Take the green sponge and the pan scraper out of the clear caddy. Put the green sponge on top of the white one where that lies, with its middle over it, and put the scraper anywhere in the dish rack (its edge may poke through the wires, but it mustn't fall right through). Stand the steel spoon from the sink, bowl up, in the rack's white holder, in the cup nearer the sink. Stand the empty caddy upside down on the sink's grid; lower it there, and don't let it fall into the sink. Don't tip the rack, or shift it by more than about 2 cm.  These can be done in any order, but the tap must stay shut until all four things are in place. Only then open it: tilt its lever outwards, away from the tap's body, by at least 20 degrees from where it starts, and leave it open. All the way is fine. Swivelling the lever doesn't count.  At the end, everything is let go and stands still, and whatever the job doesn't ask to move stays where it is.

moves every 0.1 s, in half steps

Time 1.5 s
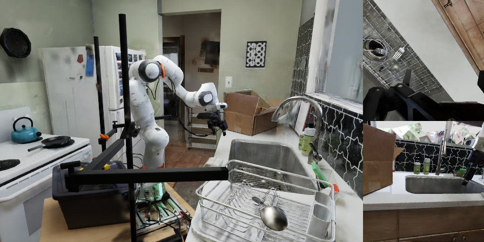C514 R562606582525597498442517580088e453503522

R523518500497506505500
R548536500494512508500
R571552500493518512500
R569542501493516511500
R581546499491516511491
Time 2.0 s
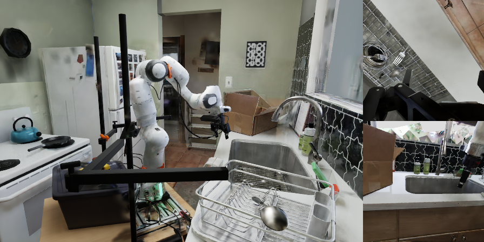C514 R568613583520598496446515583087e462503526

R585548500489518512491
R593552498489522512493
R576538496490518509500
R578542496488518510500
R579544493489520512500
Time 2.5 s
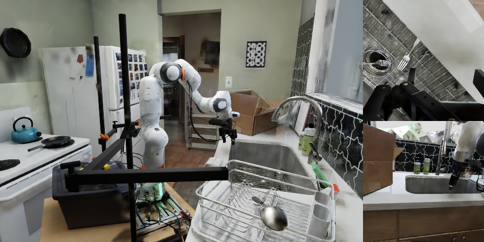C514 R579622583513599491453514587079e478505534

R588548493487522512500
R573536493490518509500
R577542494490518509492
R579546491492520509492
R586552489493524511494
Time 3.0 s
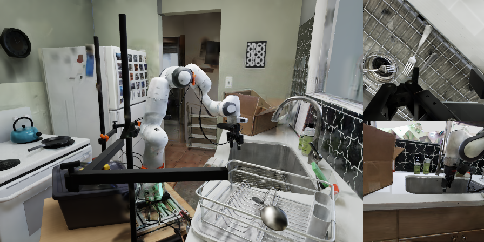C514 R590630583506599487461515591071e492511539

R572540489494520508500
R574544491494522508500
R575548493497524509500
R581552493498528509500
R565540495500522508500
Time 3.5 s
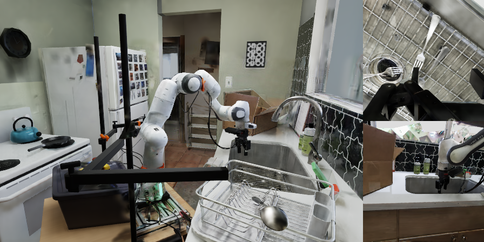C514 R602639581501599484472515595071e505519543

R567546495502524508492
R569550494505528509493
R576554494507532508494
R562542496504524507500
R565546493506526507500
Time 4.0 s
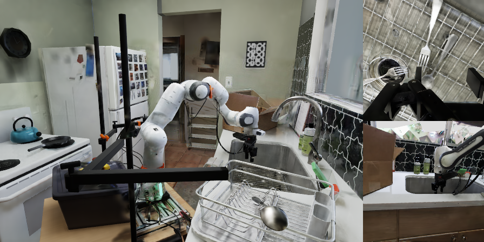C514 R613649578497599487484512598064e516529545

R567550493508528506500
R573556493510534505500
R558544493507526504500
R562548492508528506492
R567550493508530506492
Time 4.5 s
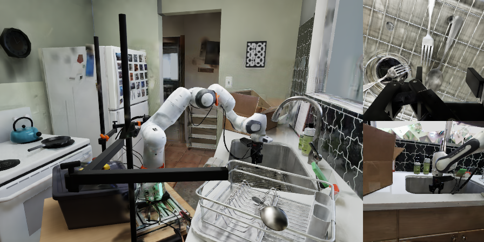C514 R623658576494599492498508600059e525539545

R571552494510532505494
R563544494507526504500
R557542494507524504500
R549534496506522505500
R546528499506520505500
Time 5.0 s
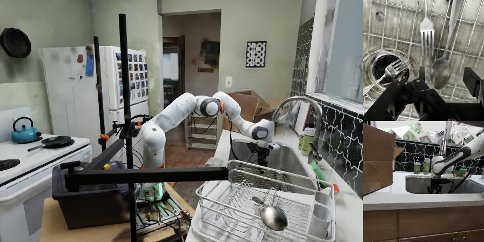C514 R632666574493600496512504599056e532550545

R541522498506518505500
R535520500506516505500
R531516499505514503500
R527514498505514503500
R523512500505512503500
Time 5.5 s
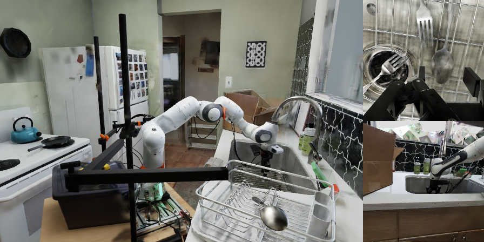C514 R637670574492600499518502598056e535557544

R520510498506512505500
R520508498506512505500
R516504499503510503500
R513502500503508503500
R507500502503506503500
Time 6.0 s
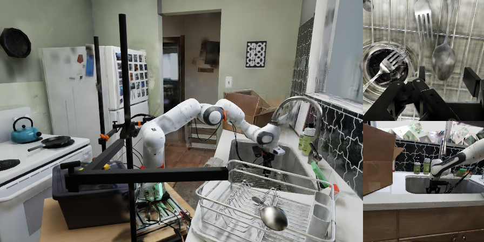C514 R639672573492600500521501598056e536561544

R505498503503506503500
R503496503503506503500
R503494503503506503500
R504496501501504504500
hold
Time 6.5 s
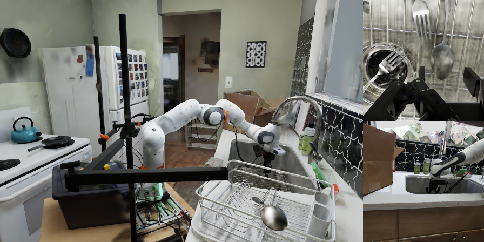C514 R639672573491600501523501597056e536562544

hold
hold
hold
hold
hold
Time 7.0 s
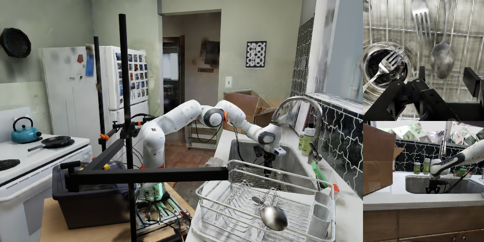C514 R640672573490600501523501597056e537564544

R498496501
R496496501
R496498501
R496498501
R496498501
R496498501
R496498501
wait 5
R496522501
R493544504
R493564506
R498576507
R506572507
R510564505
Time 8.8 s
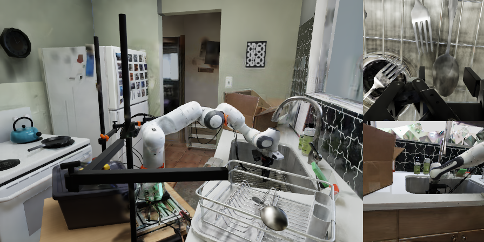C514 R636681574488599501523502597056e537567544

R514542506502502493500
R518526505502502493500
R518514505502502493500
R518510505
R516510506501502496489
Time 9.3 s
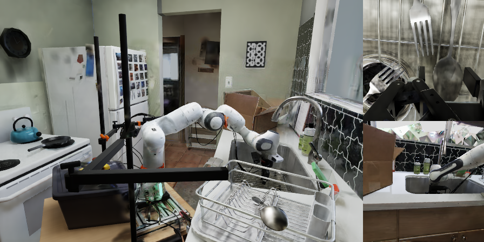C514 R636684574489599501523502597055e538568545

R516510506501502496489
R514510504501500496491
R514510504
R509508502
R507504502
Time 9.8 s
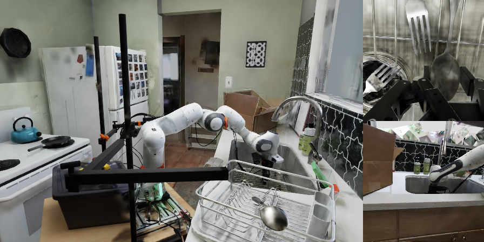C514 R638685574491600501524501597045e538570545

R504500501
hold
hold
hold
R497500497501500502460
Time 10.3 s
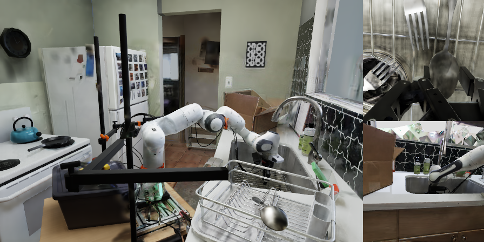C514 R639685575491600502524501597044e538571545

R495500497501500502460
R495500497501500502460
R495500497501500502460
R495500497501500502460
R495500497501500502460
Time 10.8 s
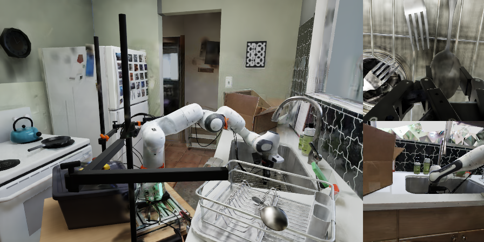C514 R639685575491600502524500597040e538570545

R495500497
R495500497
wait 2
R498494499
R498488499500498500490
R498484499
R498480499500496500490
R498466499
R498452499
R497438497
R495432497
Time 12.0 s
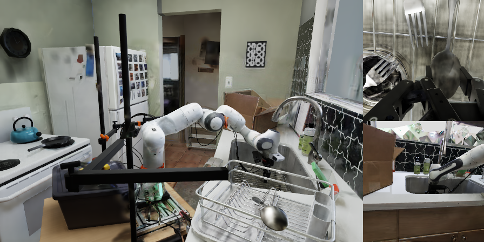C514 R639681575491600502524500597040e538568545

R491422497496496495490
R486416496495496489490
R478402496490496474490
R474388497486496458490
R463378496479496450490
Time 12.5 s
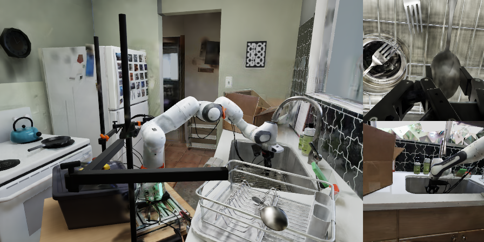C514 R642668576504600500523499597040e533555546

R451372496478500446490
R446402493482500461490
R449436490489500478490
R461466487495500489490
R478482483496500493490
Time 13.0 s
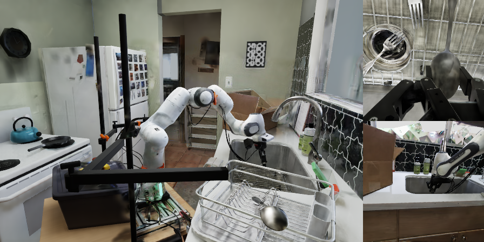C514 R637655577521598493523502597040e522538550

R490488486496500493490
R494488493496500493490
R494488500498500494490
R494488502
R494490502
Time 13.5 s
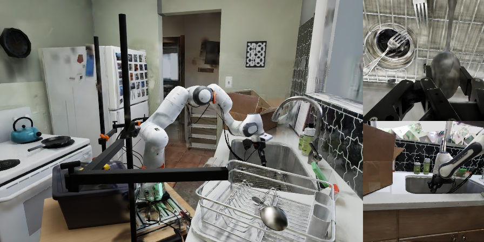C514 R636654575524597492523502597040e521536549

R498494501
hold
R504502499
R504504499
R504504501
R502504501
R502504501
R502504501
R502504501
R502504501
R502504501
R502504501
R502504501
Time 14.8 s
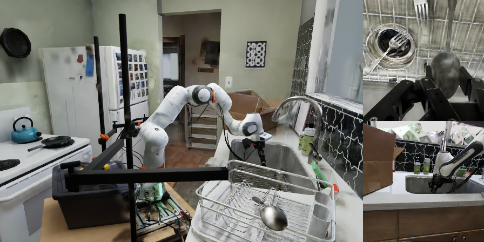C514 R635653575524597492523503597040e520535549

R504504501
R505502503
R505500503
R505498503
R505498503
R505500503
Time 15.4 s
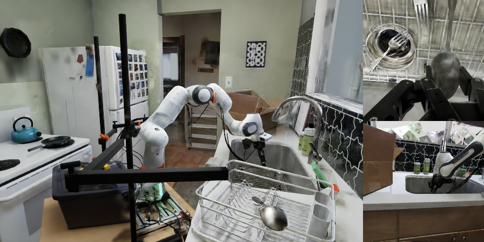C514 R635653575524597492523503597040e520535549

hold
hold
hold
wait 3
R489472462
R479444421499502498490
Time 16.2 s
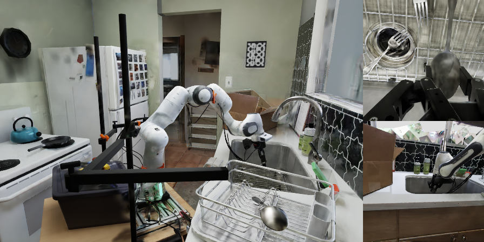C514 R636653574524597492523503597040e520535548

R470418384501502496490
R455398361501502496490
R450416394
R440416397
R437416398499496498490
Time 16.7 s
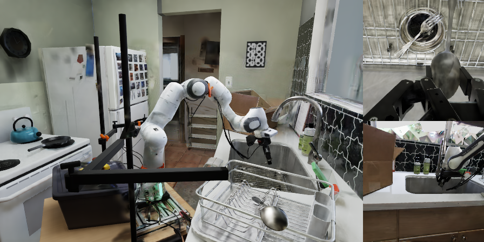C514 R635639554527596490527502596040e514525540

R436412383499496496490
R438406368501498496490
R440402359500498494490
R442402359500500494490
R443404363500500492490
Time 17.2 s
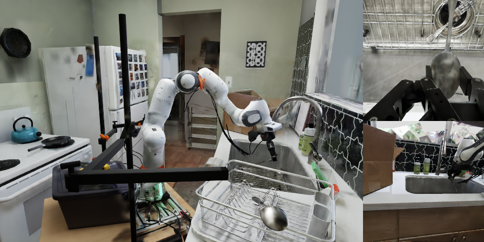C514 R631623530531594489530502595040e503515531

R446408368502500491490
R449410369502498491490
R453412370501498489490
R458414371503500489490
R463416373503500489490
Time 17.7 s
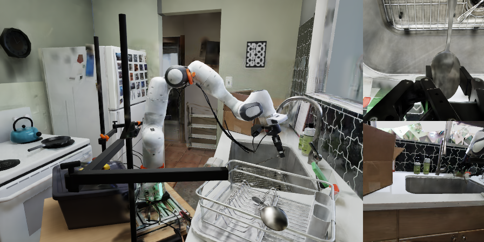C514 R628606503537592486533501594040e493509524

R465418375505500488490
R467418374505500488490
R470418376502500487490
R473416374502502487490
R480414375502502487490
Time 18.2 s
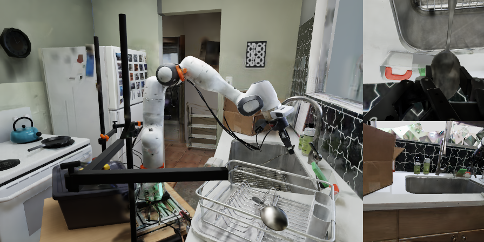C514 R625591477544588484537498593040e486507519

R484414373502500487490
R484414373503500489490
R484416373501500489490
R484426390502500491490
R486438404502498491490
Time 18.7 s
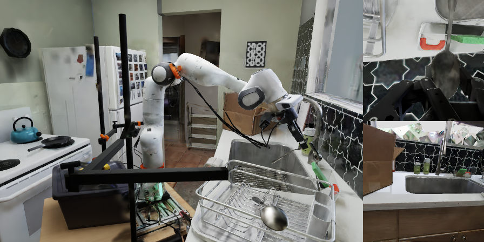C514 R623575452551584481540496591040e484507515

R490448417502498493490
R495466441
R496470438501498496490
R499470434500498494490
R498466421500498492490
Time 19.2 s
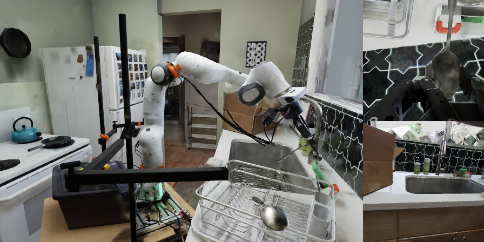C514 R621567439556581480542494591040e485507513

R497472432500498494490
R495470426498498492490
R494470424497498490490
R494466416497498488490
R496472428497498490490
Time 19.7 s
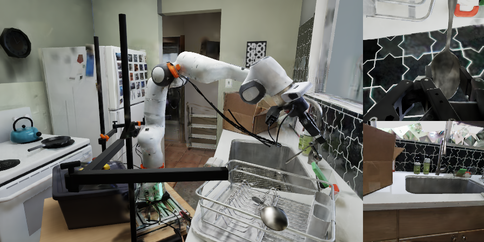C514 R620561425560577477543493590040e487508511

R494474423494498487490
R495474418491498484490
R494472408488498481490
R493478421489500484490
R492482417486500481490
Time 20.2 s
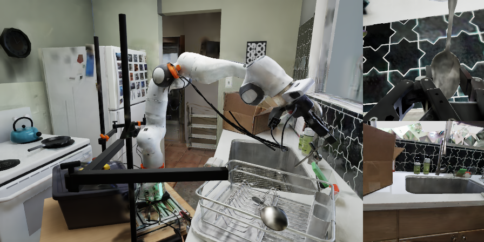C514 R618556411567570473543493590040e489510508

R492482415482500476490
R489482405481500472490
R489488422484500480490
R486494419483500478490
R487494414480500475490
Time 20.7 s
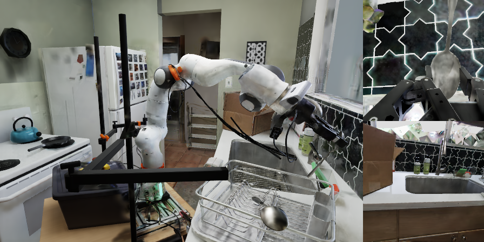C514 R616553397576557467543495590040e492511505

R485496406479502471490
R484516419481502478490
R486532437485502484490
R492548465489502491490
R495554483490502495490
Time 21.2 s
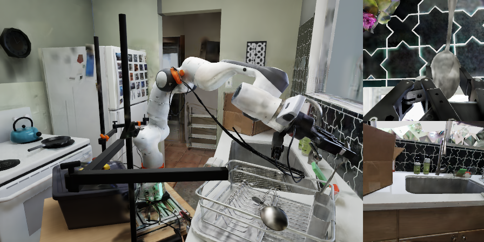C514 R613559387581545463543496590040e495514500

R494566495493502498490
R492576500494500500490
R484582503
R480580504
R478570502
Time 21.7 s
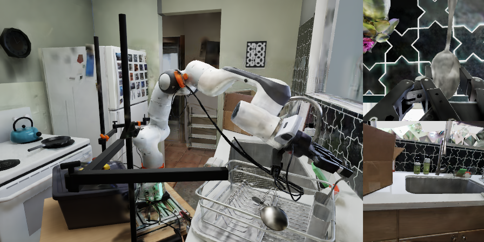C514 R614571387582544463543497590040e497516498

R482546501
R482536503
R484528503
R482528503
R482528503
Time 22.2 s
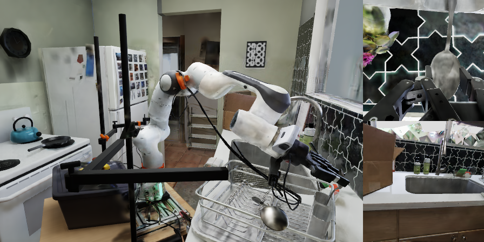C514 R613579388582544463543497590040e499517498

R482528501
R484526501
R484524503
R484524503
R486518502
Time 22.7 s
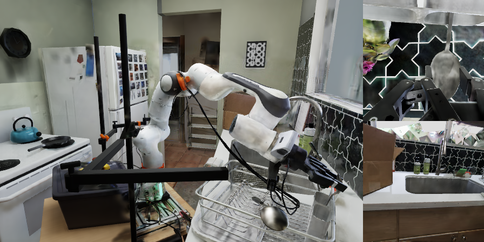C514 R613583388582544462543498590040e499517497

R486514502
R485508500
R485506500
R485504500
R485504500
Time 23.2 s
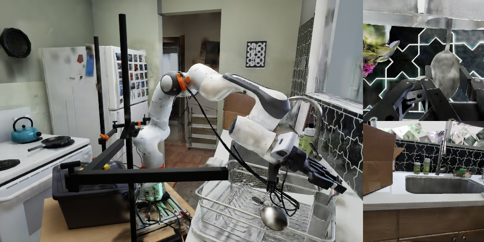C514 R612584388582544462543498590040e499518497

R488502501
R490500503
R493498504
R493498506
R495498506
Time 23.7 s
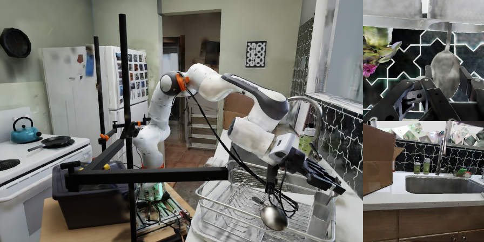C514 R611584387582543462543499590040e499517497

R495498506
R497498503
hold
hold
hold
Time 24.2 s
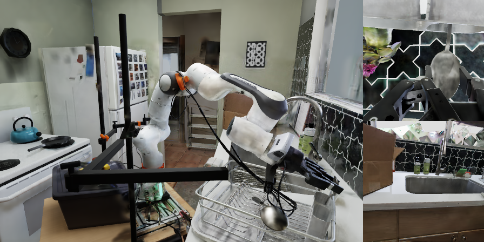C514 R611584388582543462543498590040e498517497

hold
hold
R502498499500502500523
R502498499500502500523
R502498499500500500523
R502500499499500498516
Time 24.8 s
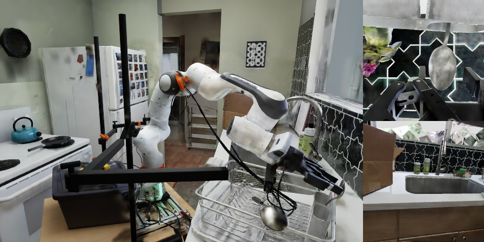C514 R611584388582543461543499590059e498517497

R502500499500500500506
hold
hold
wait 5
R472480512500500500507
R443458527500500500507
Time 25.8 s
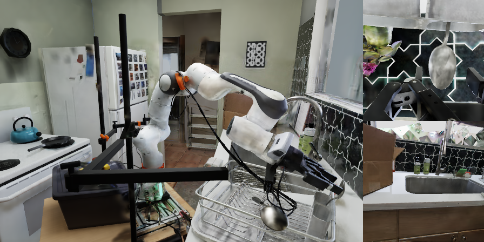C514 R610583388582543461544498590066e497516498

R437454556508498506511
R439458585515494514506
R454470591519494515505
R478492602525492520500
R496512606530492523500
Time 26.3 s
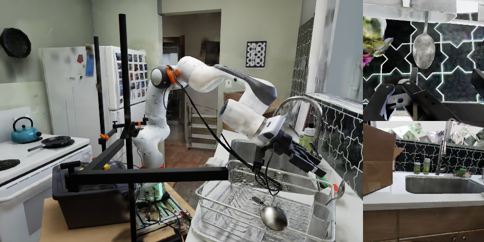C514 R604575399579551467540496592074e488510504

R504524599530494524500
R513530600533494526507
R513530602533492528507
R511526595533492526505
R511526595533494526500
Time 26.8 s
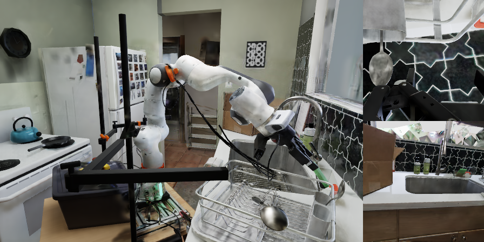C514 R610578417572567481536488593082e485508508

R511526593531494528500
R513528594532494530500
R521528592528496531507
R530526587524498532507
R536528581522500533506
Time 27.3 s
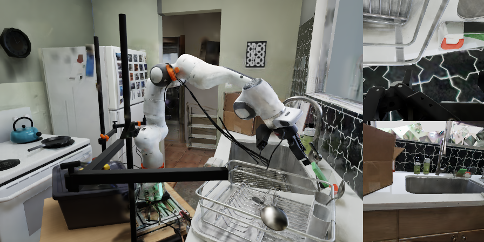C514 R614582435560580495533480592088e486508510

R532526557516502527500
R539532547512504528500
R545540545509504531500
R553544551508504533500
R547536540506504527500
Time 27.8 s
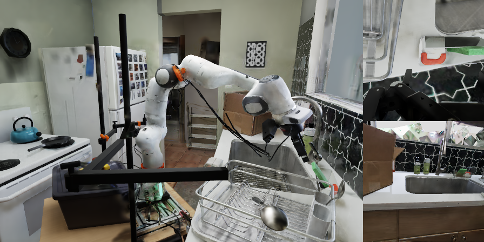C514 R622586448548588501534480592088e491510510

R553538539502506529500
R554540536500506529500
R562544542497508532500
R553538530498508528500
R559540531496508528500
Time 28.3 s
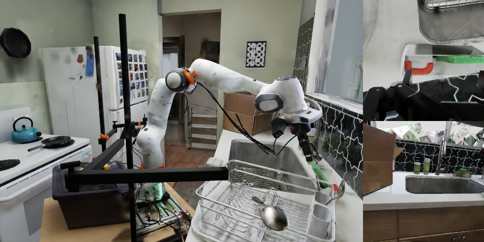C514 R631591458536593501537485592088e502515511

R561542530494508529500
R565542531492508529500
R557538523491510526500
R554536520491510526500
R545532512492510523500
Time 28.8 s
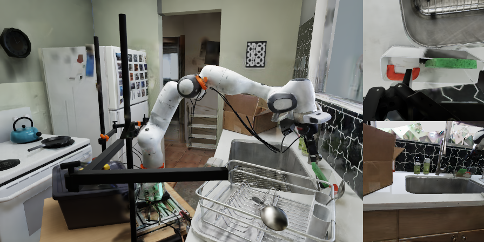C514 R641596467524597497538493592088e513523512

R540528507492510521500
R534524502493508519500
R527522500492508517500
R522520498492508515500
R518518497494508514500
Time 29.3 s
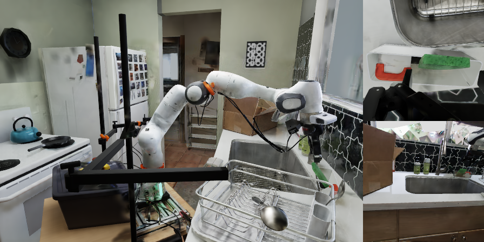C514 R647599470518598495539497592088e521531512

R515516495494510514500
R513516496494510514500
R513516496493508512500
R509516495493508511500
R504514493493508511500
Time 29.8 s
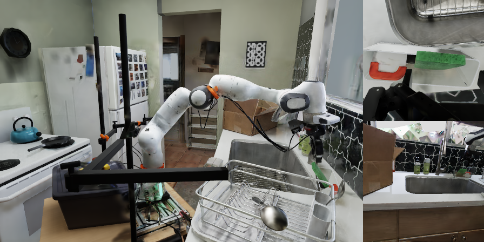C514 R650600472515599494539499592088e525536512

R499512490495508510500
R496508487494508508500
R494508487496508507500
R492508486496508507500
R495508489495508506500
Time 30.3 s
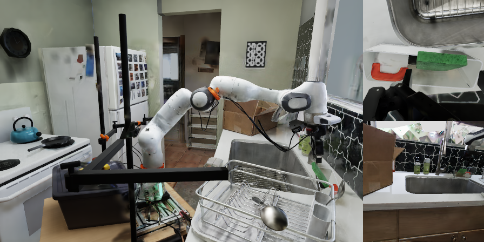C514 R650601471512599493541502591088e526538511

R498506492497506503500
R499504498
R500502500
hold
hold
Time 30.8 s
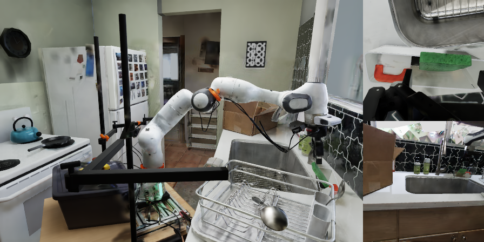C514 R650602470511599491543503590088e528539511

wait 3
R500520500
R504542499500504500500
R506560498
R509570495502506499500
R511564495
R511554495
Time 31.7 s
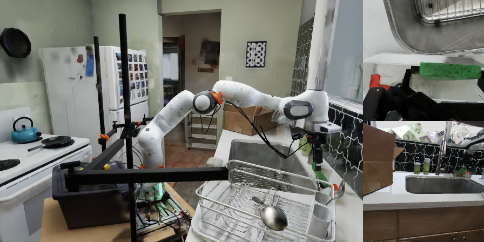C514 R650611470508599491545504589088e529542511

R510532497
R508516498500502494500
R506506500502502493460
R504502501503502495460
R502502501503502495460
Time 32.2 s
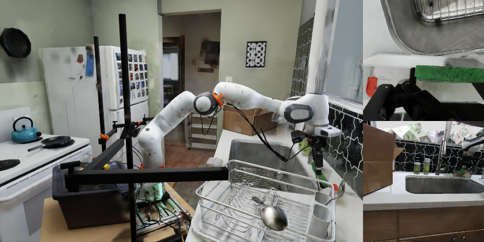C514 R651614469509599490546504589072e530543511

R502504501503502495460
R501504502503500497460
R499504502503500497460
R497502505504500499460
R495502506
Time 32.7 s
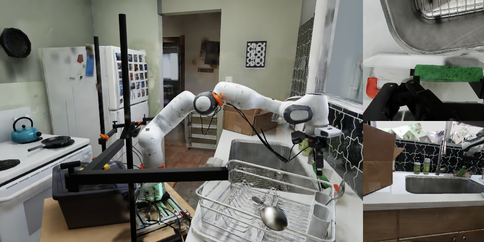C514 R652614469511599490546504589068e530543511

R496500507
R496500507
R497500505
R496462507
R492424509
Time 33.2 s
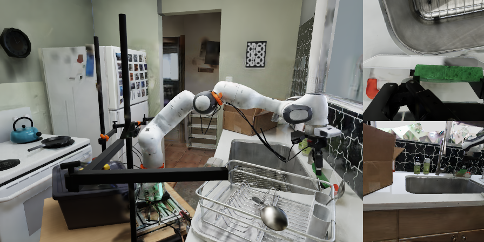C514 R651613469511599491547503588068e529541511

R488388510
R488362508
R490392503
R497432497
R502474491
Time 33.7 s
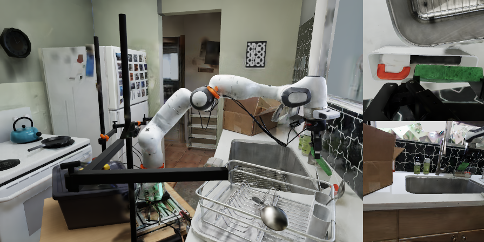C514 R649595472512599493546501589068e526537511

R505496488
R505502488
R507500488
R509496489
R512490490
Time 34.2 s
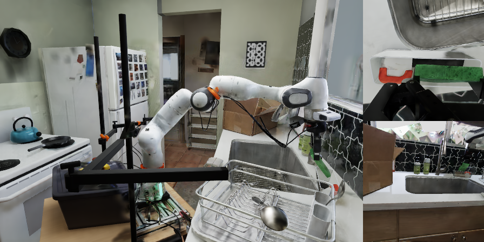C514 R648597471509599493547502589068e527538511

R513484494
R510482497
R506484500
R502490499
hold
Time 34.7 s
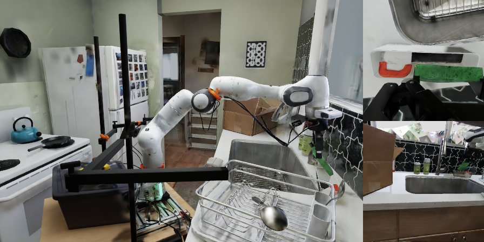C514 R650595471511599492546502589068e528540510

R497502497
R498504499
R498504499
hold
hold
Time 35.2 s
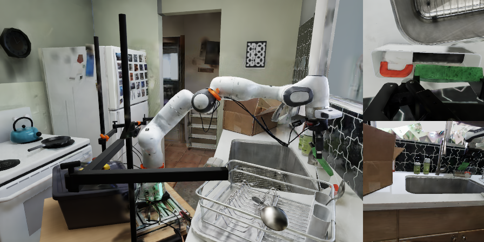C514 R650595470510599492546503589068e527539511

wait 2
R474504518495506497490
R449508534489514497490
R425510551486520494490
R424504554489516497490
R407502559491518497490
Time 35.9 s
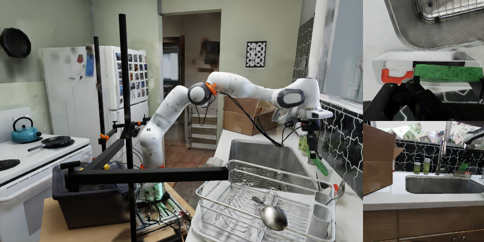C514 R646597476511598484552508585068e521531517

R394502552490520495490
R387508550488524493490
R402508541489518493490
R401510546491518492490
R399510546489520493490
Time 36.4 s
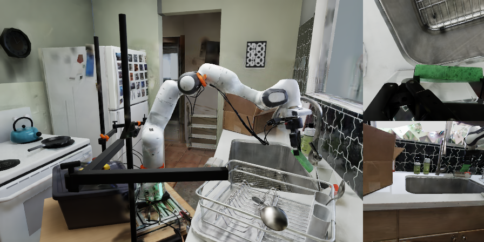C514 R633598484511596474561514578068e509519523

R391512549489522491490
R410508541491518492490
R409510544493518492490
R404510543491520490490
R399512546489522491490
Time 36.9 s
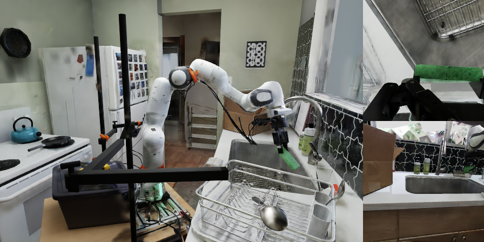C514 R620600492510593463571519568068e497512526

R416510539493516492490
R413512544493516492490
R409512544493518490490
R400514548491522490490
R412512542494516493490
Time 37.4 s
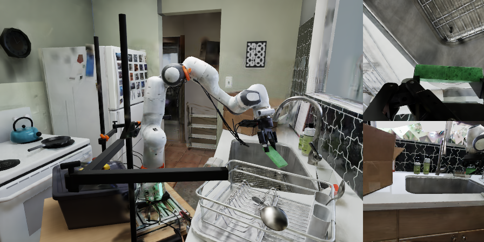C514 R609602500510589455578521558068e487507526

R409512544492518494490
R404510543492520494490
R395514548490522495490
R411512539493518496490
R408512542493518496490
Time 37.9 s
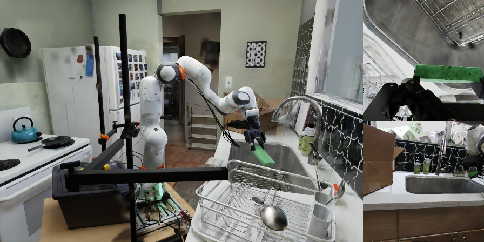C514 R596603508507585447585522548068e480505526

R406512540490520495490
R397514545488522495490
R413512538491516497490
R411512539490516495490
R409512537490518495490
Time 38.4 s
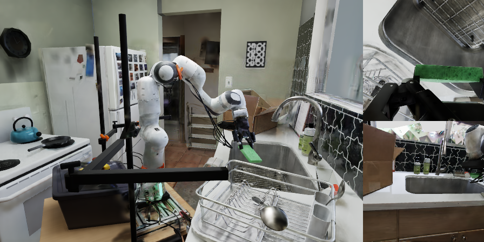C514 R584605516504580440590523536068e475504526

R400514542488522493490
R416512533490516495490
R415514536490516495490
R410514535488518493490
R401516540486520494490
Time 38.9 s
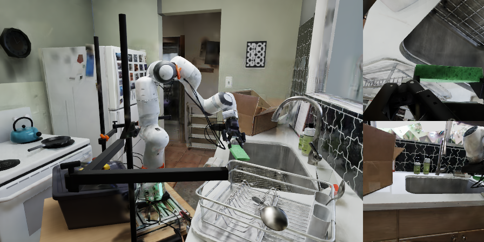C514 R572607524500574433595521524068e472504527

R415514531490516495490
R414516534489514493490
R408518535489516491490
R399522540486518489490
R414520534491514492490
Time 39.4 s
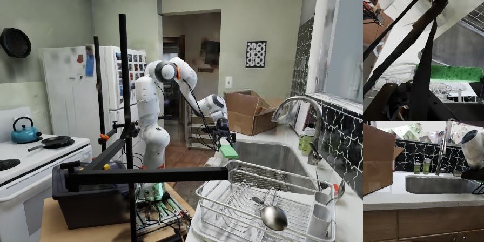C514 R560609532500566425598516514068e471504530

R415528531490510488490
R422534525490508486490
R423538521488508487490
R434534515490506488490
R452538506494504493490
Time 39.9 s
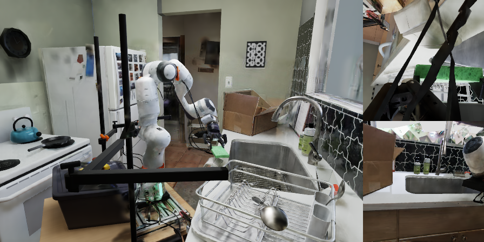C514 R550613538505560420599507511068e470504532

R466538498
R477538492
R483538492
R486538496
R488538495501502502490
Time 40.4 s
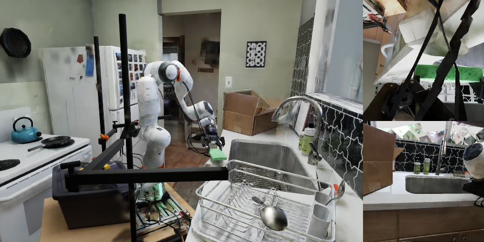C514 R548617538505558419599506510068e471504533

R488538495
R489538497
R489532497
R489526497
R489520497
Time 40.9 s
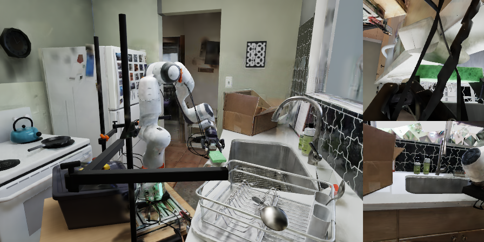C514 R548620538504557418599506509068e474505535

R489516497
R489516497
R489514497
R491510497
R493506498
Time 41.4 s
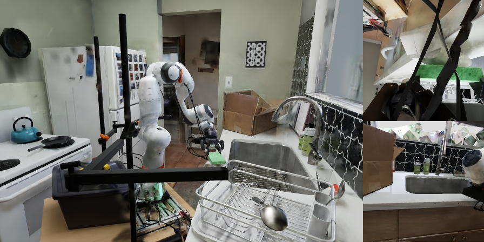C514 R547622538504558419599506510068e474505535

R496502499
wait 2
R496498501
R496498501
R496498501
R496498501
R496498501
hold
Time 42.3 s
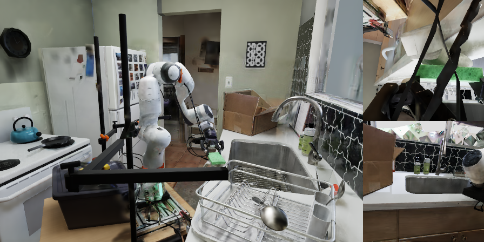C514 R547622538504558419599506509068e474505535

hold
hold
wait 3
R500506500494498500490
R500512500487498500490
R502512499487498500490
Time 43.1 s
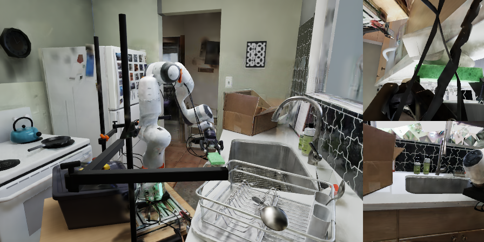C514 R546623538504558419599506509068e474505535

R504510499489500499490
R508504498489500499520
R510500497491500498520
R510498499491498498520
R512498499491498498514
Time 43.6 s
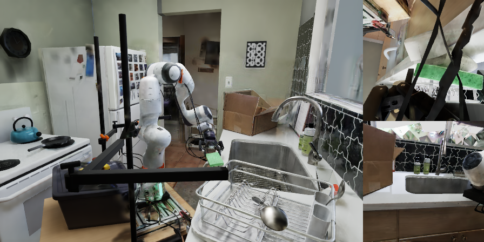C514 R545624538503557418599507509086e475505536

R513498500491498498500
R513498500493498498500
R511500503
R509500502
R504498501
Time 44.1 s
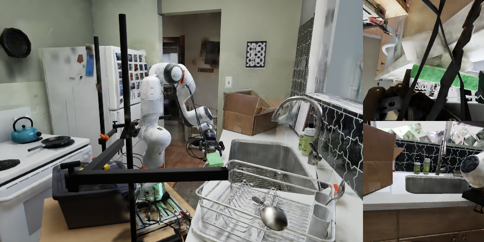C514 R546624538505554416599506509088e477506538

hold
hold
hold
R498454509
R498410521
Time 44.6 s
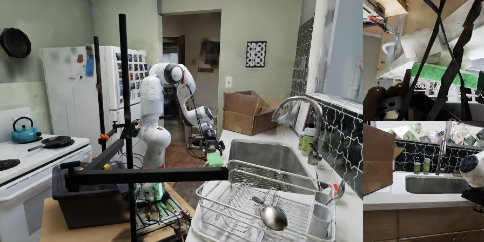C514 R547622538505553415599505509088e476506537

R526390503508506500494
R549388481516512499494
R562414457521516502487
R568442440522518504492
R566464435520518505494
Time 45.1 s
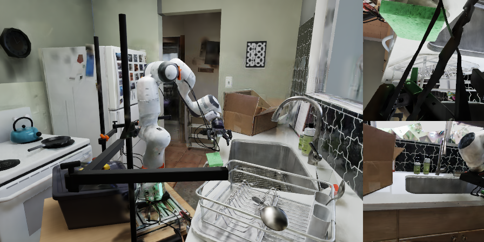C514 R557604533500557418600501501074e472504532

R548484457516512506500
R551490462518508503492
R558492464518508503492
R571490458519510501494
R559494466518508503500
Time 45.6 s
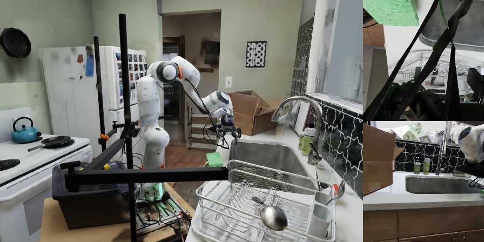C514 R567600524494562422600499492066e474504530

R564498462517508501493
R568500461519508501493
R574500455521508500492
R559504466520506503500
R562506463519506501493
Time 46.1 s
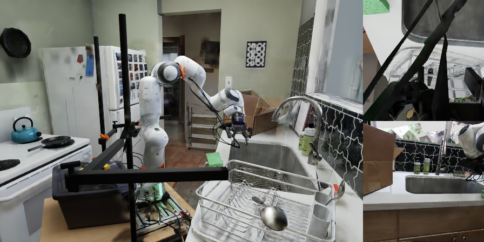C514 R577597514491567426599497485058e478505529

R564510462521508500493
R573510458525510499493
R559512468523506500500
R562514463522506498495
R565516460522506498495
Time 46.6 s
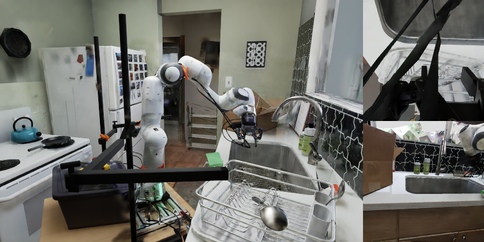C514 R587596505489573432598495479049e484506529

R574518453526508495500
R561516465522504498500
R563518460522504496500
R567522459521504494500
R576524453525506493500
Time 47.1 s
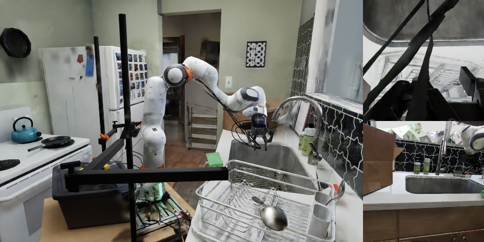C514 R597598496489579439596493473047e490508528

R562520463521504494500
R565520458521502494492
R570522454521502492492
R576526448524502491494
R563522460519502492500
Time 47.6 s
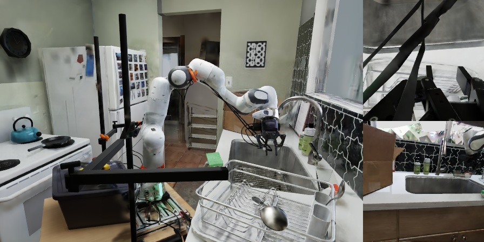C514 R607600486490584447594491468039e497511526

R566522455519502492500
R570524454520502490500
R580526447523502487500
R566520455518500491500
R567520451517500489493
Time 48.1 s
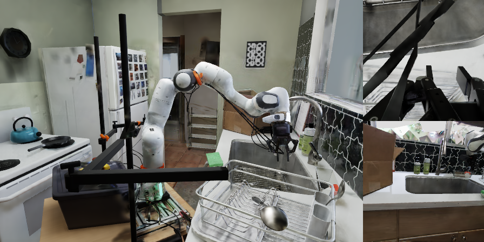C514 R616604476493589454592488464038e505516524

R573522449519502488493
R582524445521502486494
R567518453517500489500
R570520448516500489500
R576520446517502487500
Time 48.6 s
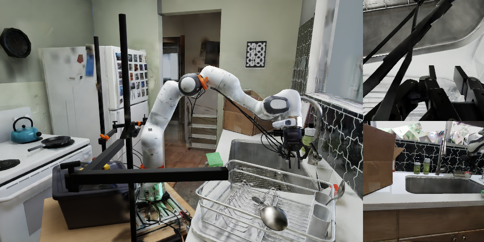C514 R624608467497593462590487459031e512521520

R582520445519502486500
R572516454515500487500
R567514457513500488493
R563512467513498488493
R560510472513498488494
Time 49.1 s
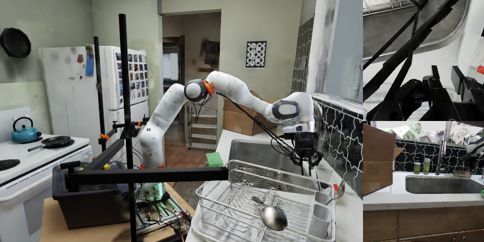C514 R633611458500595468588485455024e519528515

R555506475512498490500
R548506478510498491500
R543504483510496491500
R538504489510496493500
R535502490510496493500
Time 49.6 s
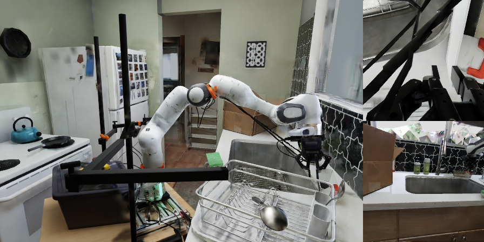C514 R638613453503596471587483453024e523533512

R533500490508496493500
R531500491508498493500
R526500495509496495500
R523498500507496496500
R518498503508496498500
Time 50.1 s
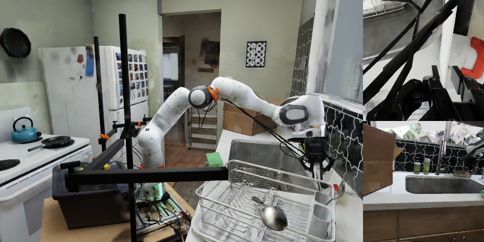C514 R640613451504596472586482453024e525535511

R514496506506496498500
R512496507508496498500
R512496507508496498500
R509496503506496498500
R506496500
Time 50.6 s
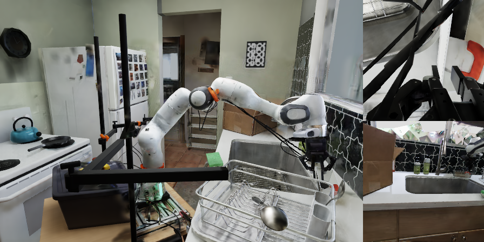C514 R642613452505597475587483453024e525536510

hold
hold
hold
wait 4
R499528496
R500556492500502500500
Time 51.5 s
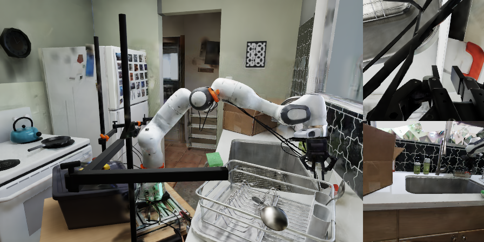C514 R642614452505597476587484454024e526537510

R499582488
R502592487499504498500
R503574489
R504554493498504494500
R505536496498504494500
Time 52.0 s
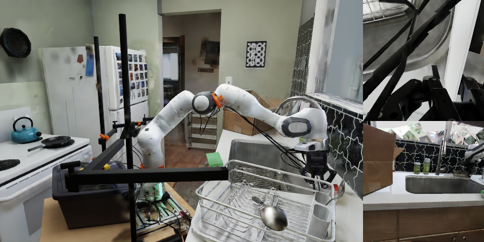C514 R642627450504597476587485454024e529542509

R504528499498504494500
R504528499498504494500
R504522499498504494500
R501518498498504494500
R509510495498504492509
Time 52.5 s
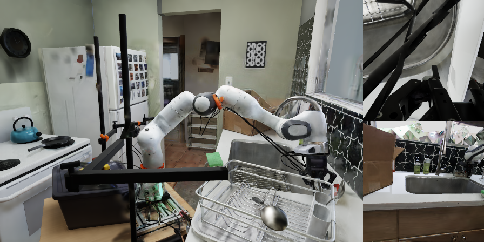C514 R642630450504597476588485454025e529543508

R516508491495504489509
R519506488494504485516
R519504486491504484509
R517504487491506484507
R514502485489506483508
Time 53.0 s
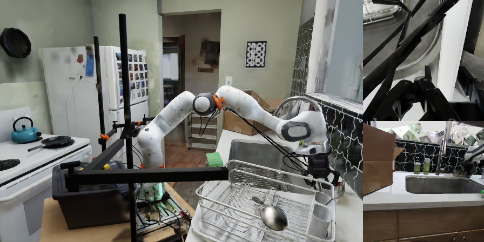C514 R646629449511596474587478455043e529543508

R512502484487506479508
R507502488486506479506
R496504493489506484500
R487506500491506492500
R482508503493504496500
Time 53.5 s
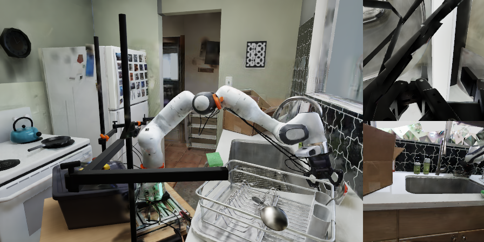C514 R650628446519594471584469455050e529542509

R482508503493504498500
R482508503493504498500
R482508503494504500500
R480508504
R480510504
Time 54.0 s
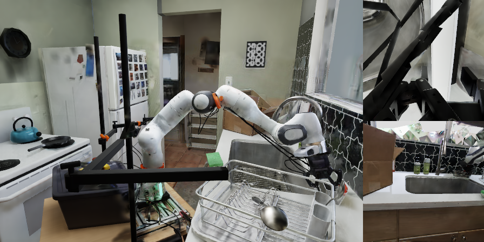C514 R650628446521592468583466455050e528541510

R482510503
R484510503
R487510500
R489510499
R493510498
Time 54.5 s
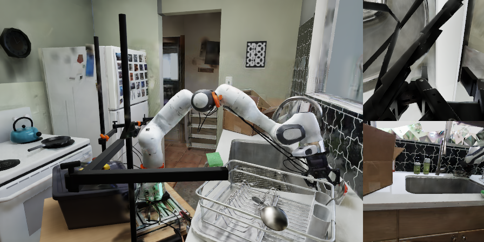C514 R649628447520592467583466455050e527539511

R494510500
R496510499
R496510499
R484472501
R474434504
R466398504
R463366509
R492384500504496499494
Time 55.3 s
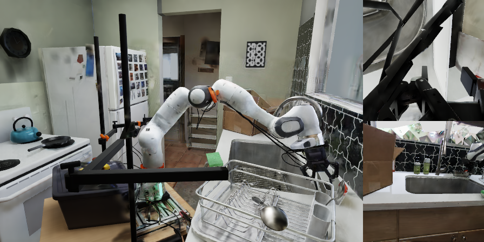C514 R645618446519592467582466454049e524535511

R518416491506492498494
R548456478508488498490
R570482469510486497495
R588494466512486497490
R594498464511486495495
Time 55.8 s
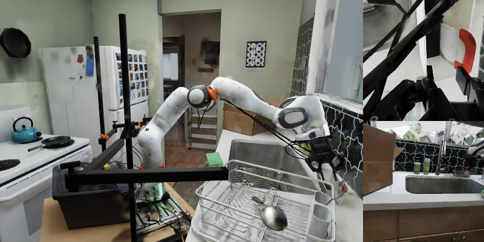C514 R648610443520593470583467455035e524536509

R587500470511486495495
R579506477511488495500
R568510484509488495500
R559512489508488493500
R546512495507488494500
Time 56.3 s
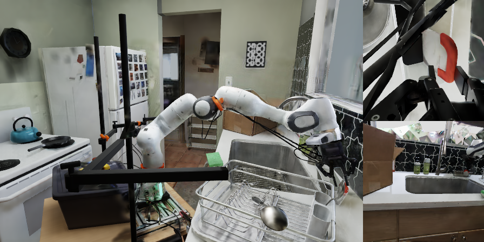C514 R656613439522593472584467456033e530547504

R535514500507490496500
R528512502507490496500
R526508503507492496500
R524508503507492494500
R524502503507492494500
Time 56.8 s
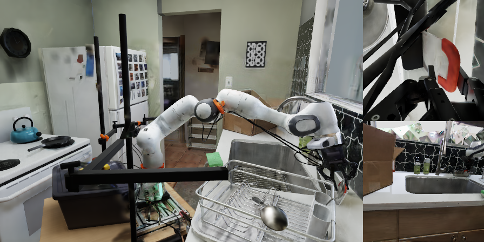C514 R657616439521594472584468457033e532550503

R526498503507492494500
R526496503507492494500
R526494503507492494500
R526494503507492494500
R526492503506492492500
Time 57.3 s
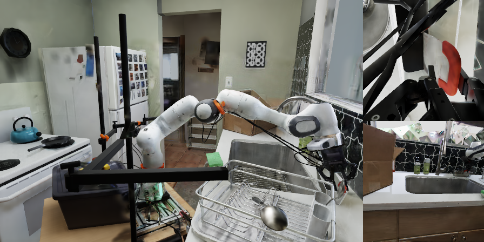C514 R657618440521594474585469457033e532551503

R525490499504492493500
R522486496502494493500
R520480496500496494500
R515480500
R509486502
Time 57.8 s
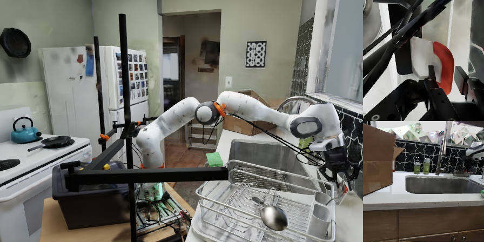C514 R660617439525594476585467459033e532553501

R503492503
hold
R496502501
R496504501
R496504501
R496504501
R496504501
R496502501
hold
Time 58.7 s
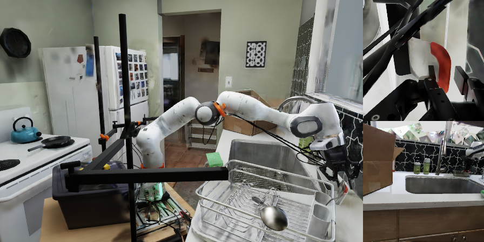C514 R660616439525594476585467459033e532553501

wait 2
R491498505
R483494507501500502500
R469490515502500508500
R456486521503500512500
R445480527506498515500
R434478532508498519500
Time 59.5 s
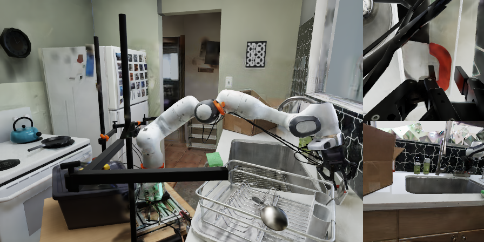C514 R657617442522595478586470458033e532550502

R445480525505498515500
R457482517503498512500
R468486512502498508500
R474490505500500506500
R474502505500500506482
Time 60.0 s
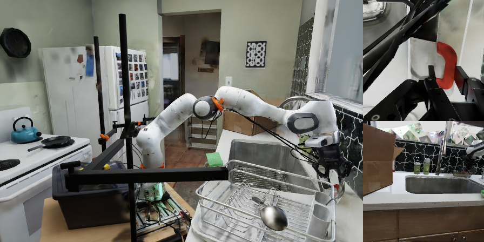C514 R654616444519596480587474458031e530547503

R473512506500500506482
R474508505499500504484
R480506504499500504495
R487498500498498501486
R493492498498498501486
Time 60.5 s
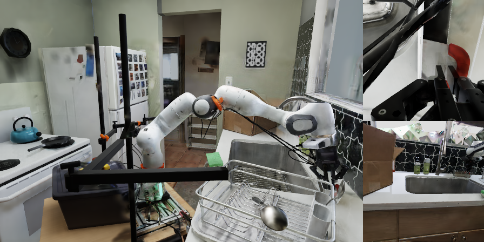C514 R651619445516597481588477458007e529545504

R494488495498498499488
R495488497
R495490497
R495494497
hold
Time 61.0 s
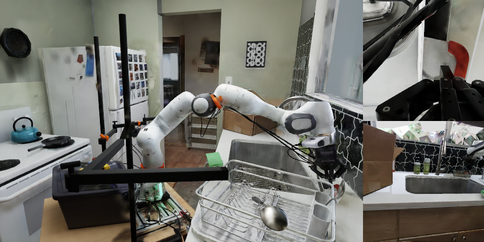C514 R650617445517597481588476459000e528543504

hold
hold
hold
hold
R500460492
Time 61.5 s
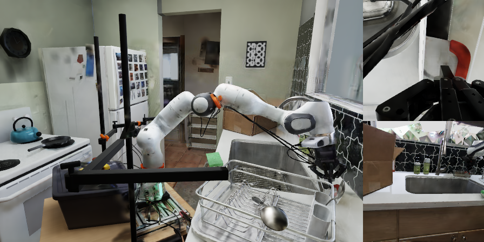C514 R650617445517597480588476459000e528543504

R497422484
R493386477
R489366476
R491398482
R495442489
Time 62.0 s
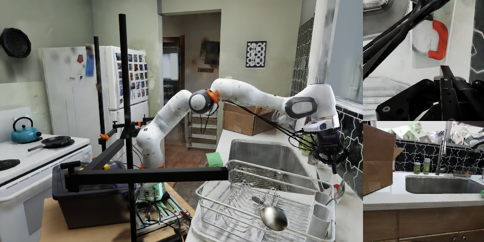C514 R648598441518596479588474459000e526540504

R500482494
R504506499
R504510499
R506510498
R510506497
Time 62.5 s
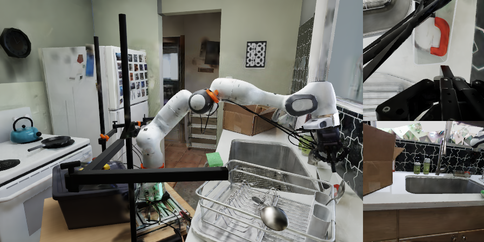C514 R647598441516597479588477459000e526540503

R512498499
R513492500
R511488501
R507490504
R503494503
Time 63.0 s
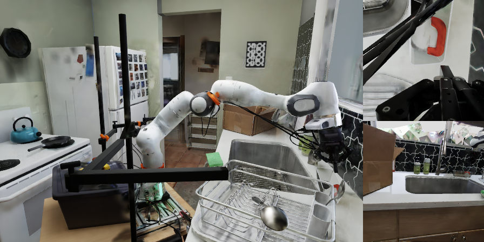C514 R649598440516596479588476459000e527542502

R501498504
R499502504
R499502502
hold
hold
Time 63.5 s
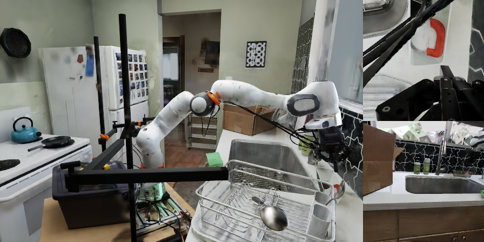C514 R649598441517597480588476459000e527542502

hold
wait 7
R488524516501502504514
R479540529504502505512
R475550536504502507510
R481534535
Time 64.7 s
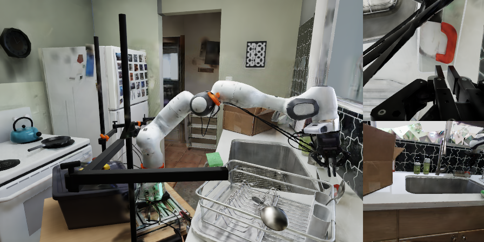C514 R647604443513598482589480459013e527542503

R480524533502504501511
R482516530502504499512
R481514528502506499510
R483512526502506499500
R486510525501506498500
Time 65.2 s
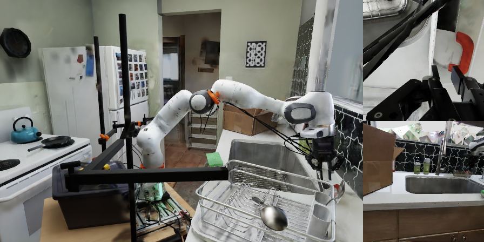C514 R644609447511598484590484459024e526540505

R488508522501508498500
R490506522501508498500
R490506522499508498500
R492504521499506498500
R494500516499506496500
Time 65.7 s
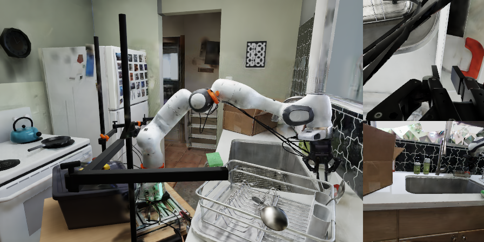C514 R643612449509598485590485459024e526538506

R496496514499506496500
R497492509499508496500
R498490509499508496500
R498490509499506496500
R498490509499506496500
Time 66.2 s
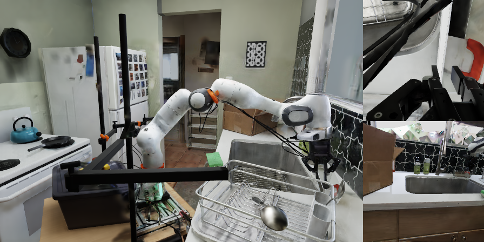C514 R643612449510598485589485458024e525538506

R498492507499506496500
R497494505
R498498501
R498500499
R499502496
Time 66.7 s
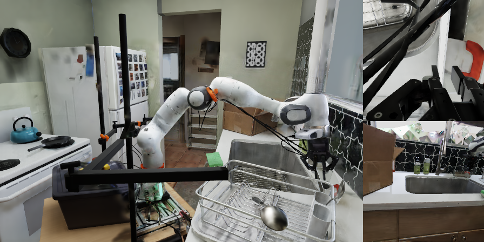C514 R642611451511598486588484455024e524536507

R500502494
R501500496
R503500495
R503500497
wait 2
R503500497
R503500495
R503500495
R503500497
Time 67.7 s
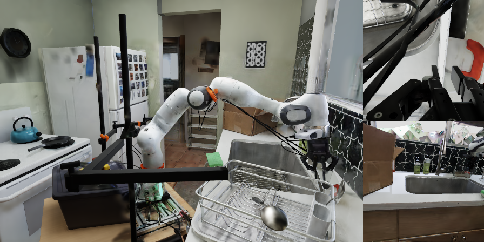C514 R642612451511598485588484455024e524536507

hold
hold
hold
hold
hold
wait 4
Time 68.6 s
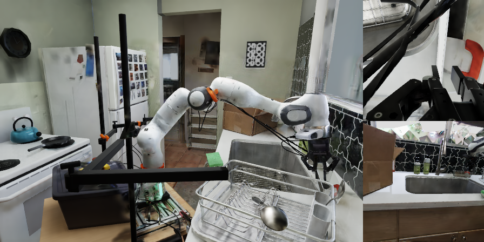C514 R643612450511598484588483456024e524536507

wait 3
R500528500
R502556499
R504582499
R508594498
R506576500
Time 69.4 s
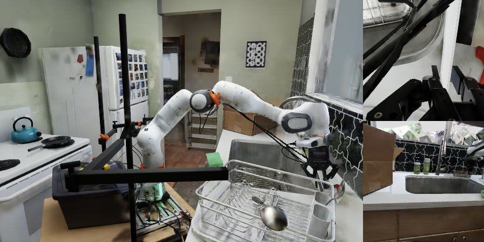C514 R643622450509598484589485456024e527540506

R504556501
R503538503
R502530506
R502530506
R502524506
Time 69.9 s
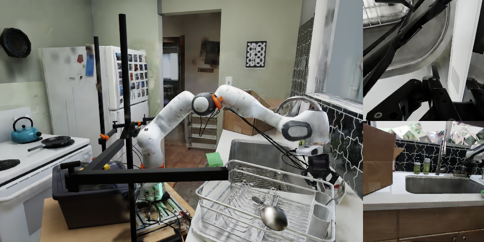C514 R644629449509598483589484456024e528543506

R502518506
R507510504500500494509
R515504500499500490509
R513504500499500490506
R513504500499500488508
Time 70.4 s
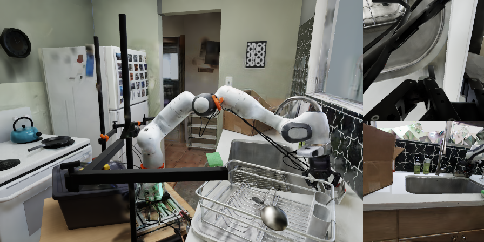C514 R646629448512598482588481457034e529543506

R512502499498502486509
R512502499498502486508
R510500499495502483508
R508500500494502481508
R504500501492502481506
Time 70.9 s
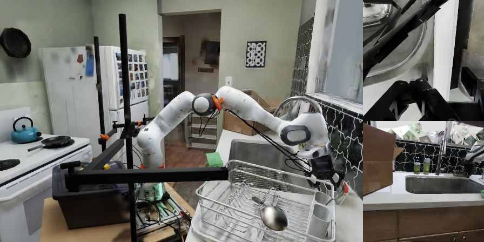C514 R651629446521595478586471458050e529543506

R493500504496502487500
R485502506498502492500
R481504508
R479504508
R481504508
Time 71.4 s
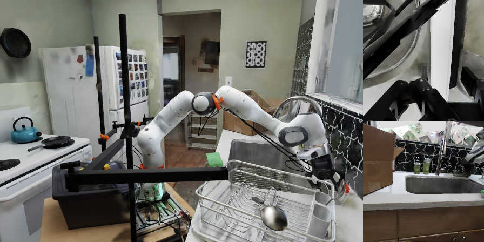C514 R652628446525594477585467459050e528542507

R481504508
R479504508
R479506508
R483506505
R488506501
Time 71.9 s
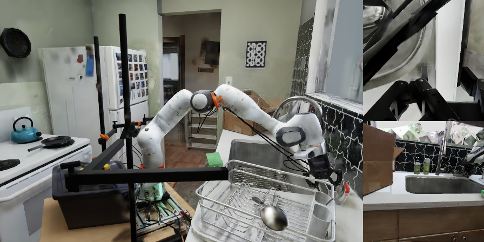C514 R650628447526594477584466458050e527539508

R494504500
R499504498
R501504498
R503504497
R503504497
R503504497
R503504497
R503504497
R503504497
R503504497
R503504497
R503504497
R503504497
R503504497
R503504497
R492466500
R482428503
R473392506
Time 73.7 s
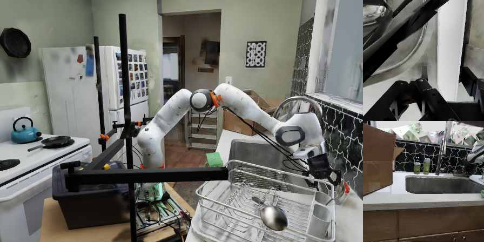C514 R649626446525594476584466458050e526538508

R465360515
R483372511504498499495
R504400505506496498495
R529440493508494498490
R551472481508492498494
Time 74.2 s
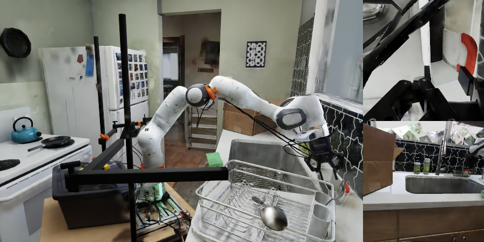C514 R648609445525594476584466457041e523534508

R567490474510490497489
R576498475511490495494
R572498481511490495495
R564504490511490495500
R553504497510490493500
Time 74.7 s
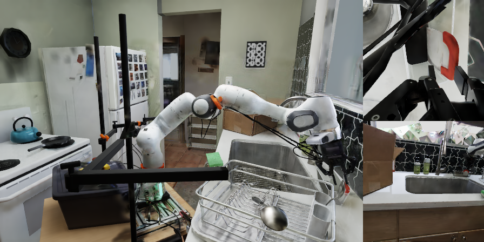C514 R656611440525594478585468457032e529546503

R544504502510490493500
R533504507508490493500
R524502510508492493500
R517500514508492493500
R515498514508492493500
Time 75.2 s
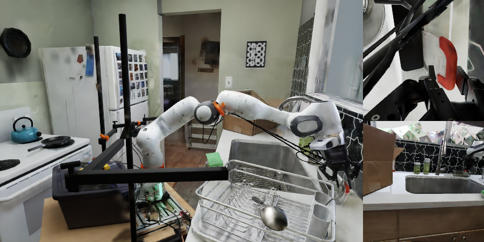C514 R659615439525594478585468458032e532552501

R513498515508492493500
R514494513508492493500
R514490513508492493500
R514488513508492491500
R514484513508492491500
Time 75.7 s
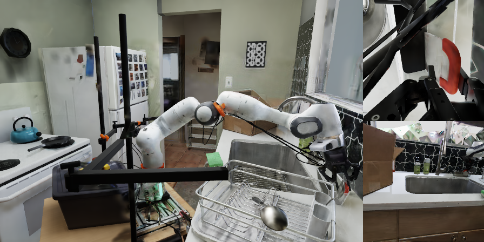C514 R659617439524595479585469458032e532553500

R514484513508492491500
R514484513508492491500
R511484509507494494500
R506486507503496495500
R504488505
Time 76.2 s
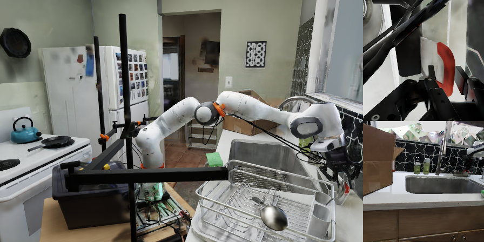C514 R661616440528594482585467459032e532553500

R499492504
R495496506
R495500504
R494502502
R494504502
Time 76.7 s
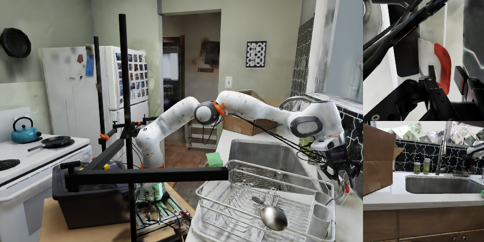C514 R661615440529594482585466460032e532552500

R494504502
R496502501
hold
hold
hold
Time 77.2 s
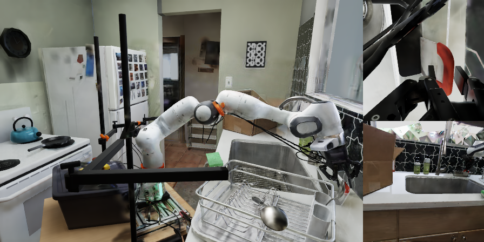C514 R661615440529594482585467459032e531551500

hold
hold
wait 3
R482498503502500506500
R465498510503498512500
R449496517507498517500
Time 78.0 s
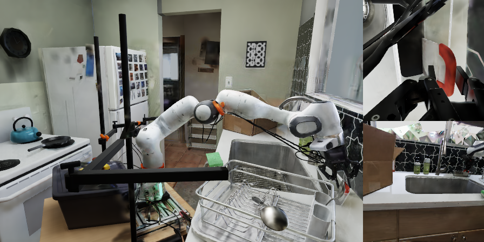C514 R659615441527595483586468460032e531550500

R438494522508498521500
R449492519507498517500
R463494515503498512500
R476496509502498508500
R481502506502498508500
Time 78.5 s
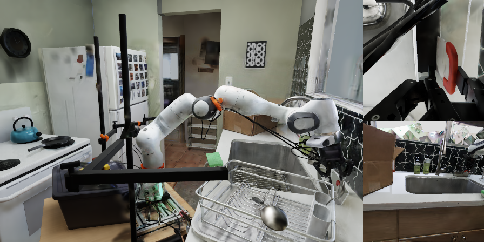C514 R654614443522597486588474459032e529546501

R490508501500498506490
R496514499500500506490
R503518495499500504484
R508524493499500504492
R510522493499500502493
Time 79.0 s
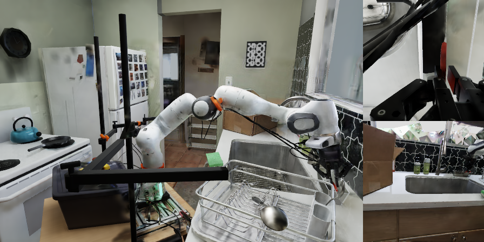C514 R653616444520597487588476459014e529546501

R510518493
R512510492498500501486
R512506492498500501486
R514504492498500501486
R508510493498500501492
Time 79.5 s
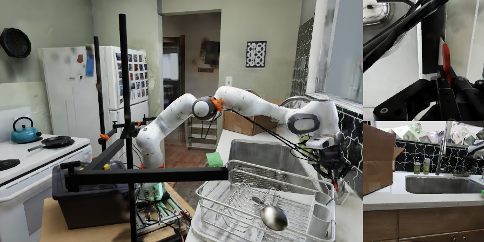C514 R653616444520597487588476460007e530547501

R508514491499500502494
R508512491498500501494
R508512491498500501494
R506512492
R504512493
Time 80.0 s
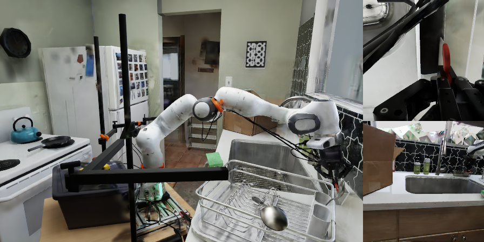C514 R654616444520597487588476460007e530548501

R502512493
R502512493
R500486487
R496460480
R494434473
R495410468
R494396466
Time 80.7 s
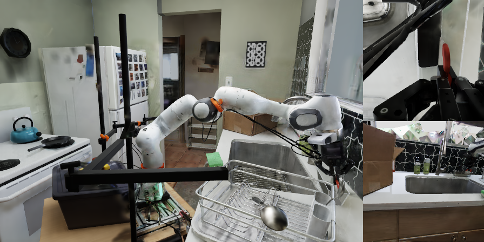C514 R652609441519597487589478459007e530548500

R494394466
R499422475
R505452482e506530479
R509478489e508528485
R510492493
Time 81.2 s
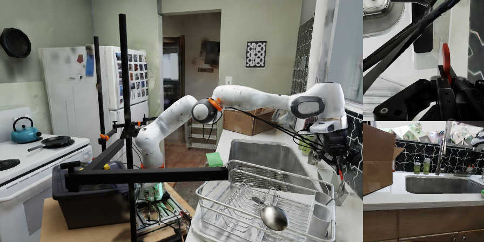C514 R651599438519597487588477459007e530550497

R509492495
R507488494
R505484494e504512493
R501486496e502510493
R499492498
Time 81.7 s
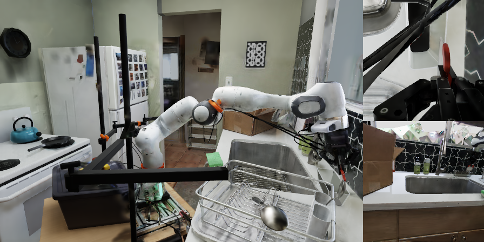C514 R652598437520597486588476460007e530551496

Re501508498
R501502504e503508497
R501504504e503508497
R501504504
hold
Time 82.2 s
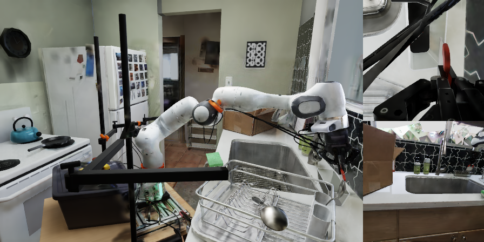C514 R652598438520597486589476460007e530551496

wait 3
R476482488499502498494
R461474487
R422452475496506495494
R387432471494506493494
R356418470494508493494
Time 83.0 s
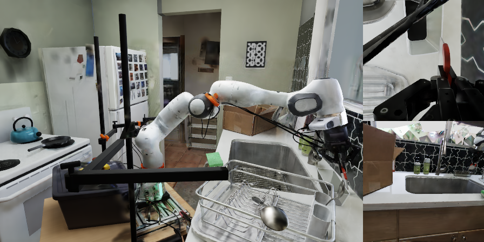C514 R647592431523596483586472458007e525542498

R372438490497506497494
R373452502497504497494
R383468505496504495494
R385474498494504495494
R404484501496504495494
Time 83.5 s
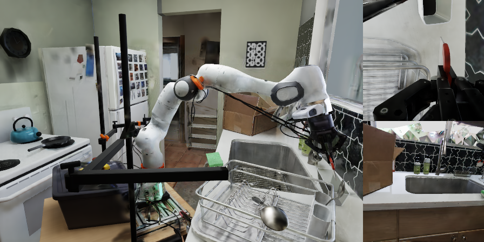C514 R630581427526594479584468456007e510523503

R399486496496504493494
R395488491495506491494
R385490486493506490494
R402494493495504491494
R401514496494506487494
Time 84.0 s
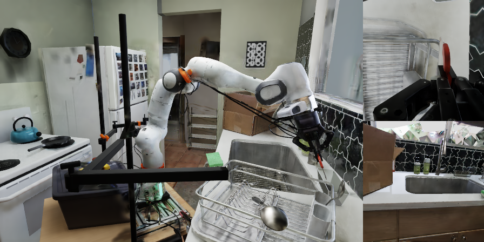C514 R618578422529592475581463455007e499515506

R402532493495506483494
R397550489492508479494
R411546495495506485494
R416556498494506487494
R424564497494506487494
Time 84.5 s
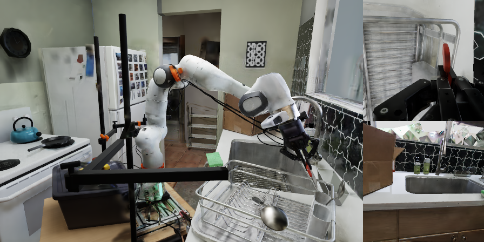C514 R606585418536588470575453454007e489510508

R427578492492506488494
R436566494493506490494
R445568497494504493494
R454562501496504493494
R461560501496504495494
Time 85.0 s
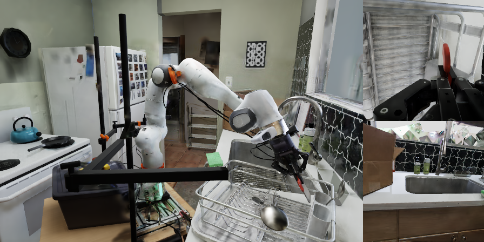C514 R601596416539585466573448455007e488509508

R464554498496504495494
R470550496497504497494
R476544495
R478538496
R480532495
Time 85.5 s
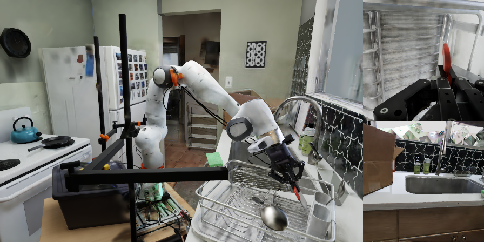C514 R599605416539585464572447455007e490510507

R480528495
R480526495
R480526497501504496494
R480526497501504496494
R481522499501504496494
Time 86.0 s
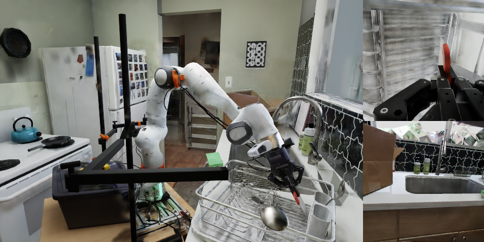C514 R598608416539585464573447456006e491511507

R484516501503504495494
R484510501503504495494
R484506501503504495494
R484506501501502496494
R484506501501502496494
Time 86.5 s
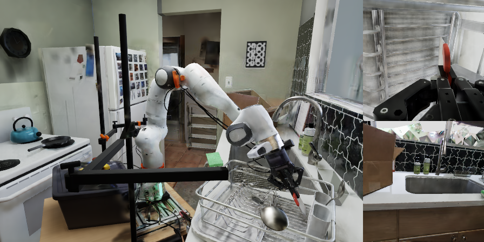C514 R598609415539584464572447455006e492511506

R484504503
R487502504
R491498505
R495494506
R497492505
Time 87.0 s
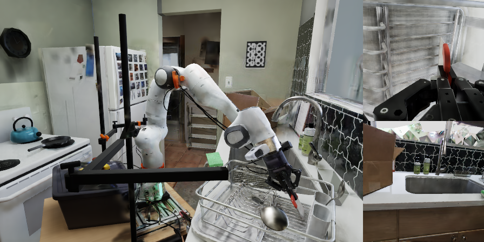C514 R596611415540584463571446454006e492511506

R497494505
R499496504
hold
hold
hold
hold
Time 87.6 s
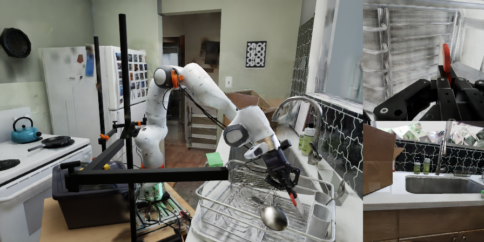C514 R596610416541584464571446455006e491510507

R499502498500502500516
R499502498500502500516
R499502498500502500515
R501502498500500500506
hold
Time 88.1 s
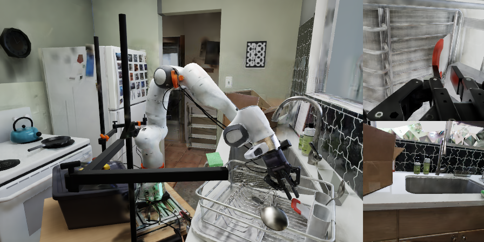C514 R596610416540584464571446455022e491510507

hold
hold
hold
hold
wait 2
R489462514501500502513
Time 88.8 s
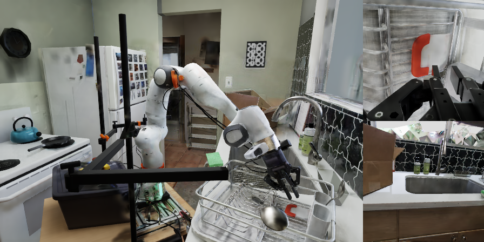C514 R596610416541584464571446454023e490510507

R477422528501500502513
R495396541500498513525
R515382552500498523516
R545386553501498531529
R570396546500498535521
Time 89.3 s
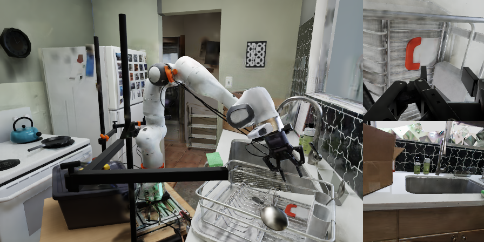C514 R598594424533588466578454457057e484507510

R584424536498500536527
R590446528493500533517
R584470515492502529514
R587492514490504524517
R590504515490506522510
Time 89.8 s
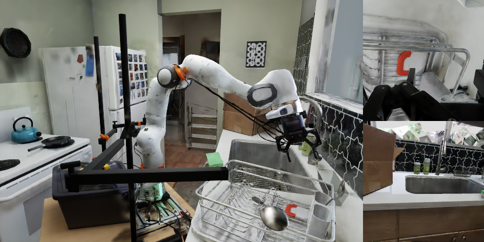C514 R612584433520593469586468460084e494511511

R591508519489506520508
R593514525488506516500
R594520529489506512500
R592524529488506510500
R588530530488506508500
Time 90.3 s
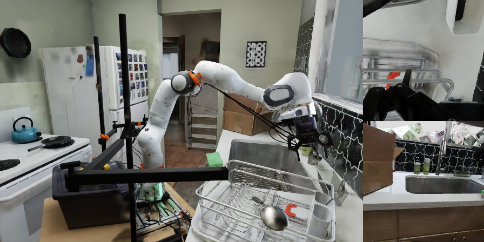C514 R627589442514594468589474462088e507519511

R586534531487506506500
R584538531488506503500
R582540532488506503500
R580540533488506501500
R580542533488506501500
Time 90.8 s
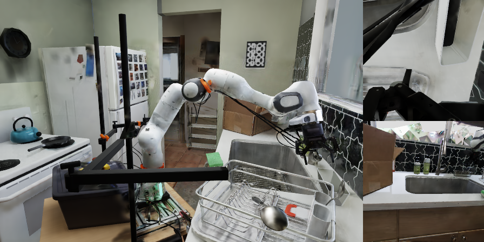C514 R640598450513593467589475463088e518528512

R581542534487508500500
R582542536487508500500
R579540533487506500500
R563528523487506500500
R557522517489506499500
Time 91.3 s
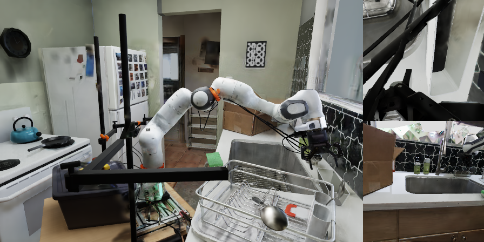C514 R652607459513593465589474463088e527538514

R550516513489506499500
R545512512489506499500
R541510511489506499500
R535508513491506498500
R532506509492506500500
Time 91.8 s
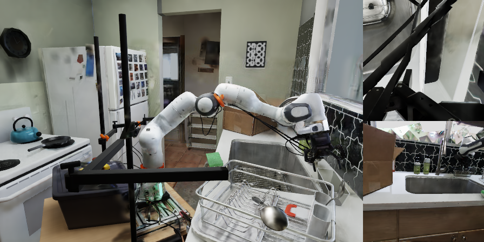C514 R657610461513592464589473464088e531545514

R528504509492506500500
R528504509491506498500
R526506509493506498500
R524506510493506498500
R519502507493506498500
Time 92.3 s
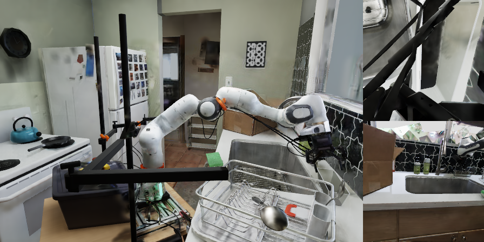C514 R660612463513592463589473464088e534550514

R516498506493506498500
R512496505494506500500
R509494503494506500500
R509494502494506500500
R509496502493506498500
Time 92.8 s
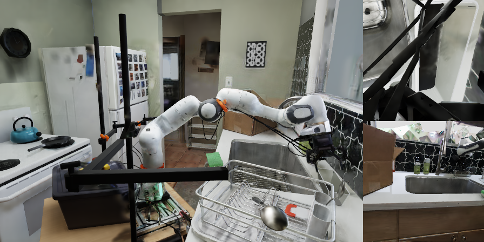C514 R661612463513592463589473463088e535552514

R506498500494504500500
R504498499494504500500
hold
hold
R499498496
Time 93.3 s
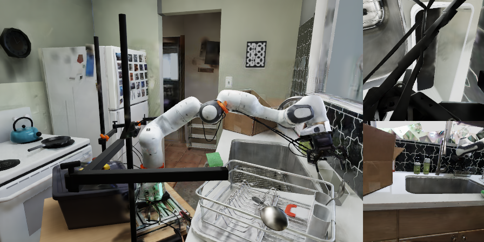C514 R662612464513591460588471462088e536554514

R497498497
R497498497
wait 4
R495504504
R489508505
R490522501
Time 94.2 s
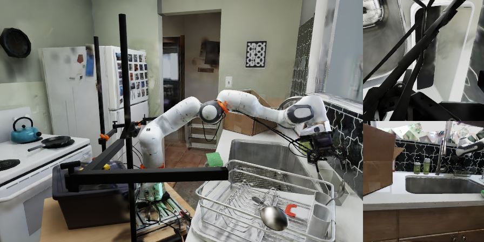C514 R662612463512591460588471462088e536554514

R491532498
R500542492
R506550486
R510550485
R514550483
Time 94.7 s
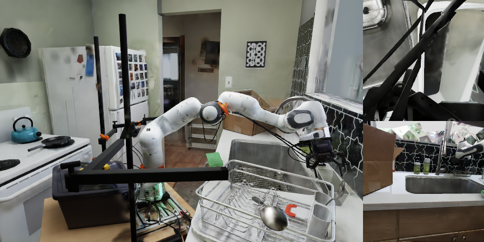C514 R661620462510591460589473462088e536555514

R513536486
R513520488
R512508490502500493460
R512500492502500493460
R510500493502500493460
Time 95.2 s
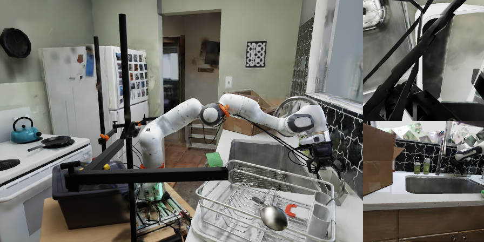C514 R662623461511591459588472462072e537557514

R509502495503500495460
R507504496503500497460
R506504498503498497460
R504504501503498497460
R503504503
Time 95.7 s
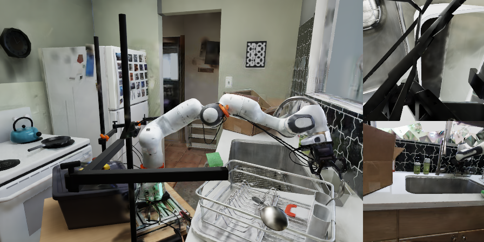C514 R663622460513590459588471462069e537557513

R502504506
R498504507
R498504507
R497496509501494502490
R496488514501490502490
R494486521501474502490
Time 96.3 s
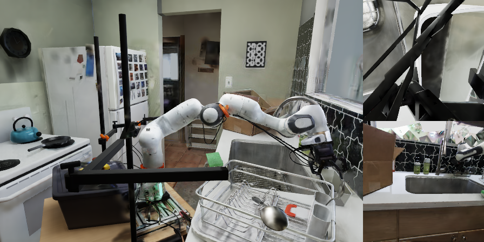C514 R664622461515591460588470464069e536556513

R488484529501460504490
R480482533499450504490
R471482536500446506490
R466482535498444507490
R464482534498442507490
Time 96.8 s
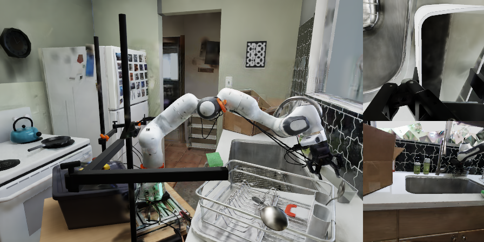C514 R666622467526591467595469490069e532547514

R463482530495442506490
R462482528495442506490
R465480516495458506490
R467482514495462506490
R470484513495464504490
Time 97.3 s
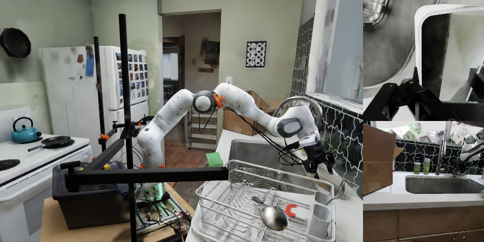C514 R664622473534591476594470517069e527539512

R474486512497464503490
R476490505497474503490
R479496498497482503490
R480502495499490502490
R482502495499492502490
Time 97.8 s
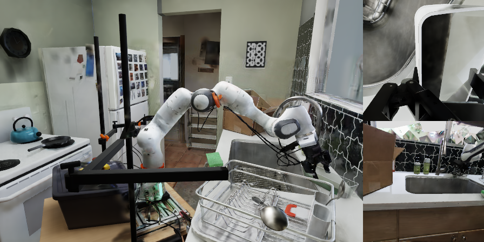C514 R663622475537591479591470529069e525537511

R483502492499494502490
R483502492
R483502492
R483502492
R483502492
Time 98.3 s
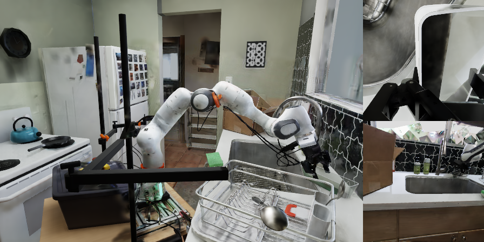C514 R662622475537590479590470531069e525536511

R483502492
R486502494
R490502495
R493502498
hold
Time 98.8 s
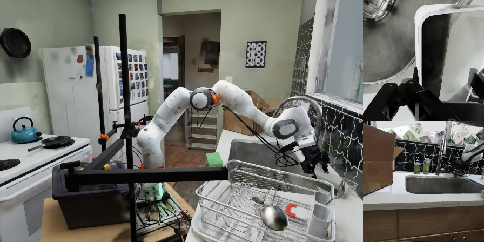C514 R661623474537591480590471532069e524535510

hold
hold
hold
R500502500501502502520
R500502500501502502520
R500502500501502502520
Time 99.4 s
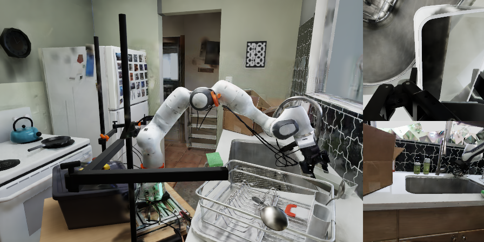C514 R660623474536591480591471531080e524535510

R504498499498502501513
R508494498
R508492500
R508492500
R508492500
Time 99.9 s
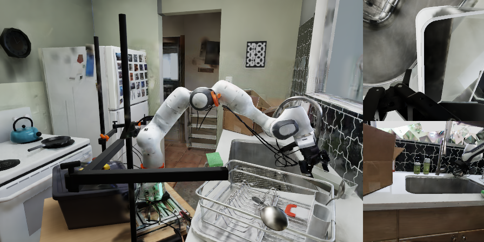C514 R660623474536591480591472531088e524535511

R508494500
R506496498
R503500497
R501502498
R490468503
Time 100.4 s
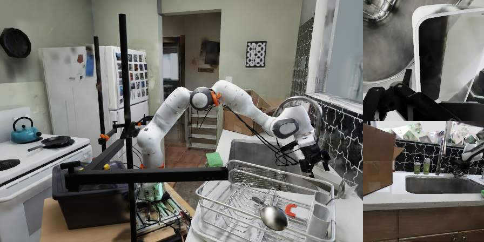C514 R660622474536591479591471531088e524534511

R478430509496500501500
R455410503480504504500
R430400498464506506500
R411406495455510509495
R399422498451510510495
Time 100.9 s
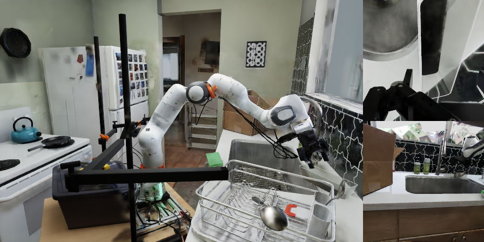C514 R655607473533587462592479532085e519528517

R394432496449510511493
R393436492449510511500
R393438492449510511495
R395438491449508511500
R400442494451508510500
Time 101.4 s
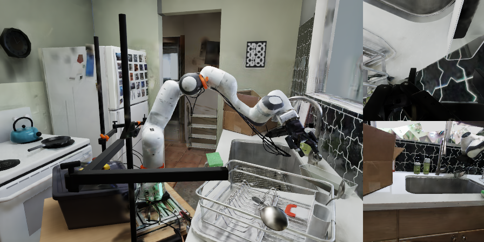C514 R641593470523570432596496528078e510520526

R405444497450506508500
R415452500450504506495
R420458503450502506495
R431470508449502505494
R441478511449500503500
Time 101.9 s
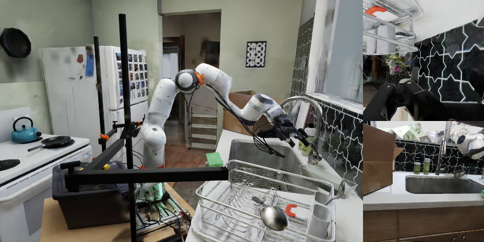C514 R629582469516542411598507521072e505516531

R460492520450496500500
R474504526449494496500
R502528535450488492509
R526550540450486487509
R547570545454482486512
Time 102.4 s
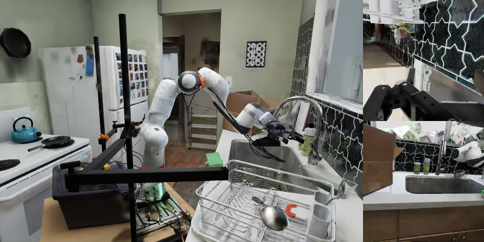C514 R627581474519510402598507520080e507519537

R560580547458482485505
R558574541465484487505
R564572540467486489500
R566572541467486489500
R564568540468486491500
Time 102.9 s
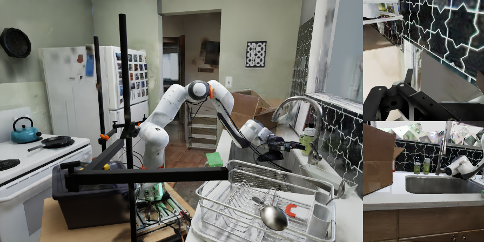C514 R635592482527486405596501527085e519533546

R562576542466488491500
R561582545466490491500
R561584543466490491500
R549570531474492495500
R545564524478494496500
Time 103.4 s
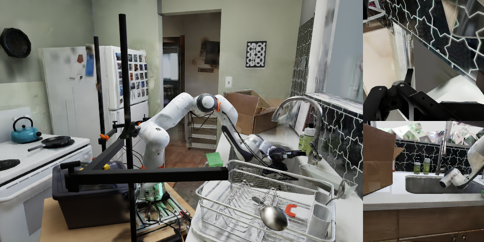C514 R643602491529466411595498532085e529551553

R539554518481496499500
R536548515483496499500
R531546514485496500500
R528546509488498501500
R524544505488498503500
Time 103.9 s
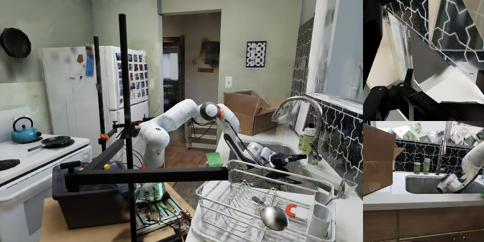C514 R647607495529456415594497533085e533563555

R522540504491498505500
R521540500491498505500
R519538501493498504500
R518538499493500506500
R515534494495500506500
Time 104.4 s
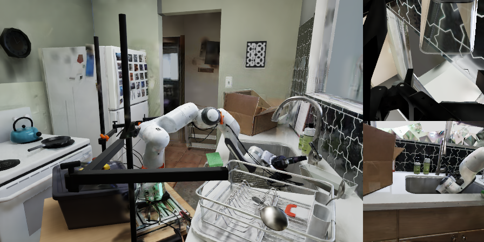C514 R649610497529451417594496535085e534570556

R512530490496500507500
R511526486498500509500
R510524485500502508500
R508524485501502510500
R508524485501502510500
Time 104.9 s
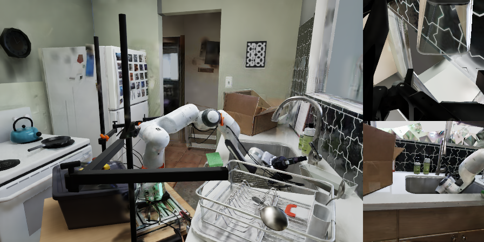C514 R650611498529450418594496535085e535573556

R508524483501502510500
R508520485501502510500
R508514491502500508500
R507508496
R504502501
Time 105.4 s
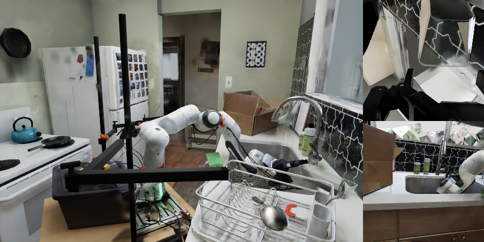C514 R650614496530451418594500535085e535574555

R503500503
hold
hold
hold
R497498497
R497498497
R498498499
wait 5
R496500499
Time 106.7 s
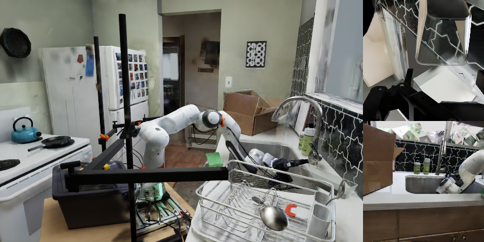C514 R651613496530451418594500535085e535574554

R496502499
R496502499
hold
hold
hold
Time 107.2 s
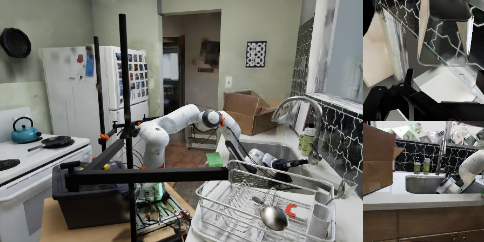C514 R650614496530452418594500534085e535573554

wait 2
R506504484
R512508463
R516512449
R519512438499496498500
R522510446497496497500
R522510456497496497500
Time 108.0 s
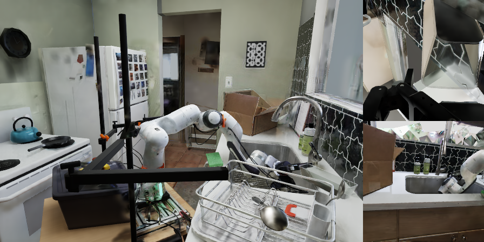C514 R652615487531454417594501534085e536573551

R518508476496496495500
R516508491494496495500
R515506500494496495500
R513506502494496495500
R514506504494496495460
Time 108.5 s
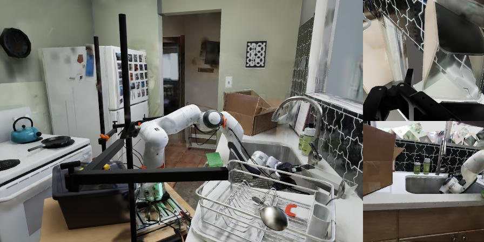C514 R652615485531454417594501534084e537573550

R514506504494496495460
R513504502494496495460
R511502501497498497460
R507502502498498499460
R503502503499500498460
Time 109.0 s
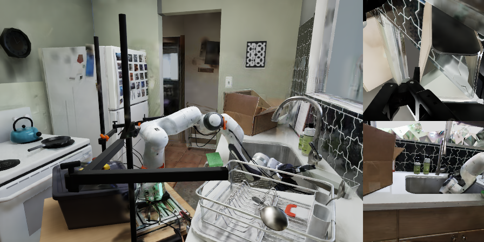C514 R654616485532451418593500536068e537576550

R501502502500500500460
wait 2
R496502499
R496502499
R494484502
R493468506
R489452518
R482434530
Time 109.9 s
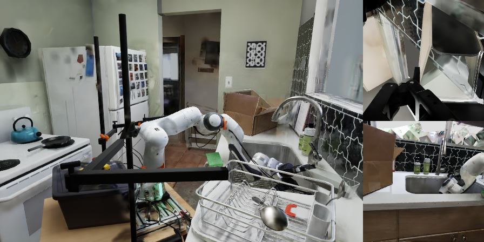C514 R655615486532451419593499537068e537576550

R481438527
R480446518
R481460506
R480470497499504504490
R481474493499506504490
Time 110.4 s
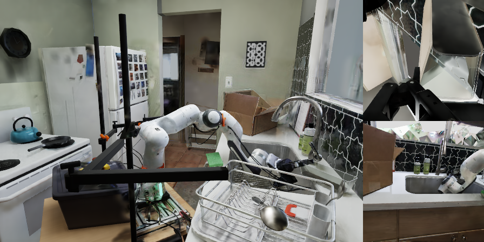C514 R654611489532452419593499538068e536572552

R484474494
R487474498
R490480501
R492490502
R494498502
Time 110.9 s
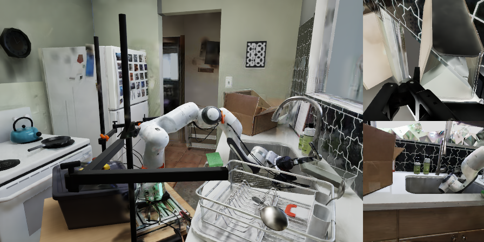C514 R653607489531452418593500536068e535568552

R498504501
R499506498
R501504498
hold
hold
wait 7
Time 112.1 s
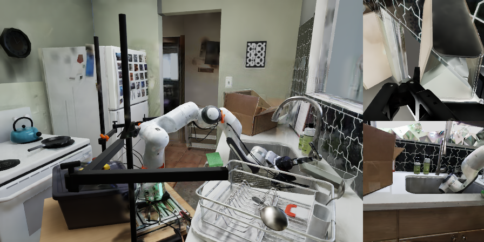C514 R652607489532452418593501536068e535568553

hold
hold
hold
hold
hold
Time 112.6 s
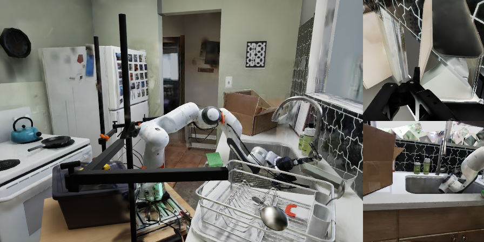C514 R652608489531452418593500536068e535569552

hold
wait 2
R499496511498506513490
R500490521494514529490
R500486529492520542490
R501482537491522548490
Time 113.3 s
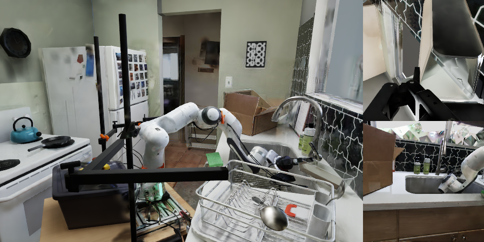C514 R653607491531452418595513529068e535569553

R501478539494524550490
R501478539494524552490
R500480535495524554490
R502484535497524555490
R499492534498522557490
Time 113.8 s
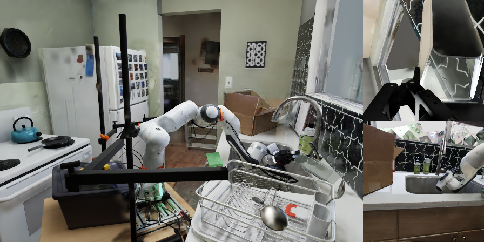C514 R653603497531455417590542511068e533566555

R499496532500522558490
R497506532500520558490
R494512531503518560490
R494520529504516562490
R492526529505514561490
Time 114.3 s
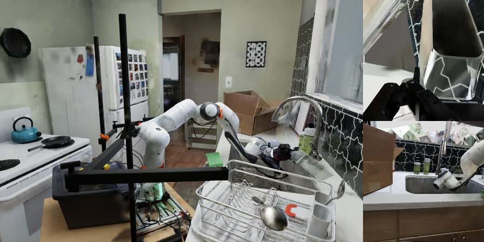C514 R654604502532463413573569497068e532563557

R488534529506514563490
R483540528508512562490
R481546528510510562490
R481550527510510562490
R481556527512508563490
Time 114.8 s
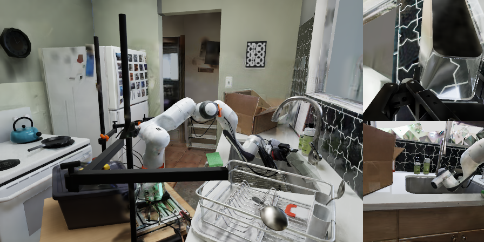C514 R653612507534476409545589493068e531560557

R478560525514508563490
R478566523516506562490
R478568519516506562490
R478572517518506561490
R478574517518506561490
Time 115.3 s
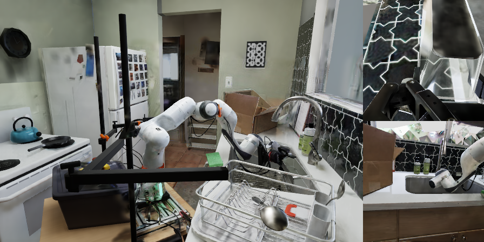C514 R650624510533493406511599496068e531559557

R478574519520504561490
R480572523520504561490
R482570522520502561490
R482568524519502559490
R482568524519500559490
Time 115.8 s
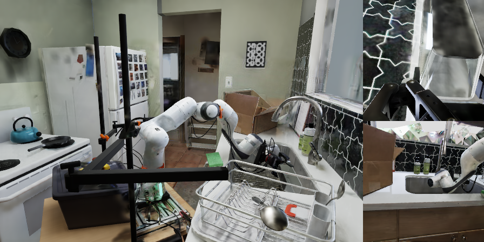C514 R645637513527512404475597506068e532560554

R482568524519500559490
R484568523519500559490
R484568523517498558490
R486568523517498558490
R484568523516496556490
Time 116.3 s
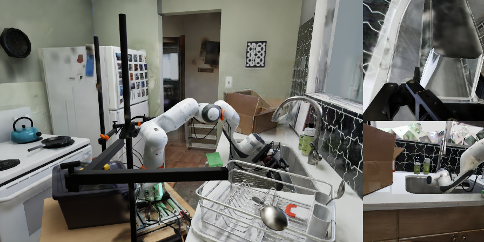C514 R641648515517529406443581515068e534561551

R482564524516496556490
R480560523516494556490
R478554523516494556490
R473550522516494556490
R471546521514494556490
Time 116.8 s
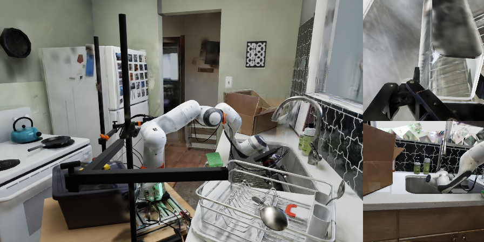C514 R637659517507543410419555520068e536565548

R469544522514492556490
R469542522516492556490
R469542522516492556490
R469546522516492556490
R469550522516492554490
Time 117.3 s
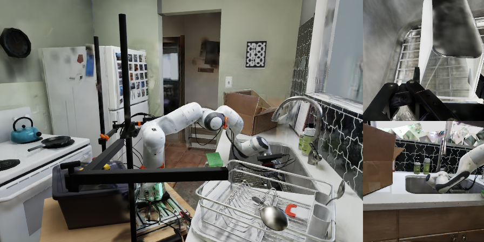C514 R631667519494551414404522520068e538569546

R475558520513492544490
R482558518510494535490
R488554516507496525490
R494538516505498515490
R499530517503498510490
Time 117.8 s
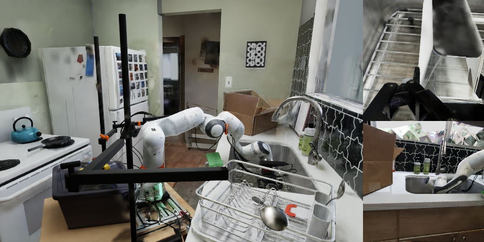C514 R628676519487554417402502517068e539578545

R501524516
R501520516
R500518515
R498518515
R498518515
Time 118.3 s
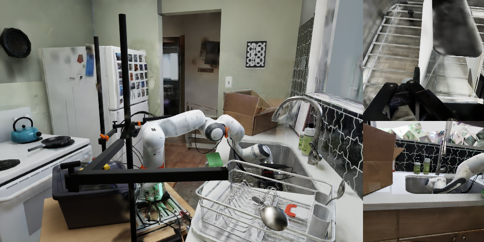C514 R628680519486554417401501517068e539582545

R498518515
R498512515
R499506517
R501502516
R501498516
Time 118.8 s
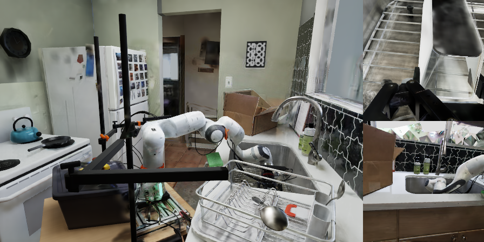C514 R628683519486554417402501517068e539585545

R499496517
R499496517
R498498515
R499498511
R498498507
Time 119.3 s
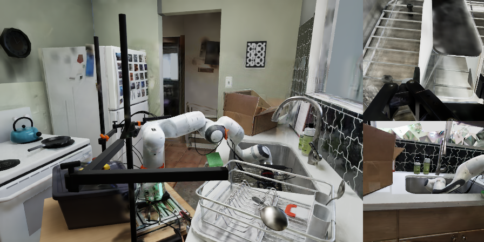C514 R628682521486554417401500517068e539585545

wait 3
R501500496
R501500496
R501500496
R501500496
hold
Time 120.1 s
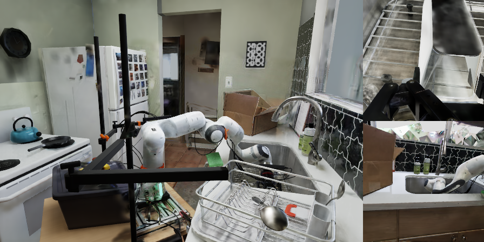C514 R627682521486554417401500517068e539585546

hold
hold
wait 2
R500500500501500498521
R500500500501500498521
R500500500501500498521
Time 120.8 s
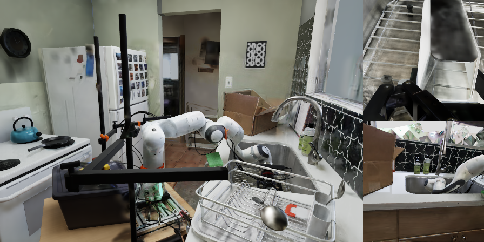C514 R628682521486554417401500517079e539585546

R501502502502500499514
hold
hold
hold
hold
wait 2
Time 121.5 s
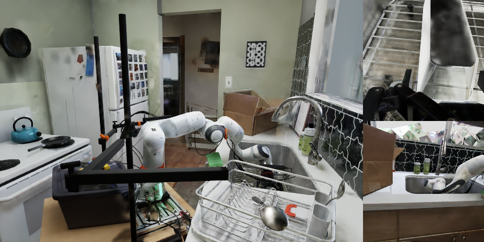C514 R628682521486554417401501517088e539585546

hold
hold
R501458518
R505416538
R508376550500496500500
R506350557498492501500
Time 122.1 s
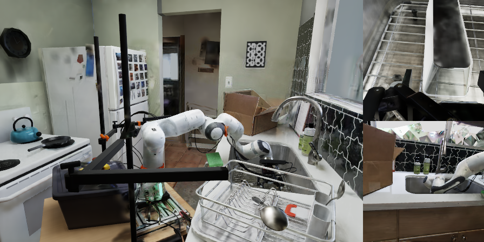C514 R631673526488556418401503516088e538579547

R509348537497476503500
R508354514495464504500
R511368488494452502500
R515378473492446500500
R513384465492442500500
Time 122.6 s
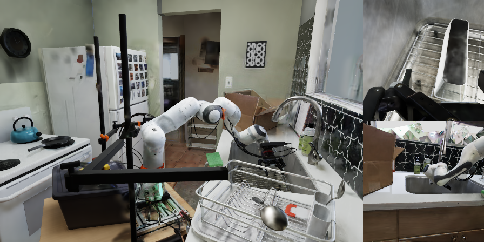C514 R637649530507556417400506495088e533556546

R511386461492440500500
R513386461494440500500
R514384463494440500500
R518380463494440500500
R523380464494440500500
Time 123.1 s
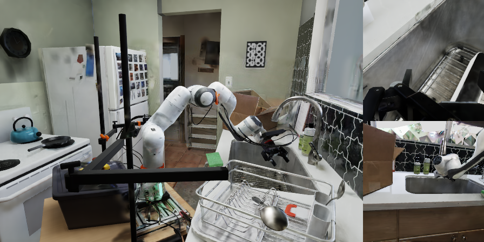C514 R643629525536554424408509463088e522534539

R530378460492440500500
R537376456492440500500
R544372452492440500500
R548370450492440500500
R552368451490440501500
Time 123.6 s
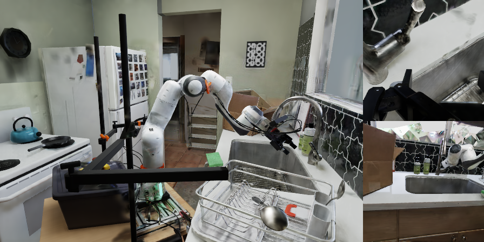C514 R652606517561553441426511433088e511520530

R555368453490440501500
R538406468490456501500
R522446481490474501500
R512482497488486501500
R509502510490490503500
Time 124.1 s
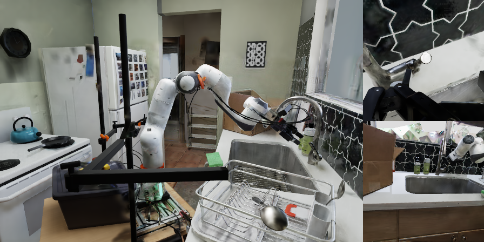C514 R656592511572552454440512421088e505516524

R509504510490492503500
R510502505490492501500
R511500503492494500500
R511500501496496499500
R508502500
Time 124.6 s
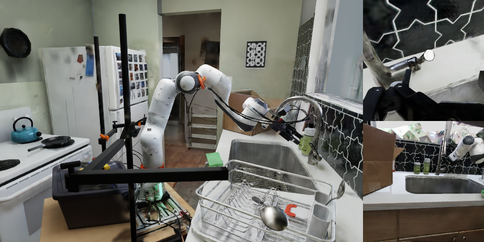C514 R656592512573551454443508418088e505516524

R508502500
R508500500
R508498500
R508498498
R506498498
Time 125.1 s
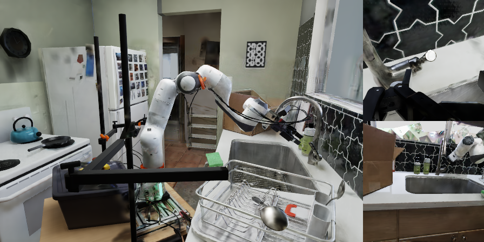C514 R657592513573551454443508418088e506516524

hold
hold
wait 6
R517514489
R536528475
R553542461
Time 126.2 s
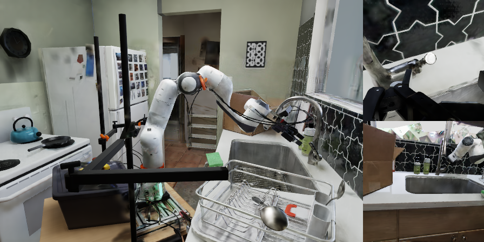C514 R659593511573551454443508418088e508518524

R564550454
R554540465
R541526463
R529514462
R517504459
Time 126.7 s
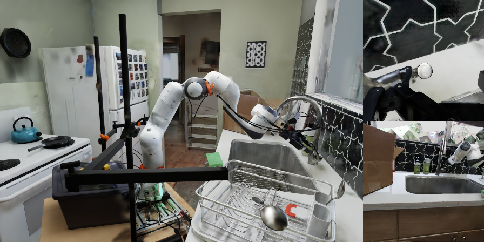C514 R666600503573551454443508418088e515524522

R511502459
R506502463
R505500474
R504502478
R505502482
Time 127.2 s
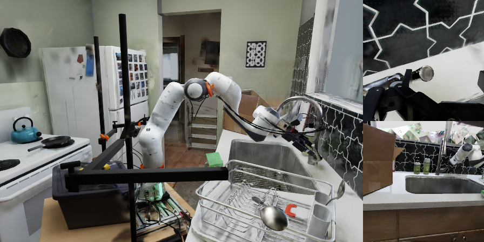C514 R667601498573551454443508418088e516525520

R505502480
R506504477
R505504476
R504504478
R504502484
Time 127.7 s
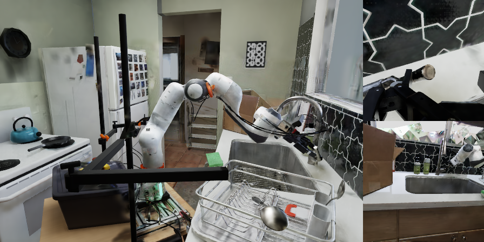C514 R667602495573551454443508418088e517525519

R503500491
R503500495
R503498497
R503498497
hold
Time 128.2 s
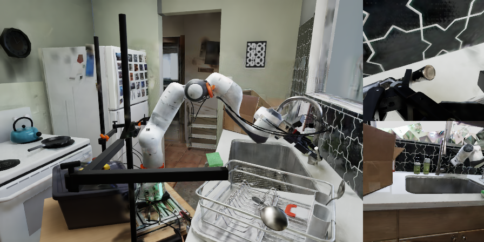C514 R667602494573551454443508418088e517525519

hold
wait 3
R478478517
R458456533
R437434550
R415418558
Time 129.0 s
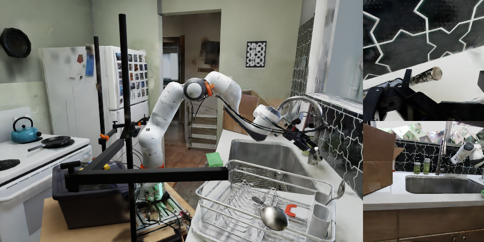C514 R667597498575550456445510417088e515524519

R419434543
R428460523497506505500
R442486509498508507500
R454504501498508509500
R463508501498506509500
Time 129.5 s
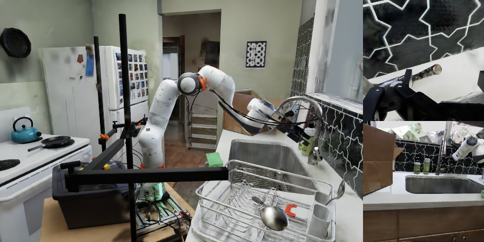C514 R661590502575549456445510417088e508518521

R467506501498506507500
R471500502497504505500
R478496502
R485494500
R493496498
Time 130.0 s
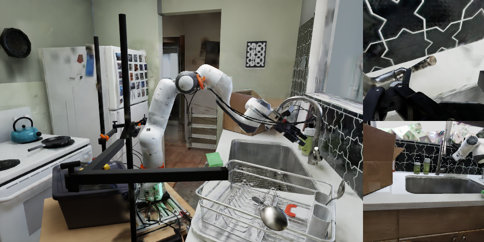C514 R657590503573551454443508418088e505516521

R501500496
R505502496
R506504498
R507504502
R507504504
R507504504
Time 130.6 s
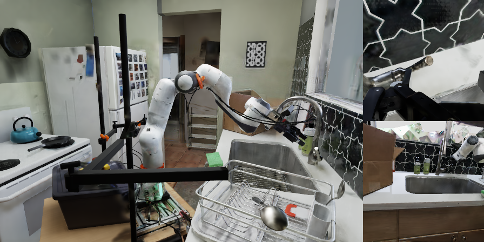C514 R656590502573551454443508418088e504516522

R507504502
R508504500
R508502500
R508502500
R508500500
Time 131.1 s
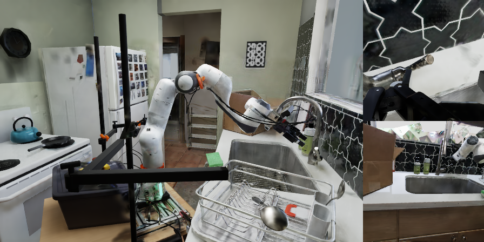C514 R656591502573551454443507418088e505516522

R508498500
R506496500
R504498501
hold
hold
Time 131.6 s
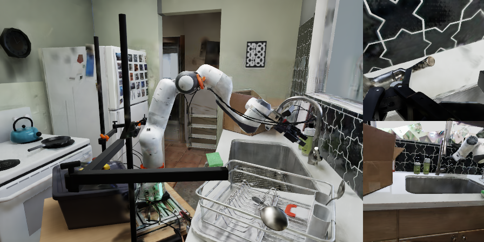C514 R657590502573551454443508418088e505516522

hold
hold
hold
hold
hold
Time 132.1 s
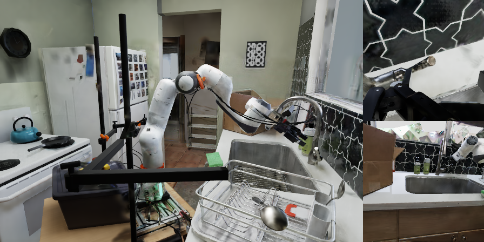C514 R657590502573551454443508418088e505516522

hold
hold
hold
hold
hold
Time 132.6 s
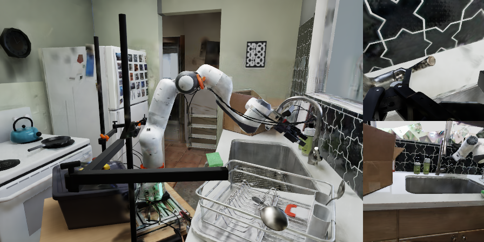C514 R657590502573551454443508418088e505516522

done
